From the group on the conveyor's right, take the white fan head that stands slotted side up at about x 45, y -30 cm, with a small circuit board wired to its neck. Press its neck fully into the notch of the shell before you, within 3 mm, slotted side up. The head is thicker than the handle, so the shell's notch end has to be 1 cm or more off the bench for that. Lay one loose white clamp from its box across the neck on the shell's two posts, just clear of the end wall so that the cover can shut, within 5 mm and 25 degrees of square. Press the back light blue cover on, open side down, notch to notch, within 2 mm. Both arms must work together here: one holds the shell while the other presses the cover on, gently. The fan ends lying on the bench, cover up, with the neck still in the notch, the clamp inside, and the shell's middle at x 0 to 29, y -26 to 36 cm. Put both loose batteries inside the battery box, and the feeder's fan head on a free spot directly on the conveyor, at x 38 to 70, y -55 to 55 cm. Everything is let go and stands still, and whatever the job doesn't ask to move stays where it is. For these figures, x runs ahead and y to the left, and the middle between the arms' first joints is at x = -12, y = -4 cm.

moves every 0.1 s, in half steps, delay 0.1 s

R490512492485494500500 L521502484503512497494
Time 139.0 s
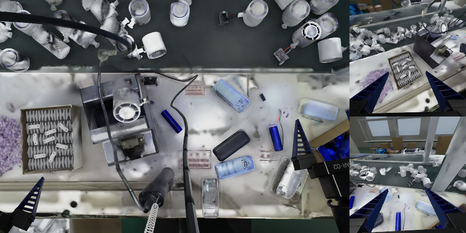C587 R575624258483526595598501518104e598576130 L420628229531560574593498463103e406532138

R479524483471488501500 L539504467509524494494
R465530478457480503500 L558510445514536490486
R456540472445474502500 L573514433518546489488
R451536471445472502500 L579516432515548488483
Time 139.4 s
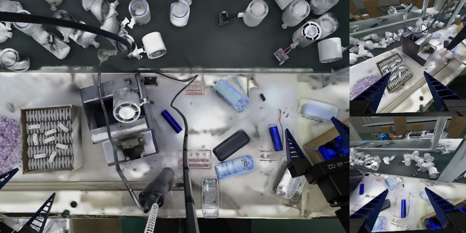C587 R569633252471555578595510528104e609575139 L433629219554550568579497439088e407536138

R451536471445472502500 L580514435515548488488
R447540462443480496500 L586512440515544488486
R443542455442486492500 L591512445513540486491
R422540440441496489487 L597510454510538485492
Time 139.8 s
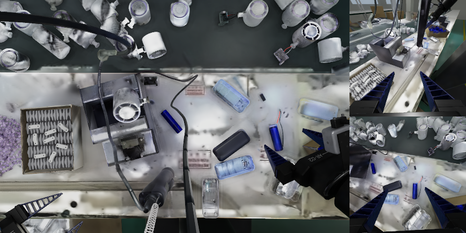C587 R558642242462583542591524534104e616578161 L452632205578537550554499416068e408545141

R419538435441504480487 L599508459509534485500
R406530425449512478480 L600506463509532485494
R410528426455518470486 L600506465509530485495
R406526419455520470481 L578504475505522488500
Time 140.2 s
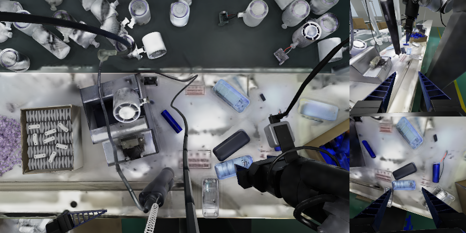C587 R540649226481598508597518514080e599586180 L473633197592525531532500405061e411554144

R409524421457520470487e383504572 L555502481504516491500
R431520435466516474487e415492564 L527500491503510495500
R454516458476510479492 L508502498
R480510478487506489500
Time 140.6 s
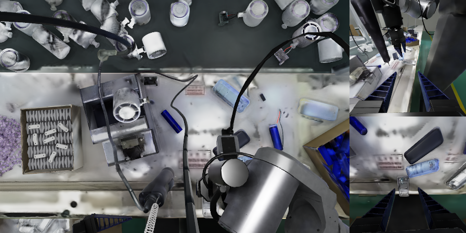C587 R525653213498599484600502498062e579588190 L480634194595521525525500403060e412558146

R496502493
hold
hold
hold
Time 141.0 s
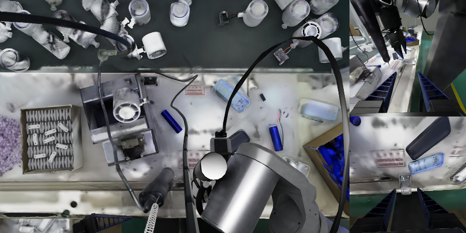C587 R524654212499598482600500498061e575587191 L480634194595521525525500403060e412558147

R499518496500498500500
R496536493502496499500
R497544488
R497544488e513494519
R499538490e518490528
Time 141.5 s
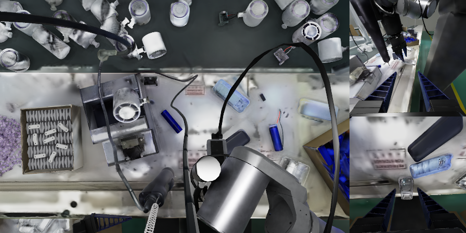C587 R523662210499598482600501499061e576587192 L480634194595521525525500403060e412558147

R508532498
R501518498500498500472
R502508499500498500472
R500504500500500500485e510490522
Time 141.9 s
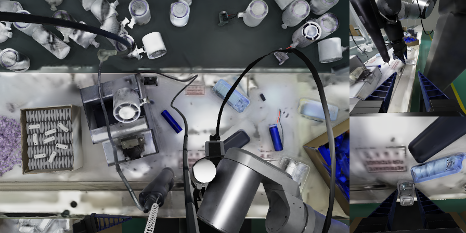C587 R524666210500599483600500500043e578586195 L480634194595521525525500403060e412558147

R499502498500500500492e510490522
R505502503500498500491
R502502501500500500491
hold
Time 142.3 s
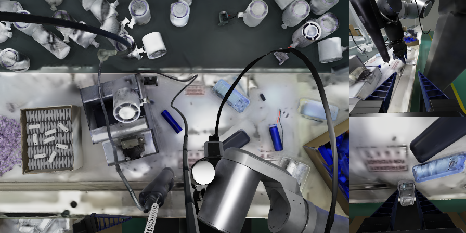C587 R523666210499599483600501500043e579585197 L480634194595521525525500403060e412558147

hold
hold
hold
R507476502
R512450505
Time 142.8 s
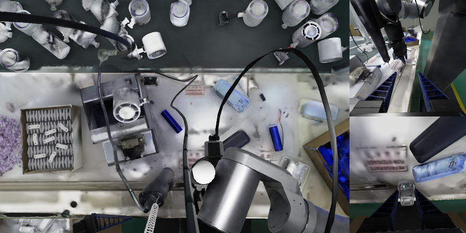C587 R525664210500598483600500500043e581585197 L480634194595521525525500403060e412559146

R526438528501520502490 L526502505500498500500
R546440548502540501490e569478527 L553506511
R561456558502552501490e581474526 L587508514499494498500
R560466565502556501490 L605512520499492498500
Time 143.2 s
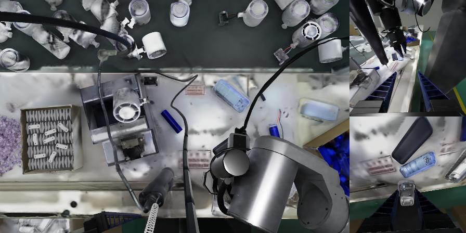C587 R534653218496599484597500474043e590583199 L489636196594522527528501404060e415562146

R563472560501560502490 L615508519499494496500
R565474559501558502490 L612508524501494498500
R563474560501558502490e563472502 L610510533501490498500
R561472558502558501490e563468504 L606512542499486498500
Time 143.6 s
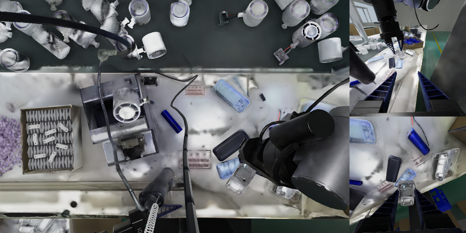C587 R548648230489598487575500434043e602579198 L513639201592521533533500406060e424571145

R550476549504542499490 L594510560499482498500
R531484533501530502490 L587510572501480498500
R512492515501516502490 L575514582500476500500
R503496505e517482510 L568514586500474500500
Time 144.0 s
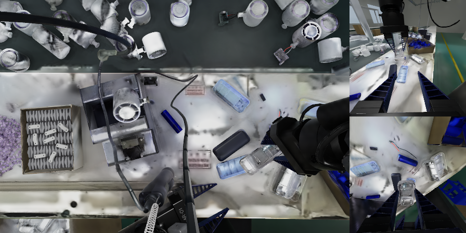C587 R556645238487599491557500418043e610575199 L534642218585520548549500413060e439582146

R496496499e517480516 L551510567500480500500
R499496502 L534510551500484500500
R496498499 L513510527501492502500
R496498499 L502504508
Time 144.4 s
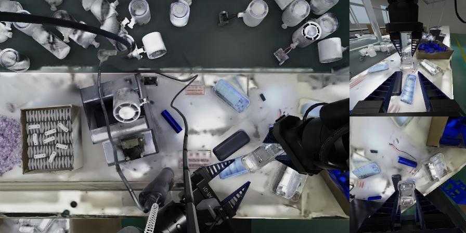C587 R556645238487599492557501418043e612574200 L540643227581519556557500418060e448586148

R498498499 L494504502
L496502501
hold
hold
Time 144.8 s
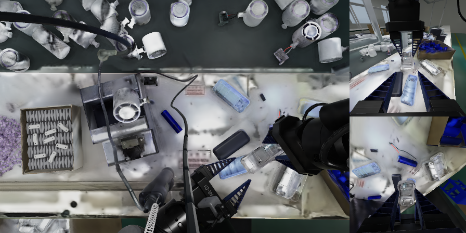C587 R556645238486599491557501418043e612574200 L540644227581520556557501418060e450587149

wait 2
L515504510
L530506521
L538506525501498498500
L535510524
L530510521
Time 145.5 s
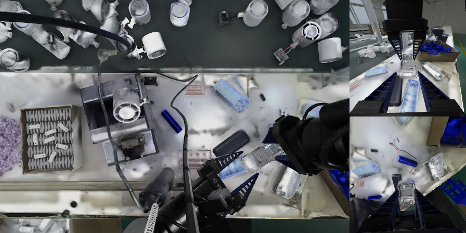C587 R556645238486599491557501418043e612573200 L547645232580519557558500418060e455589152

L526508520
L515506510501500502466
L505502503501500502466
L500502500500500500480
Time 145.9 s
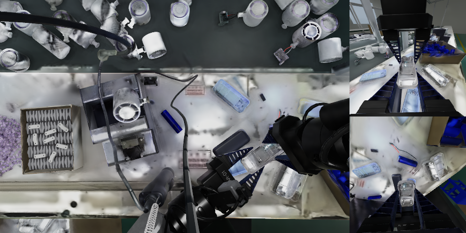C587 R556645238486599492557501418043e612573200 L550646234580519557558501418043e458590155

L500502500500500500485e494500508
L500502500500500500485e494500508
L500502500500500500485
hold
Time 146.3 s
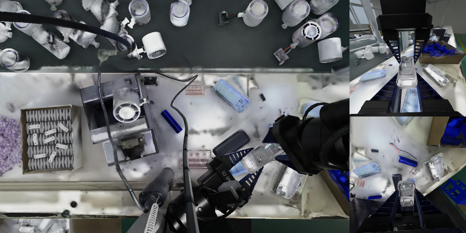C587 R556645238486599492557501418043e612573200 L550646234580519557558501418042e457590155

hold
hold
R499500498498500501518
R499498498498500501518
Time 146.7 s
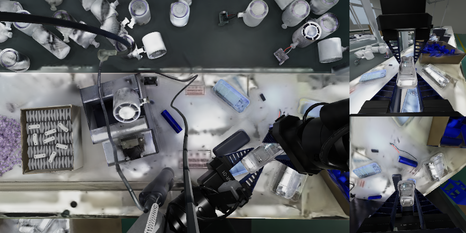C587 R556645238486599491557501418047e612573200 L550646234580519557558501418042e457590155

R502470506502500499512
R503440510
R521460556518486489500e515458542
R542496598531476477500e505456552
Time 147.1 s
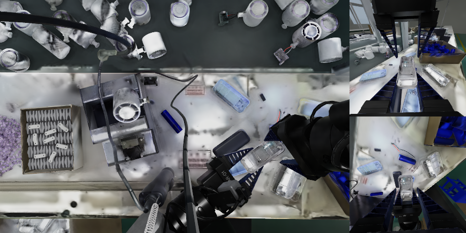C587 R557638242489599495561503421059e613570203 L550646234580519557558501418042e457590155

R552518612536474472500
R552526610534474472500
R551528609532474473500
R549528609532472473500
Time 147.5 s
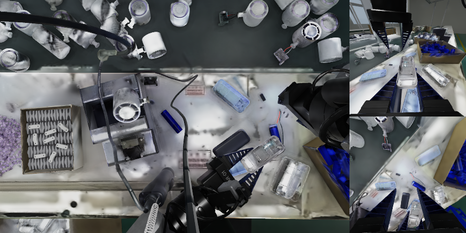C587 R568642267508597522576508436059e612565211 L550646234580519557558501418042e457590155

R549528607534472472506
R549528607534474472506
R548528605532474473500
R551528607532474473500
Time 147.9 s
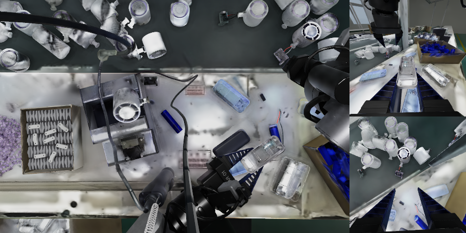C587 R578647291519585549589506456064e608565214 L550646234580519557558501418042e457590155

R542524582525480479500
R534520557516486483500
R516510531508494492500e483512498
R506502509e493510496
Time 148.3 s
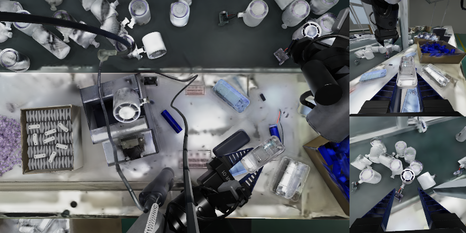C587 R584650304522574563594500467064e605566215 L550646234580519557558501418042e457590155

hold
hold
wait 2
R512514515
R521528534
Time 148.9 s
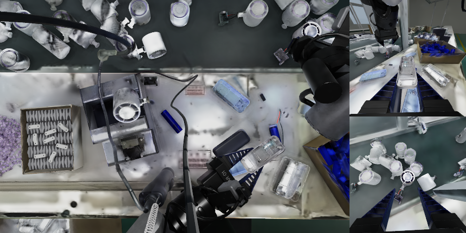C587 R586653306522575563594500466064e601567215 L550646234580519557558501418042e457590155

R523532539
R520534536
R518532530
R517530526
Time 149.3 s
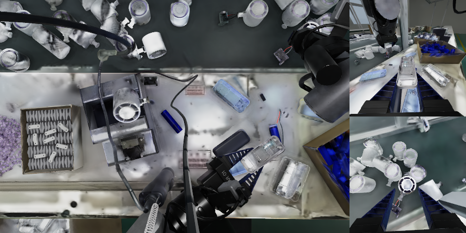C587 R588659312522575563594501466064e593567218 L550646234580519557558501418042e457590155

R510516516499502498474
R508504506499502498474
R503498503502500499485
R501498502500500500486
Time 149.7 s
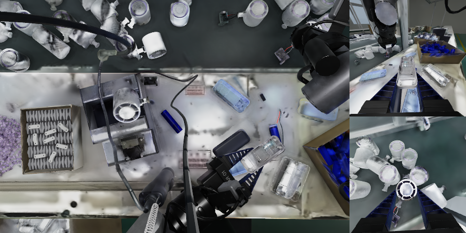C587 R590661314523574563594500466053e587567221 L550646234580519557558501418042e457590155

R498500501500500500486
hold
hold
hold
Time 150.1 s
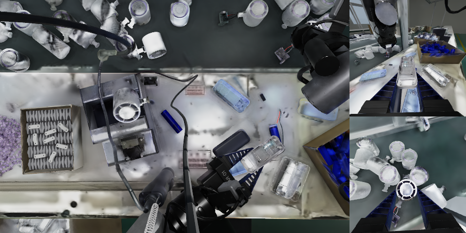C587 R590661315523574563594500465053e588567220 L550646234580519557558501418042e457590155

hold
R500472500
R500442500
R491424482
R477422459
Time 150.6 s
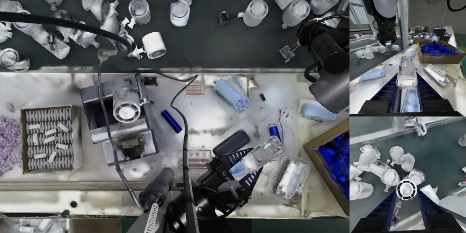C587 R591651313524574562593499464053e598566218 L550646234580519557558501418042e457590155

R466440424501500502490
R458456402
R452466389501500502490
R458464387e529526447
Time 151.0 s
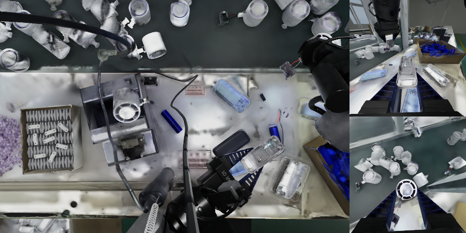C587 R584641294525574562593500463053e611566210 L550646234580519557558501418042e457590155

R458464387500502500490e519530447
R460466388
R457464391502502501490
R460466388
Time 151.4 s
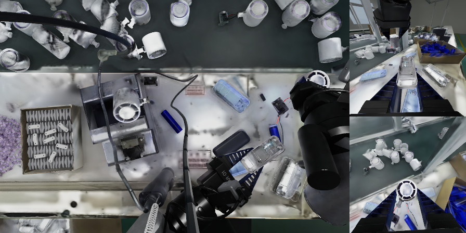C587 R576633271527573562592499461053e614571201 L550646234580519557558501418042e457590155

R462476396
R465486406499500502490
R473508429e482534455
R480524449e483532451
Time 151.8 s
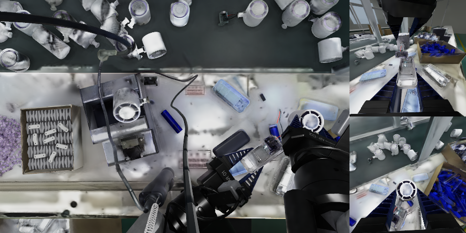C587 R569631252527573563592500461053e613576195 L550646234580519557558501418042e457590155

R494520470
R498506492
hold
hold
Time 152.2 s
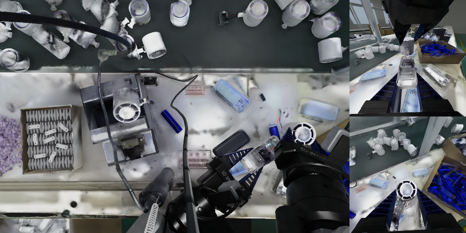C587 R568633248527574562592500461053e612579190 L550646234580519557558501418042e457590155

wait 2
R501506502
R501512502
R502512499
R501512498e495510481
R501514498e494512477
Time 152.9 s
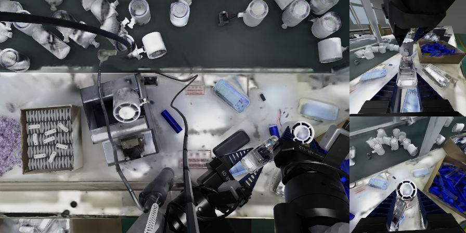C587 R568635249526574562592500461053e611579189 L550646234580519557558501418042e457590155

R501512498
R502510499
R500510500
R499512498
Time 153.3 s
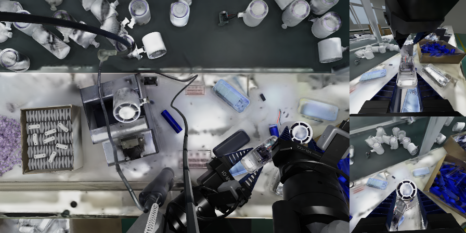C587 R569637249527574562592500460053e610581186 L550646234580519557558501418042e457590155

R499512498e492510477
R501512496e493512475 L504496499
R503512495 L502496499
R503510495 L502496499
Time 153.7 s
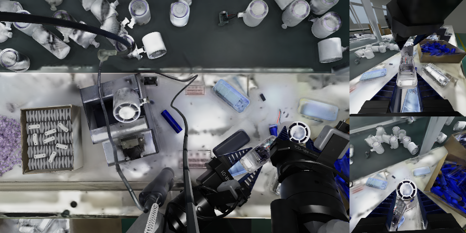C587 R568639249526574562592501461053e610582184 L550647234580519557558501418043e457590155

R503506497 L504496499
R501504498 L504496499
R501504498 L502496499
hold
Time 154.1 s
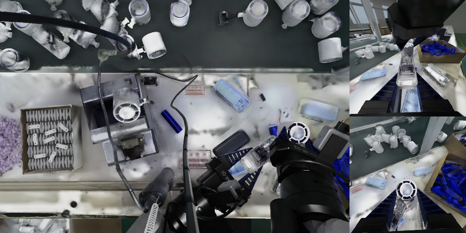C587 R569639249527574562592500460053e610582184 L550646234580519557558501418043e457590155

hold
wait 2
R501504498496502507490
R501506498493502512490
R500504500496502507490
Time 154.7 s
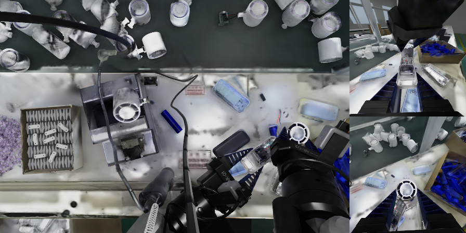C587 R569640248524576560591503459053e611581183 L550646234580519557558501418043e457590155

R499502502
R499502502501498502490
R501504502501490502490e512496482
R500502500501492502490e510498483
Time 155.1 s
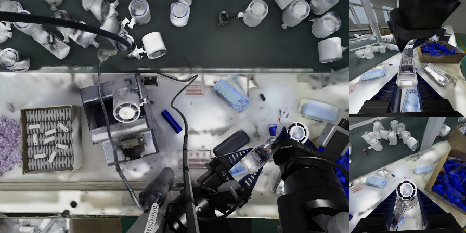C587 R569641249521577560592504462054e612581182 L550646234580519557558501418043e457590155

hold
hold
hold
R500498500500500500514
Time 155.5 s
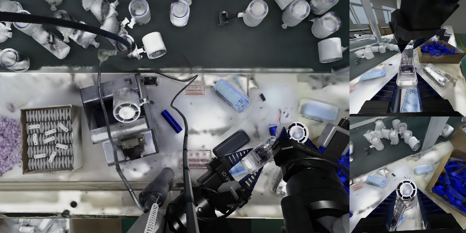C587 R569641249521577560593505462053e613581181 L550646234580519557558501418042e457590155

R500498500500500500514
R501496502500500500510
R501496502
R503476503
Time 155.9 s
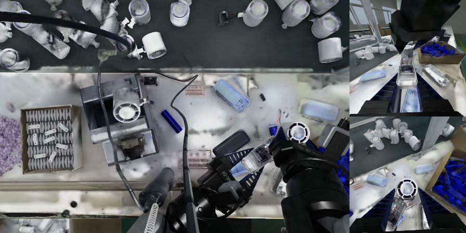C587 R569641248520577560593505463065e613580181 L550645234580518557558501418042e457590155

R503456503
R499450504
R499454502e490506494 Le492500508
R499472502e489510488 L486510479498508501490e470496512
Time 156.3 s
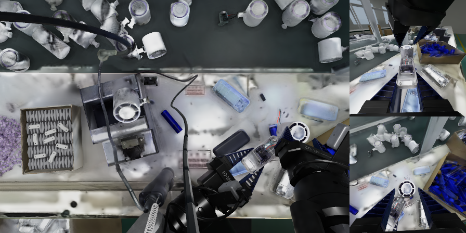C587 R569632249521577560593504463065e613580182 L549646233581519556557500418042e454590156

R498492501 L474516457500518500490
R500504500494488500500 L454524436500526500490
R500508500487474499500 L446530419499530498490
R503508505483462498489 L441536418500530500490
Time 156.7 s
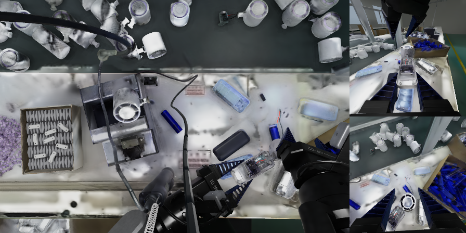C587 R569633248515580557596502472065e616578182 L542650221589518542543500410042e447588158

R502510508479452499489 L445534425499526498490
R504514507477450500485 L458536449500516500490
R505522505475452498490e533460524 L469540469501508502490
R503554487472462497488e505486519 L479536483
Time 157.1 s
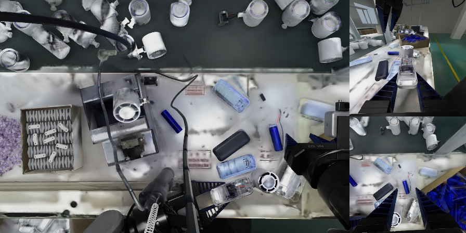C587 R568637247495590543599500510048e624571186 L533657209594518529529499404042e443587161

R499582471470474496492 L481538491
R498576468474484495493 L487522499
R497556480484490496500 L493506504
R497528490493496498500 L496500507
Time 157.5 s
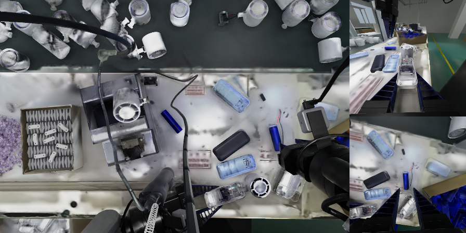C587 R568652241493596526597500525038e623570189 L531662207594518528529499404042e446589163

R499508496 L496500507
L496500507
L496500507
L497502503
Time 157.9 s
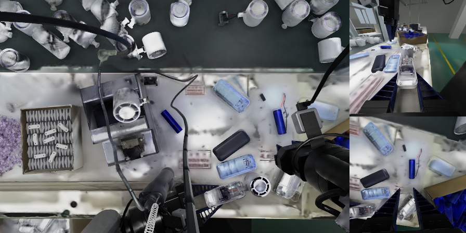C587 R567652241493597525597500525038e622571190 L531662207594517529529500404042e446589163

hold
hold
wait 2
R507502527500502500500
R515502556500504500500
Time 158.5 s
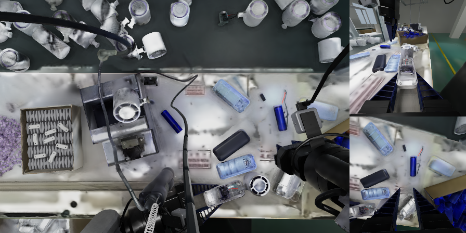C587 R568653242494597524597500524038e621571191 L531662207594517529530500404042e446589163

R518498570500506500500
R515498566500508500500
R508498539
R504498514
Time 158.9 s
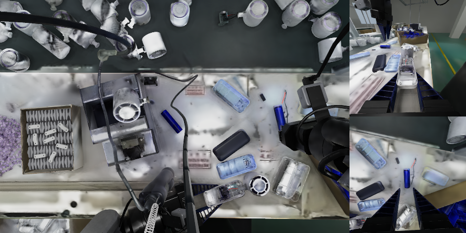C587 R571653254495597525598500520038e619570196 L531662207594517529530500404042e446589163

hold
hold
hold
R499520504 L500500500500500500517
R498538507501498502500 L500500500500500500517
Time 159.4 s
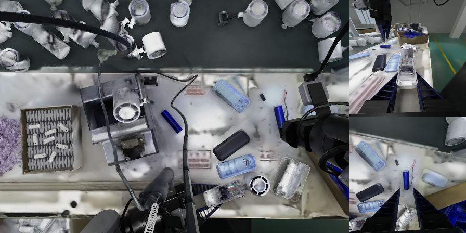C587 R571654255495597525598500520038e618571197 L531662208594518529530500404046e445588162

R499548504 L475486492500500500512
R500550506 L448474485
R500544506 L418464472497498505500
R500536506 L405452467496498507500
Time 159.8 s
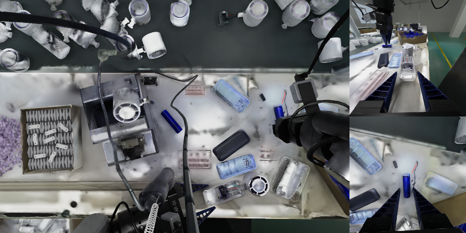C587 R570664257494597525598501521038e615573197 L517657204593521529530500405058e433581157

R499518504502500499472 L398450465495500514500
R500506500500500500472 L400450466496498516500
R499502498500500500485 L398448473494496518500
R499502498500500500488 L395450480492494519500
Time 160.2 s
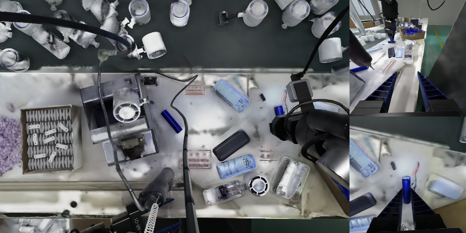C587 R570666257494597525598501521022e614574197 L497649198590533530532500405058e417566150

R499472498500500500488 L395450493493492520495
R499442498500500500488 L393456495490490523495
R510408499500512500490 L393460511489482521493
R524392496501524502490 L393464524489476520500
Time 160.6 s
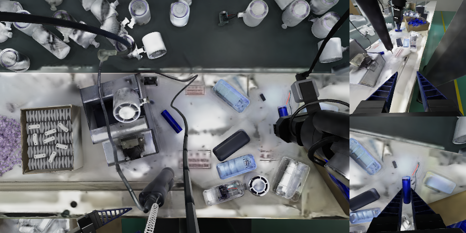C587 R572653256496597524599501513022e618571196 L470640200578552536543499410051e405543147

R545424490502542501490 L396474544488468518493
R561466480500558500490e519504462 L402482559488464518495
R569486470496564501490e514510457 L409488570488460516493
R568484474497564503490 L411492577487456514495
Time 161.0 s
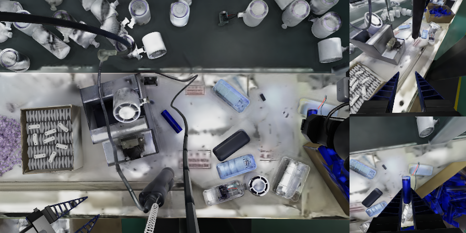C587 R585645251505597523596502471022e623569191 L448637213557565550567498426042e402532148

R570484475498564501490 L413496579489454513493
R570484473498564501490 L413498579489454513495
R570486473498562501490 L433520561486448510500
R572486475498564501490 L452540552487442507500
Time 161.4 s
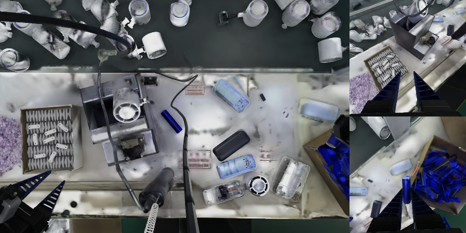C587 R598642246513598517575501434022e626569184 L431639227532574559588500452037e402531149

R564504477498552501490 L477542531492454502500
R557522481498538501490e515490479 L492534523496468501500
R542540487498520501490e511492487 L499518511498482501500
R529548492 L503502505
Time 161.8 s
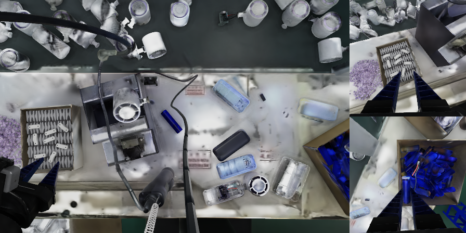C587 R609646243517598512553501415022e628569180 L427646231515577562597501476037e404540147

R513532493 L504498501
R503510495
hold
hold
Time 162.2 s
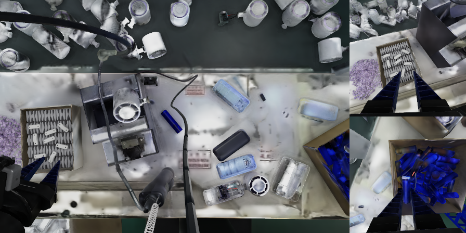C587 R611650242517598511553500415022e628569179 L428646231515577562597500476037e404541147

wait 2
R500506500
R500512500
R500510500
R499510498
R500512500
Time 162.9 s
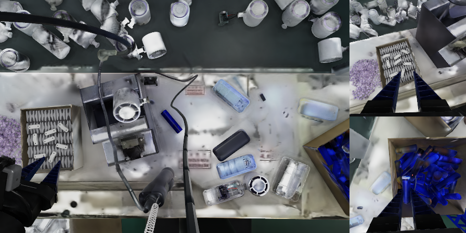C587 R611652242517598511553501415022e627570179 L428646231515577562597500477037e404541147

R500508500
R502510499
R500500500
R500500500
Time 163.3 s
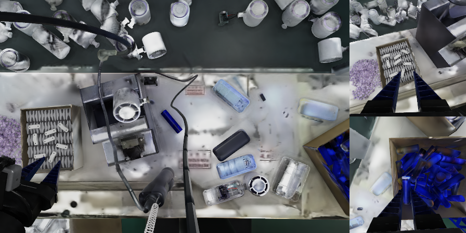C587 R611653243517598512553501415022e627570179 L428646231515577562597500477037e404541147

hold
hold
hold
hold
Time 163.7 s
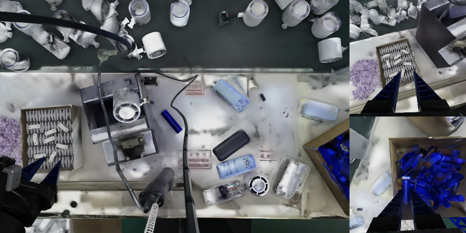C587 R611653243517598511553501415022e627570179 L428647232515577562597500476037e404543148

L504516514
L505532526
L504534530
L504528524
L503524520
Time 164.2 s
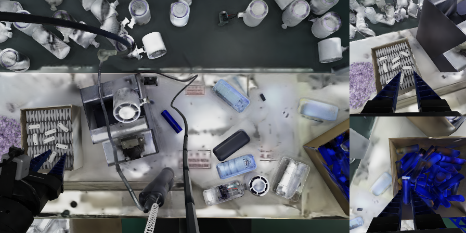C587 R611653243517598511553501415022e627570179 L429652236515577562597500476037e405547151

L503522518
L501512510498502501482
L499504504498502501482
R500500500502500499514 L496504499498500501490
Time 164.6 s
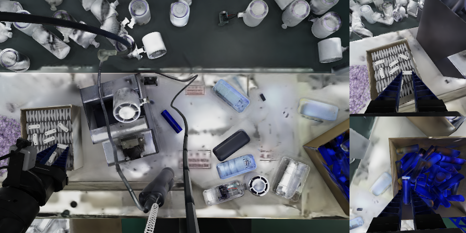C587 R611653243517598511553501415022e627570179 L430654239516577562597500476027e405549154

R500498500502500499509 L498504499500500500492
R498472501501500502505 L498474492500500500492
R501446502 L496446486498500501492
R485430512496518501500 L517438462500524500490
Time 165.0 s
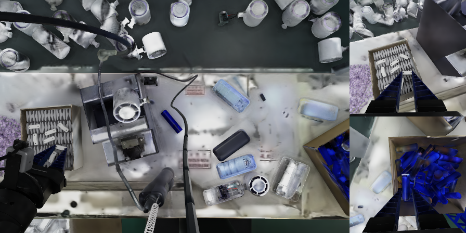C587 R610646242516598509550499413031e626570183 L430647237518577561596500472027e403541154

R459426519490534503500 L537444435502546499490
R440442532487544505500 L542466415499556498490
R436462531483552507500e462494591 L544480414501562498490
R424478532485556506500e458492585 L547490413502564499490
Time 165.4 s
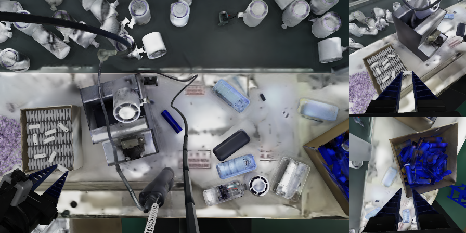C587 R599637246513599494522491403031e621570193 L439640223540575552579499439027e400529155

R421488537488556503500 L554492413500562500490
R406510537497550505508 L575494422501558498490
R403524540505544505508 L596494433503554495490
R401534539509540504510e454508529 L613498452500542494490
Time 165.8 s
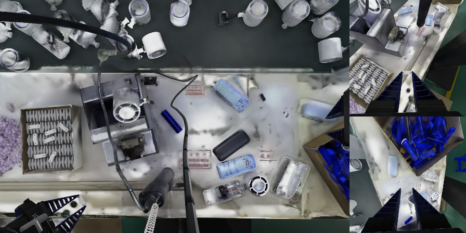C587 R580638253506599487484488402037e609571205 L454639206560574531546500411027e399526161

R401538539511538501507e456502528 L617502467501532496490
R404538538511536501510 L622506478503526495490
R401538539511536501507 L624508484503520495490
R402538538511536501509 L625510494501514498490
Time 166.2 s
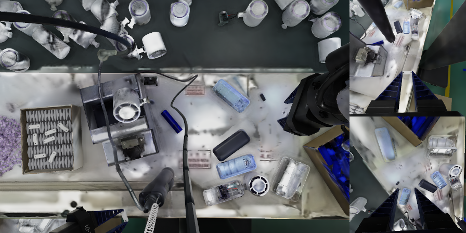C587 R556647262501600495453496412050e595574210 L482641200566572519528500404027e401536175

R402538536511536501507 L624512498500512500490
R429530527509528502507 L623514505499508502490
R447522520506520500500e467492517 L620518510499504504490
R478512512502510499500e492488517 L616518515501502504490
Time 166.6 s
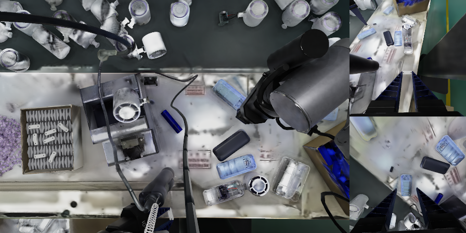C587 R542652267500600500437500422058e585575212 L505645201566574516525499403027e408550189

R495502505 L610520519501500504490
R505500503 L595524525499498504490
R503500503 L586524529499498504490
R503500503 L582526536502496506490
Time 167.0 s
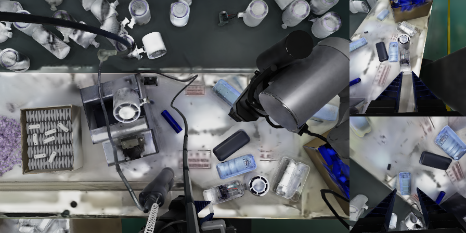C587 R541653268500600500438500422058e584574214 L526649205564576516526498403027e424566200

Re512492507 L582526536501494504490e580552520
Re513490509 L566524532501494504490e567540511
L553522527501494504490
L527514516
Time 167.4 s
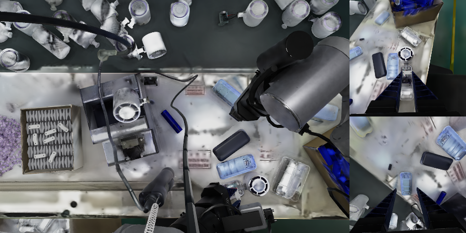C587 R542653268500600501438501422058e585573215 L542653210561577518530499405027e437574204

L504504509
L495504505
L495502505
L497502505
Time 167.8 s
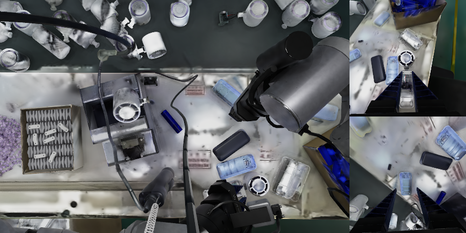C587 R542653268500600500438500422058e585573215 L543654211561577519530499405027e440576205

L497502503
L497502503
hold
R500518500 L498516501
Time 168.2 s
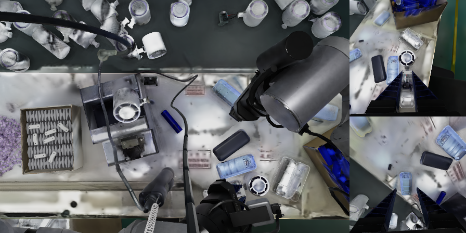C587 R542653268500600500438500422058e585573215 L543654211561577519530500405027e440576204

R502536499 L500530500
R503548497 L499530496
R505550495 L499524496
R503544495 L501514496
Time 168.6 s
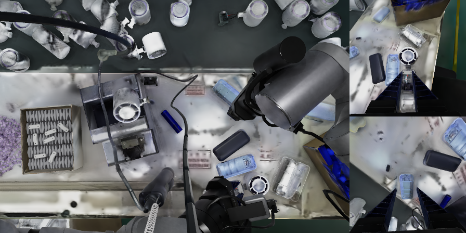C587 R542661269500600501438501422058e583574215 L542659212561577519530500405027e441577204

R503538495 L501504496
R501520498499500498472 L503500495
R501506498499500498472e506492509 L503500495
R499502498500500500484e508492508 L503500495
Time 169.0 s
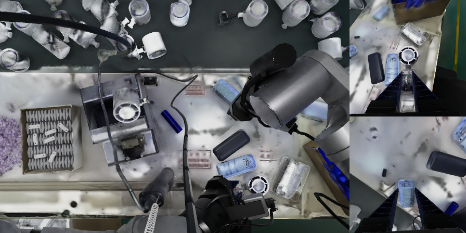C587 R541665268500600501437500422042e582574215 L542660212561577519530500405027e441577203

R506502500501500498489 L501500496
R502502499500500500489 L501500496
R501502498498500501489
hold
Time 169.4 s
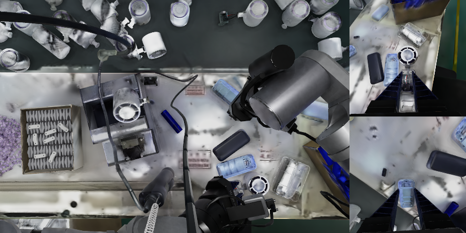C587 R542665268500600501437501422042e582573215 L542660212561577519530500405027e441577203

hold
hold
L500500500500502500514
L500498500500502500512
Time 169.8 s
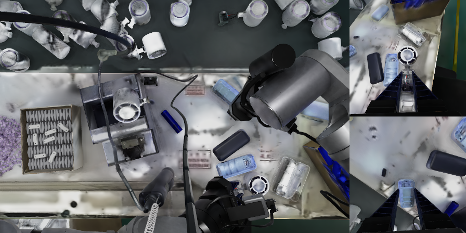C587 R542665268500600501437500422042e583573215 L542660211561577519530500405031e441577203

R500470500 L499482502500500500507
R500438500 L499466502
R501406498504486501490 L503436512502496485500
R509388487505476503490 L503414520504490470500
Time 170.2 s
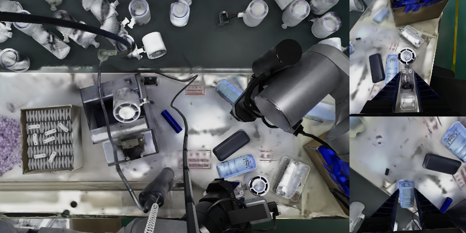C587 R543655267501600500440500420042e588572216 L543652212564574520531499405038e437576200

R522412467503456503490 L502422531508478444507
R515458478502466501490 L503456518506482453507
R522472467500462500490 L488480518503480456500
R516478475500470500490 L498470525506484459500
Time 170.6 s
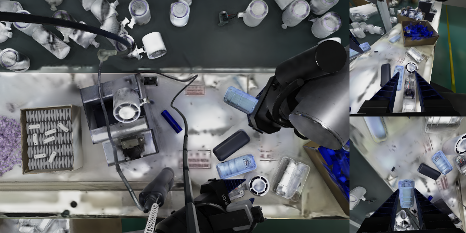C587 R547642260500600500464500407042e598569215 L546637218584543533540491409045e429578182

R527472470502464499490 L488482524499480457505
R514478476502470501490e540476502 L494472524501482456505
R525472469502462499490e552468501 L485478529497474449500
R515476479502468499490 L488480526499480459500
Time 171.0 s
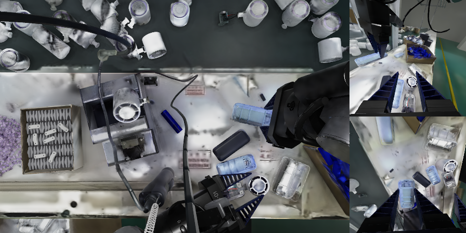C587 R552638254500600500488500401042e607566213 L545630222589513544546477414049e436584159

R525470471502464499490 L494486524464482458500e530512490
R535458452501442502490 L507474525433488443500
R543454443500434500490 L521470515423496442500
R541452444502434499490 L520480511416500448500
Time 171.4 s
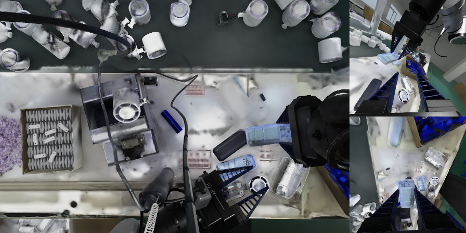C587 R560631245500600500525500403042e617559212 L546626226586500551536428440049e442586156

R531462454502448499490e549450491 L512488507417502452500
R524472467502464499490e538454496 L509490504419502451500
R511484487502480501490 L504496501416502450500
R499492498501494502490 L500500500416502450500
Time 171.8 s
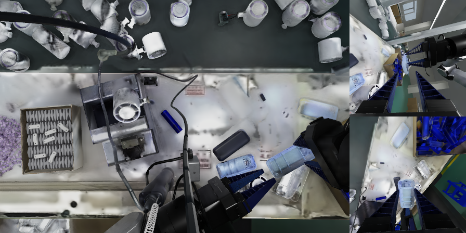C587 R565625238500600500551500414042e624553210 L548623227586500551500400500049e440586164

R496496501 L500502500416500450500
R499496502 L500502500416500450500
R499498502e504484507 L500502500416502450505
R499498502e504482507 L498504501417502452505
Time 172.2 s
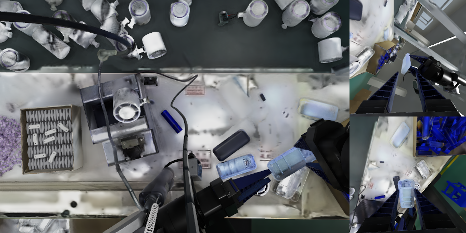C587 R565625238500600500551500414042e625551210 L548623227586499552460435565052e439586170

L500502500417502452505
L500502500417500452500
L500500500438500462500
L500500500456500472500
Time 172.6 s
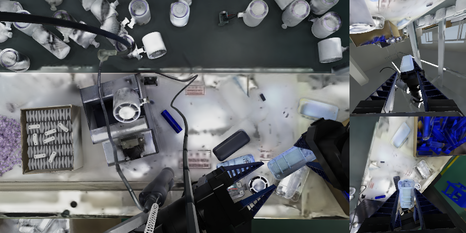C587 R565625238500600500551500414042e625550210 L548624227586500552448493585056e438586174

L499502502478500487500
hold
hold
hold
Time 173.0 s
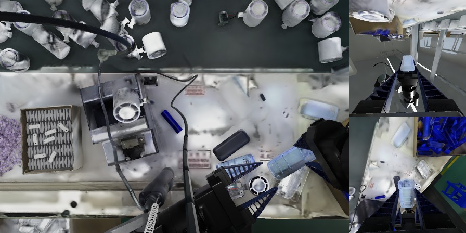C587 R565625238500600500551500414042e625550211 L548624227586500552448500586056e440586175

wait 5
L520502511
L539504523
L544500528
L538500525
L522500515498498501472
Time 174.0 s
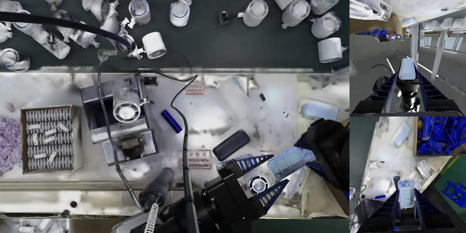C587 R565625238500600500551500414042e625550211 L556624232586500552448499586056e444588177

L508500506498498501472
L501500502498500501485
L501500502500500500487
L500500500499500498487
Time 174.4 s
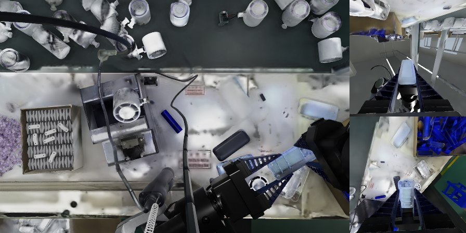C587 R565625238500600500551500414042e625550211 L557624233585500552448499585043e446588178

L500502500499500498487
hold
hold
hold
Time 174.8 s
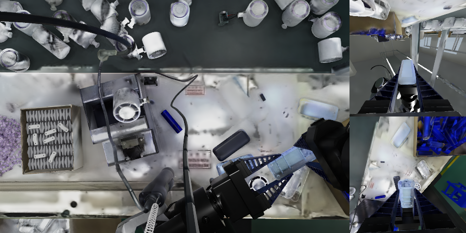C587 R565625238500600500551500414042e625550211 L557624233585500552448500585043e446588178

R500498500500500500517
R500498500500500500517
R500480500500500500512
R501462502
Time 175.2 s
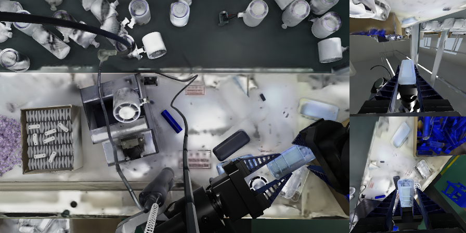C587 R565624237500600499551500414057e626549211 L556625233585500552448500585043e446588178

R494452502496500509500 L502496499522500513490
R489452497489500520500 L502498499544500528490
R490472501489502521500e520476489 L500500500564500539490
R494492502492502517500e515486488 L499500498579500549490
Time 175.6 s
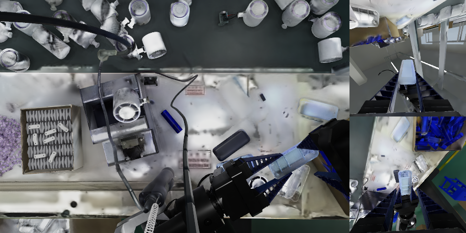C587 R562615236488599493552500415058e628545210 L557624233586500551452464580043e446589176

R500500500496502507500 L498498501586498552490
L500498500586500550490
L498500501584500550490
L498500501584500552490
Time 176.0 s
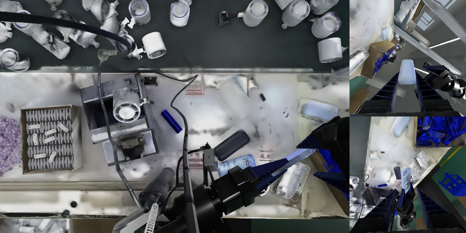C587 R562615236485599491552500415058e630544209 L557624233586500551479409535043e447589172

L500498500586498552490
L501496502586498550490
L498500501584500550490
L496500501584500552490
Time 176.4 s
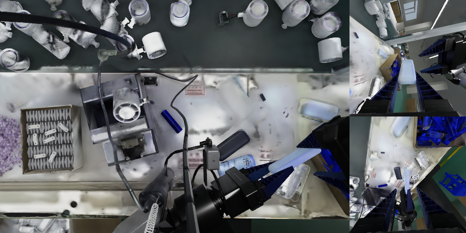C587 R562615236485599492551500414058e630544209 L557624233586500551518407469043e448590166

L498498501586498552490
L498498501586498550490
L498500501584500550490
L498500501584500550490
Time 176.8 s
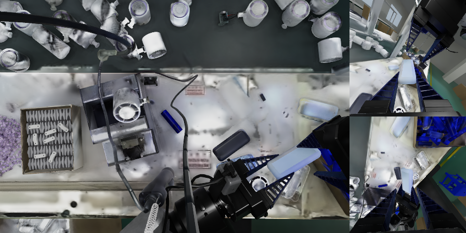C587 R562615236485599492551500414058e630544209 L557625232586501551546459422043e451590159

L499498502564498539490
L498498501544498528490
L498498501522500515490
hold
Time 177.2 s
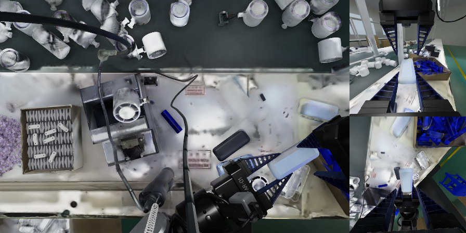C587 R562615236485599492551500414058e630544209 L557624233586501551551500414043e454590155

hold
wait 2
R498522499
R495542497498500501500
R493546489
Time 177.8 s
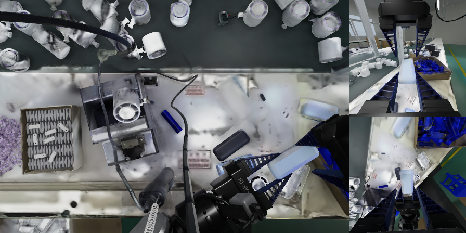C587 R562619236485598492551501414058e629546209 L557624233586502551551500414043e454590155

R494540493
R495524495498498501470
R497510495498498501470
R497502497500500500483
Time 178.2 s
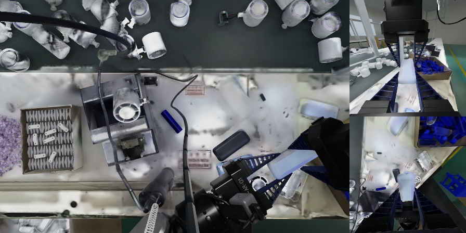C587 R561624236485598491551500414042e628549208 L557624233586502551551500414043e454590155

R497502497500500500487
R499500496500498500487
R499500496500498500487
L500500500500500500519
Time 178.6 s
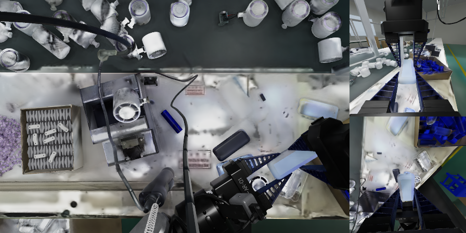C587 R561624236485598491551500414042e628549208 L557624233586502551551500414045e454590155

L499500498500500500519
L476512486500500500512
L453526471
L433556456496506507500
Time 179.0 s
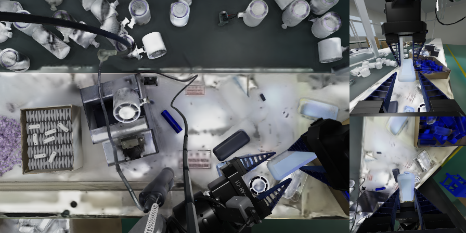C587 R561624235485598491552500414042e628549208 L552626230586501551551500414060e451589153

L425574443495514512500
R485510483500506500490 L422582438493516514500
R470522464500510500490 L425582437493518514500
R449534439500514500490 L427582436493518514500
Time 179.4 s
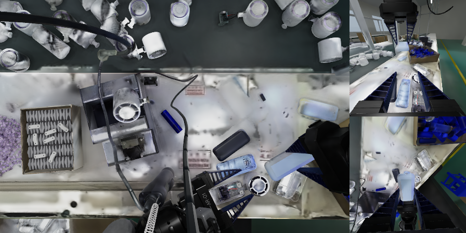C587 R558627232485598492548500412042e627552207 L537642216591511540540500408060e443586152

R437540426500518500490 L427582441495518514500
R430542415500516500490 L442564453497514511500
R433542418500518500490 L456550466496510509500
R449532433500512500490 L479524485499506504500
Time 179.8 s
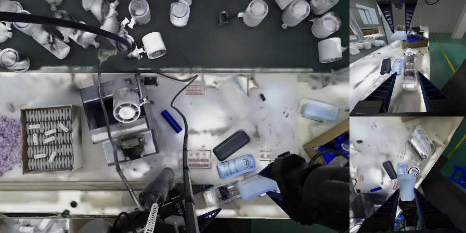C587 R545635217485599496534501406042e622561204 L525655206594519530531500405060e439584154

R464524450499508498490 L493508498
R481512476
R496504491
hold
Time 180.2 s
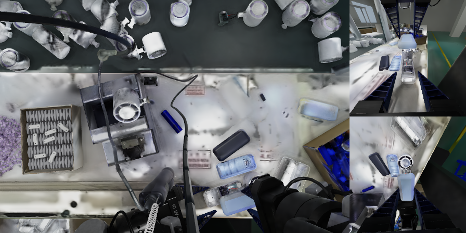C587 R540638211485599496531500405042e618567202 L525656206594520529530500405060e439585156

hold
L514522505
L527542507
L529538509
L521530511
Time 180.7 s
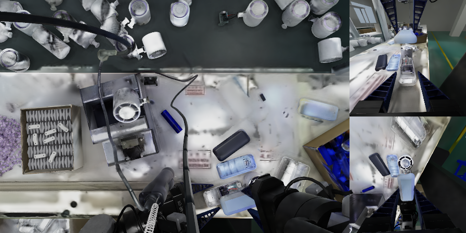C587 R540638211485599496530500405042e618567202 L529662206594520529529501404060e444588159

L512516507498498501468
L503506505498498499468
R484516496 L499502502500498500482
R468534490 L499502502500500500487
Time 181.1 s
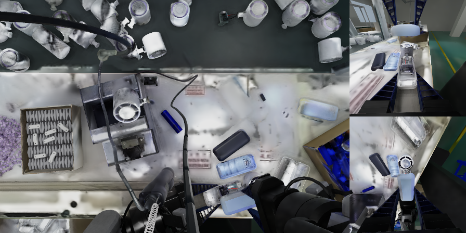C587 R538641211485599497530501405042e616569202 L531664207594520529529501404043e448589161

R464544482498498501490 L498500501500500500487
R469548485 L498500501500500500487
R483544492 L500488500
R495538495 L500476500
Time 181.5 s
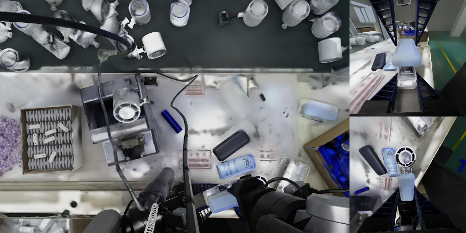C587 R533649209485599496531501405042e612573201 L530663208593520529530500405043e447589161

R499522498 L503480497
R499506496 L503492497
hold
hold
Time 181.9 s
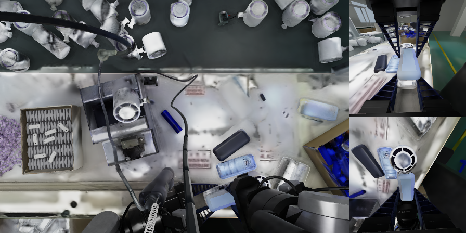C587 R534651209485599496531500405042e611574200 L530661208594520529529501404042e445588159

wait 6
R497506503
R495510503
R497514505
R501510504
R503508503
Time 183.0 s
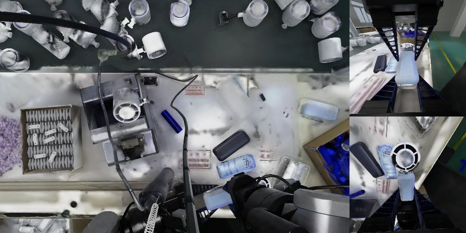C587 R532653209485599496531501405042e610575200 L530661208594520529529501404042e445588159

R502510501
R502512499
R501510502
R502510501500502500490
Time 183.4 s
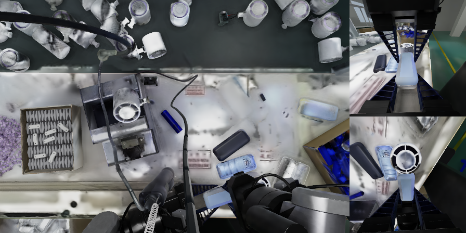C587 R532655209485599496531501405042e610575200 L530661208594520529530500404042e445588159

R502512501
R504510501 L502496501
R502506501 L504494501
L502496501
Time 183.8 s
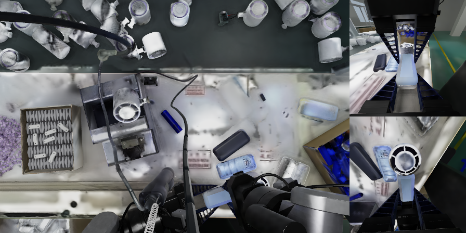C587 R533656209485599496531500405042e610575199 L530661207594520529530500404042e445588159

L502496501
L502496501
L502496501
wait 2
R502502501500500500518
R501500502500500500518
R502500501500500500512
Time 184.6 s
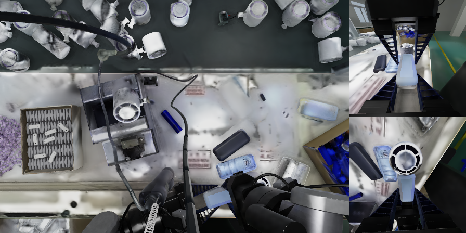C587 R532656209485599496531501405057e610575200 L531659208594518529529501404043e445588159

L492510500
R503470503 L492510500
R503440503501498498500 L494508500
R509442533519468493495 L496512501
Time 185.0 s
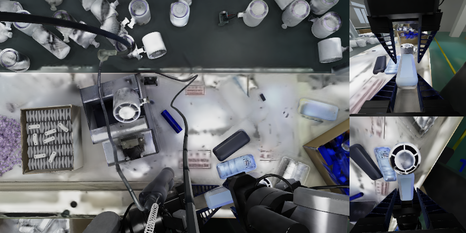C587 R533651209486599495531500405058e610573202 L531661207594519529529500404043e445588159

R518460553532440487495 L498516501
R526472559535434483492 L502510501500500500517
R527478557535434483494e497474534 L500504500498500501517
R528480559535434483492e504474524 L500500500500500500511
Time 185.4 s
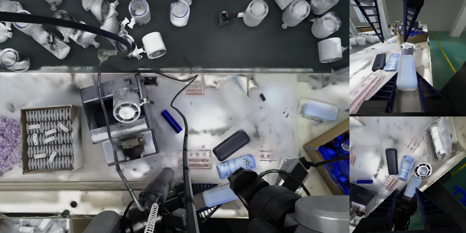C587 R538644221495599516572515432049e609567211 L530663207594520529529500404057e446589160

R527480557535434483494
R514482554535432485491 L480490493
R502486547536432486494 L457482486
R477494539535432491495 L430470477499500504500
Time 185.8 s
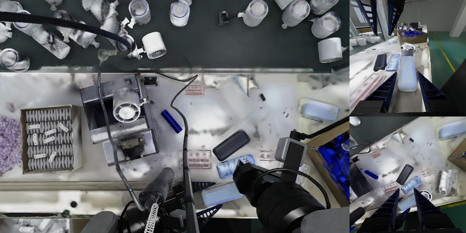C587 R541641234492592539597517480039e610562215 L526661206594520529529500404058e441586158

R459500532533432491500 L416458472498500507500
R434508526531432494500e483508507 L410456472496500516500
R416512520532432496500e476514504 L412454471493502520500
R407518514531432498500 L416450470493504522500
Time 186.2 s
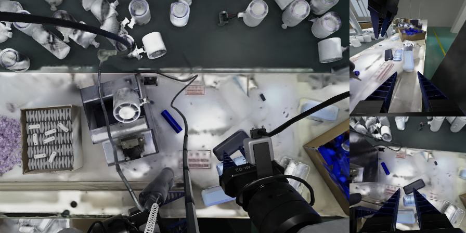C587 R524642240468579552591510541037e605561219 L505651200590533527529499404058e423571151

R403520517531430498500 L416452472495504522500
R413542531524448498500 L437462479496504518500
R422564543518466497500e448534493 L455474485497502513500
R449562542510484497500e461540484 L481484491
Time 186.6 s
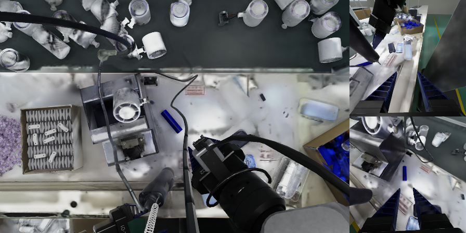C587 R507650245450571550571500571037e598564220 L493645197586544524527500404058e412559149

R474552534 L495496495
R489526520
R498506507
hold
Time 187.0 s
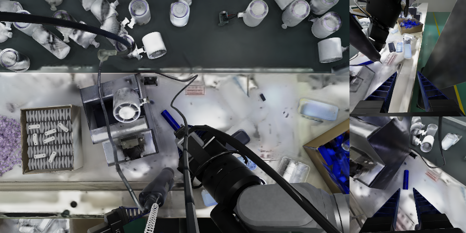C587 R504656249451571550571499571037e592568218 L492644196586544524527500404058e410556148

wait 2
R486516510
R475532521499500502500
R478534525
R486532524
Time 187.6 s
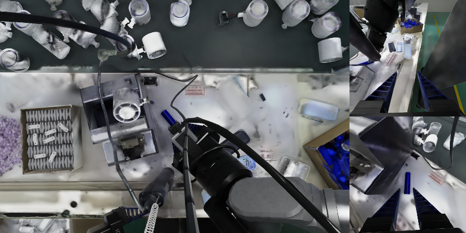C587 R500661252450571549571501571037e588570217 L492644196586544524527500404058e410556148

R485526521
R485524521
R491514513502500499471
R499506504500500500471e499508490
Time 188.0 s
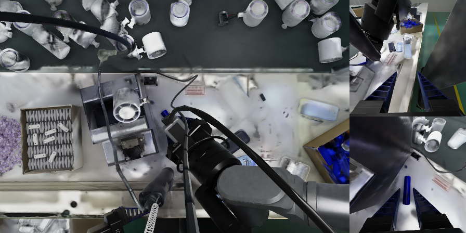C587 R496665255449570550570500571022e583572216 L492644196586545524527500404058e410556148

R502502501500500500485
R502500501500502500490
R522482498500500500490
R540462494500500500490
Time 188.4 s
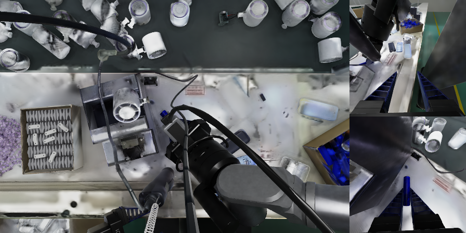C587 R498664255449571550571501571019e587571216 L492644196586545524527500404058e410556148

R572448489499502498490
R594440481498502499490
R615446482497504497490
R617452482495504497490
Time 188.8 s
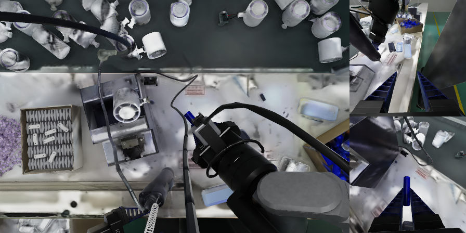C587 R518654253453572550573500568019e605563216 L492644196586545524527500404058e410556148

R622456483495506497490e610448461
R622456483495506497490e605444450
R619458479494506500490
R620458483495506497490
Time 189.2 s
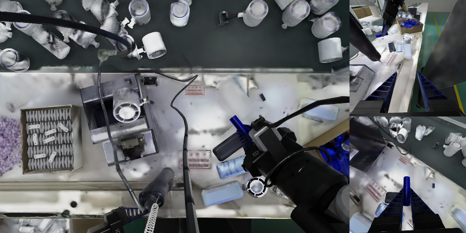C587 R545645250457575549576501565019e626550209 L492644196586545524527500404058e410556148

R623464482495506497490
R624470478495506497490
R630480476497506495490
R628486475495504497490e544432424
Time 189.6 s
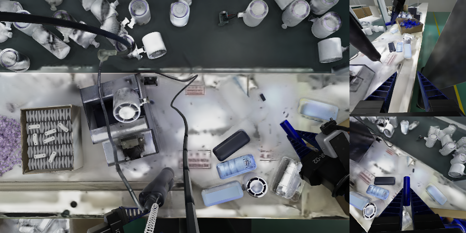C587 R572639247461578549579501561019e639533197 L492644196586545524527500404058e410556148

R631492472495506497490e534440425
R637496476497508495490
R635500473497506495490
R636502475497506495490
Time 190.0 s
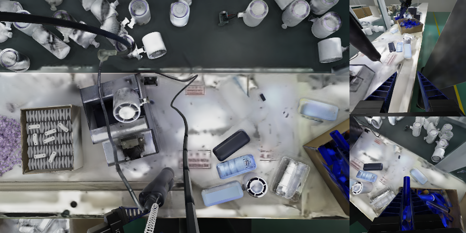C587 R602638240465580548582502557019e646522181 L492644196586545524527500404058e410556148

R634504473497506495490
R583500486499504496490
R597498483497504495490
R620500477497504495490
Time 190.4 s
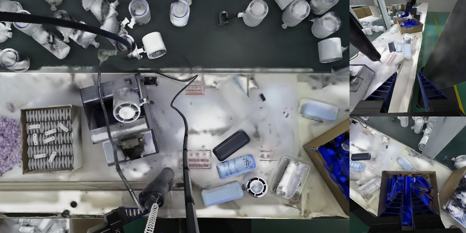C587 R623638235467582547583502555019e647520172 L492644196586545524527500404058e410556148

R638502476497508495490
R599526482497506497490
R568548490
R529556492
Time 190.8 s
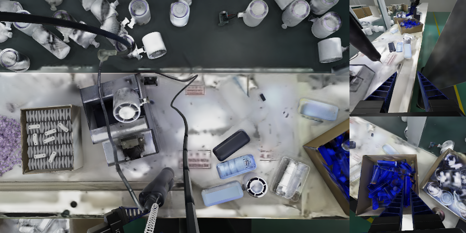C587 R641645232470584546585501553019e647526168 L492644196586545524527500404058e410556148

R518552497
R504530501
R505508503
R503498503
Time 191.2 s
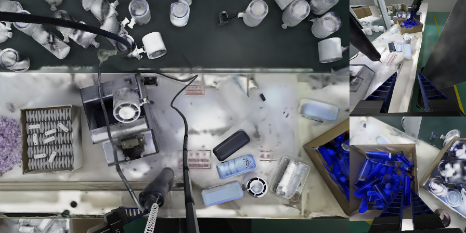C587 R642650232471584546585501552019e646533167 L492644196586545524527500404058e410556148

hold
hold
R498506501
R498512501
R500510500
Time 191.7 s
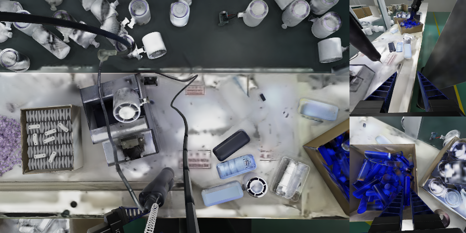C587 R642651232471584546585501553019e646534167 L492644196586545524527500404058e410556148

R502510499
R502512499
R500510500
R501510502
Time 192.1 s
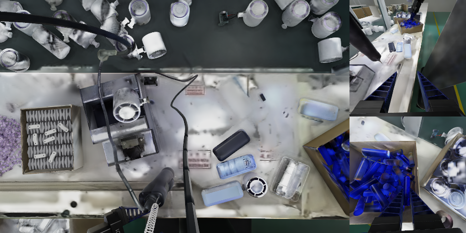C587 R642653231471584546585501553019e646536167 L492644196586545524527500404058e410556148

R501514502
R500512500
R502510499
R500500500
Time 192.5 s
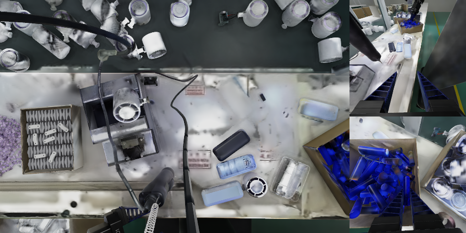C587 R642655232471584546585501553019e645538167 L492644196586545524527500404058e410556148

R500500500
hold
hold
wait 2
R500500500500500500514
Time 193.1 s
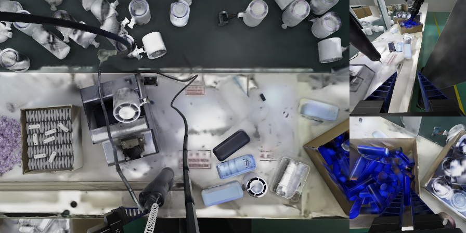C587 R642655232471584546585501553019e645538167 L492644196586545524527500404058e410556148

R500498500500500500510
R500470500500500500506
R505442503
R477412506498504509500
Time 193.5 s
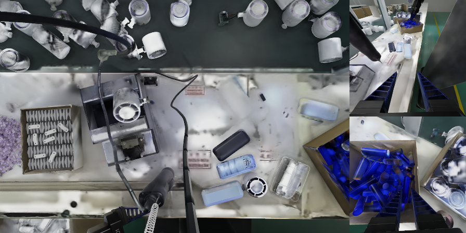C587 R642647232470584546586502552027e646530168 L492644196586545524527500404058e410556148

R450398507496508518500
R407428514494512531505
R370466518489518544505
R357478521488522551505
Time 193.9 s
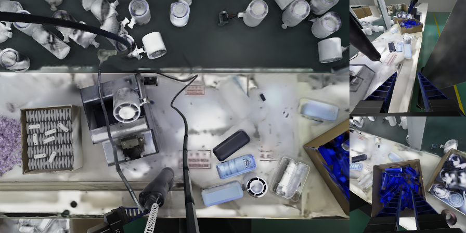C587 R626635235458578546588523542031e647521169 L492644196586545524527500404058e410556148

R359480523490522550500
R359482521490522548505
R361480522488522549500
R361480520490522548506
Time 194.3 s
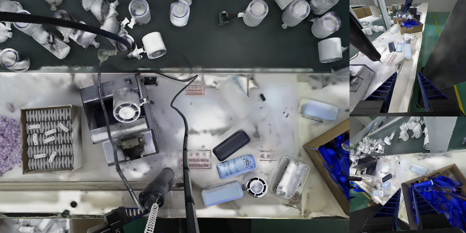C587 R597631239440564549579557523036e646529170 L492644196586545524527500404058e410556148

R360482516491520546500
R358486510491520544500
R360486510490520542500
R359488506490518540496
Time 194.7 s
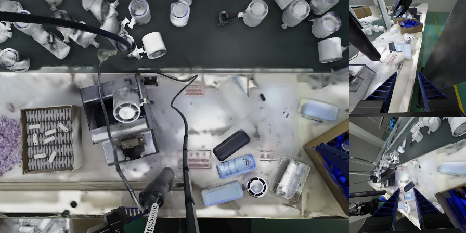C587 R568628243431546556559580507040e642545168 L492644196586545524527500404058e410556148

R360490504491516537500
R359492500493516535495
R361492499493518535500
R363492499491518537500
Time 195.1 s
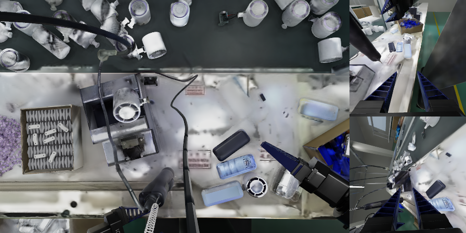C587 R538626243428530563536593496035e630566163 L492644196586545524527500404058e410556148

R368496500491518536500
R369500504490516534494
R367502506490516532494
R380510532493512520500
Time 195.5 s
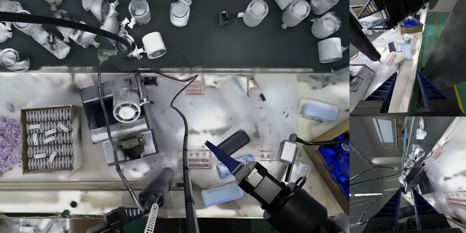C587 R509625245430516570510599488030e607583159 L492644196586545524527500404058e410556148

R392516555497506511500
R426514557
R452512544
R479510524
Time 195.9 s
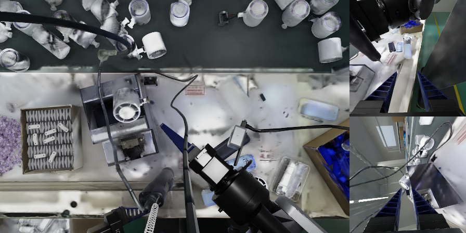C587 R492627254431513571504599486029e590590164 L492644196586545524527500404058e410556148

R496502509
R504502501
R502502501
hold
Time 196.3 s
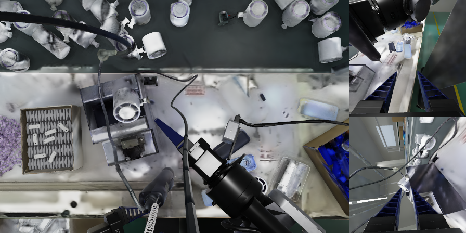C587 R491627255431513572504599486029e586591167 L492644196586545524527500404058e410556148

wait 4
R490506523498500501500
R475512548497500503500
R471506549
R477506537
R479504530
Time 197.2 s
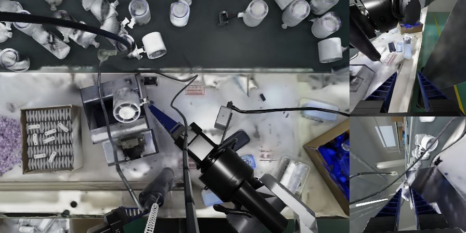C587 R486630264431514571503599484029e582591174 L492644196586545524527500404058e410556148

R480502526
R487500514498500501471
R495500505498500501471
R499498502500500500486
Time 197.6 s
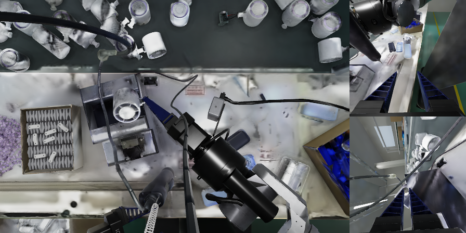C587 R484631267431514571504599484008e579591178 L492644196586545524527500404058e410556148

R499496502501500502494
R499496502501500502494
R498498501500500500494
hold
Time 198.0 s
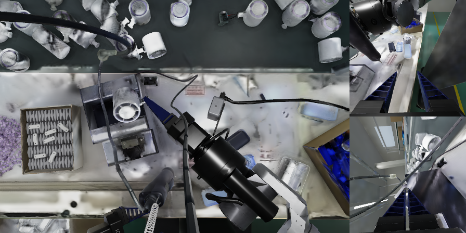C587 R484630267431514571503599484007e579591178 L492644196586545524527500404058e410556148

hold
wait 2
R501478498
R502456493
R503440489
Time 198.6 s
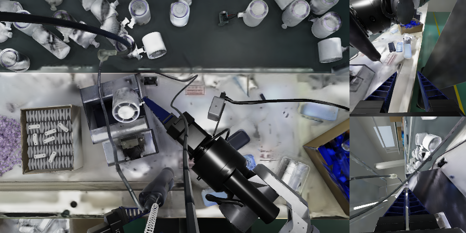C587 R484627267432515571504598483007e581591176 L492644196586545524527500404058e410556148

R506440484
R535460460
R562480438
R591504437496502501494
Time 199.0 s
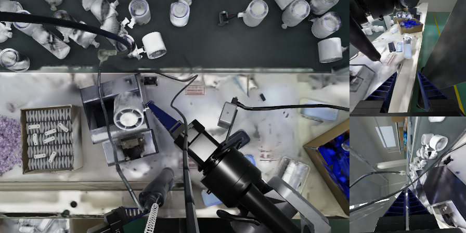C587 R492619260432515572504599484007e591590168 L492644196586545524527500404058e410556148

R603502444492504502494
R617510471488508501494
R621514495484512502494
R618524523480516501494
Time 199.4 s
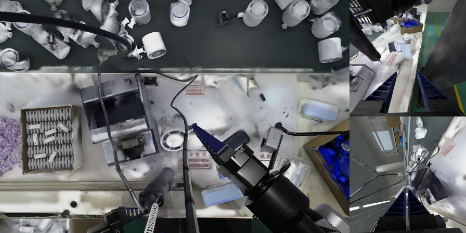C587 R516622253436521574502597474007e606584159 L492644196586545524527500404058e410556148

R610530539473520501494
R592538567469522500494
R578544583465524501494
R567546596465526499494
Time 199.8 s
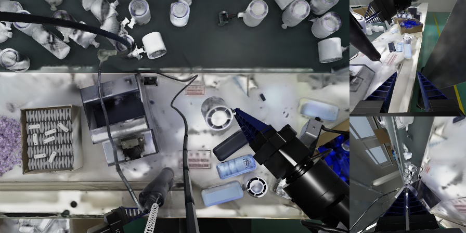C587 R536631265448539576494587452007e613581164 L492644196586545524527500404058e410556148

R561550600465526499494
R556546603463526501494
R560548604463528499494e466508590
R553552598468524498494e457504590
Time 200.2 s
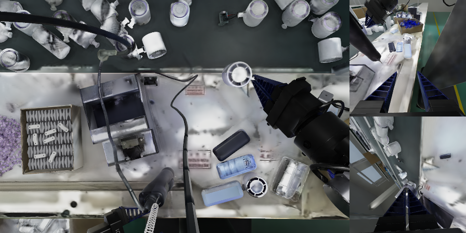C587 R549644288464562570481568429007e609582183 L492644196586545524527500404058e410556148

R548558589471522501494
R535570569481514499494
R517576549491506498494
R505574528
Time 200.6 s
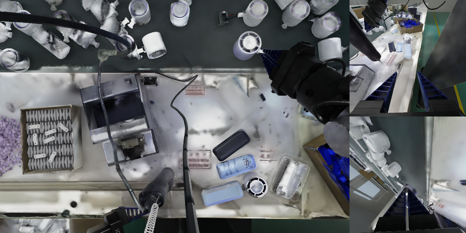C587 R554656300469570565475559424007e602580197 L492644196586545524527500404058e410556148

R508562521
R505534511
R507512504
hold
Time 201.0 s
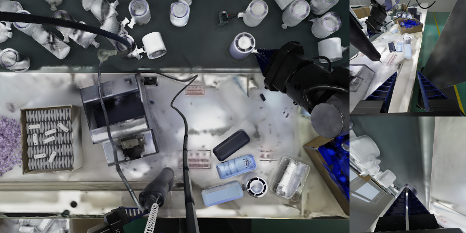C587 R555664303470571564475559423007e597578205 L492644196586545524527500404058e410556148

hold
hold
R500504500
R500508500
R500512500
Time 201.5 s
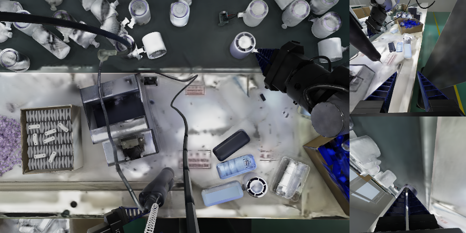C587 R555665303470570564475559423007e596578205 L492644196586545524527500404058e410556148

R501512502
R500512500
R501516498
R503518495
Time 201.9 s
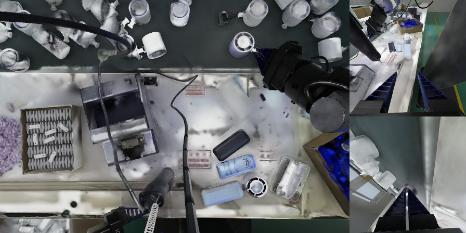C587 R555666304469569565475560424007e594577207 L492644196586545524527500404058e410556148

R500500500500500500494
R500500500
hold
hold
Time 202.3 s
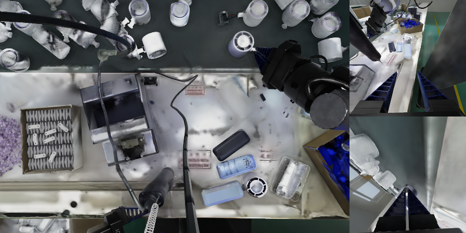C587 R555666305470569565475560424007e593577207 L492644196586545524527500404058e410556148

hold
hold
R501502498500500500520
R501500498500500500520
R505488486500500500514
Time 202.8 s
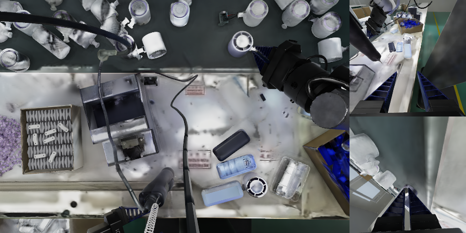C587 R555666304470569565474560424024e595578206 L492644196586545524527500404058e410556148

R507482486
R507474478
R511458470
R516446467
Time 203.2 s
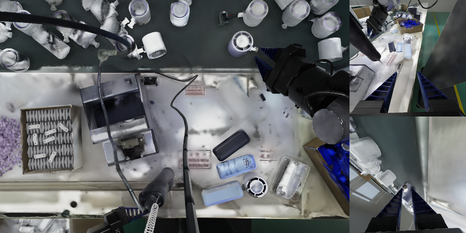C587 R557661299470570565476560424025e601579199 L492644196586545524527500404058e410556148

R513424470
R511406470
R507416480
R505438486
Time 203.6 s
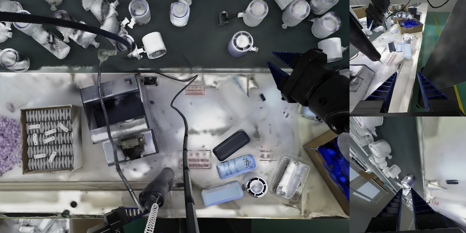C587 R560645293470570565475560424025e610580189 L492644196586545524527500404058e410556148

R502468493
R502488499
hold
Re495506495
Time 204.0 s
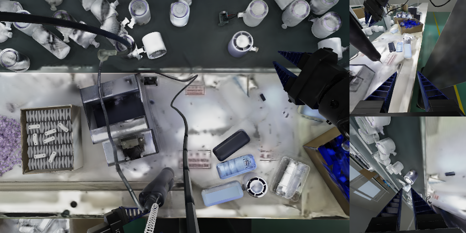C587 R560642292469569565475560424025e612580187 L492644196586545524527500404058e410556148

Re495506495
hold
hold
hold
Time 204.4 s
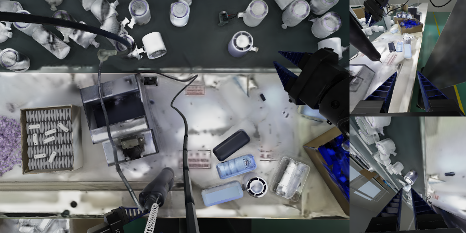C587 R560642292470569565475560424025e611580187 L492644196586545524527500404058e410556148

hold
hold
hold
hold
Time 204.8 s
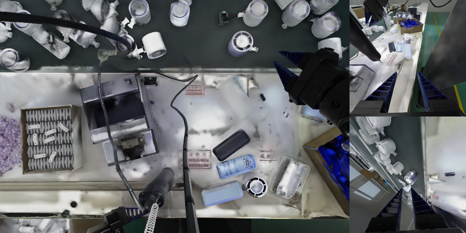C587 R561642292470569565475560424025e611580187 L492644196586545524527500404058e410556148

hold
hold
hold
hold
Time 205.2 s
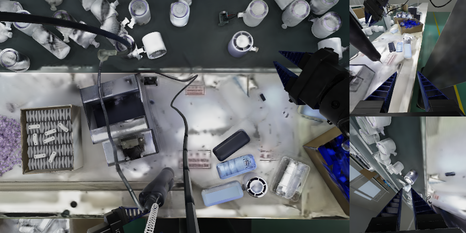C587 R560642292470569565475560424025e611580186 L492644196586545524527500404058e410556148

hold
hold
hold
hold
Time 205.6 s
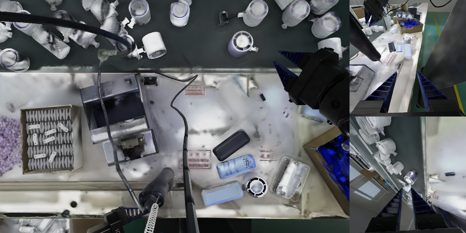C587 R560642292470569565475560424025e611580186 L492644196586545524527500404058e410556148

hold
hold
hold
hold
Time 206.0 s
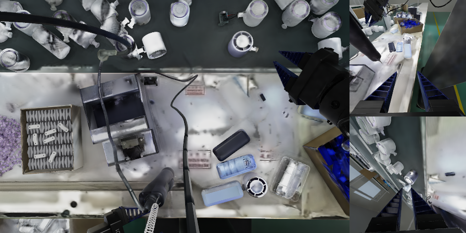C587 R560642292470569565475560424025e611580186 L492644196586545524527500404058e410556148

done
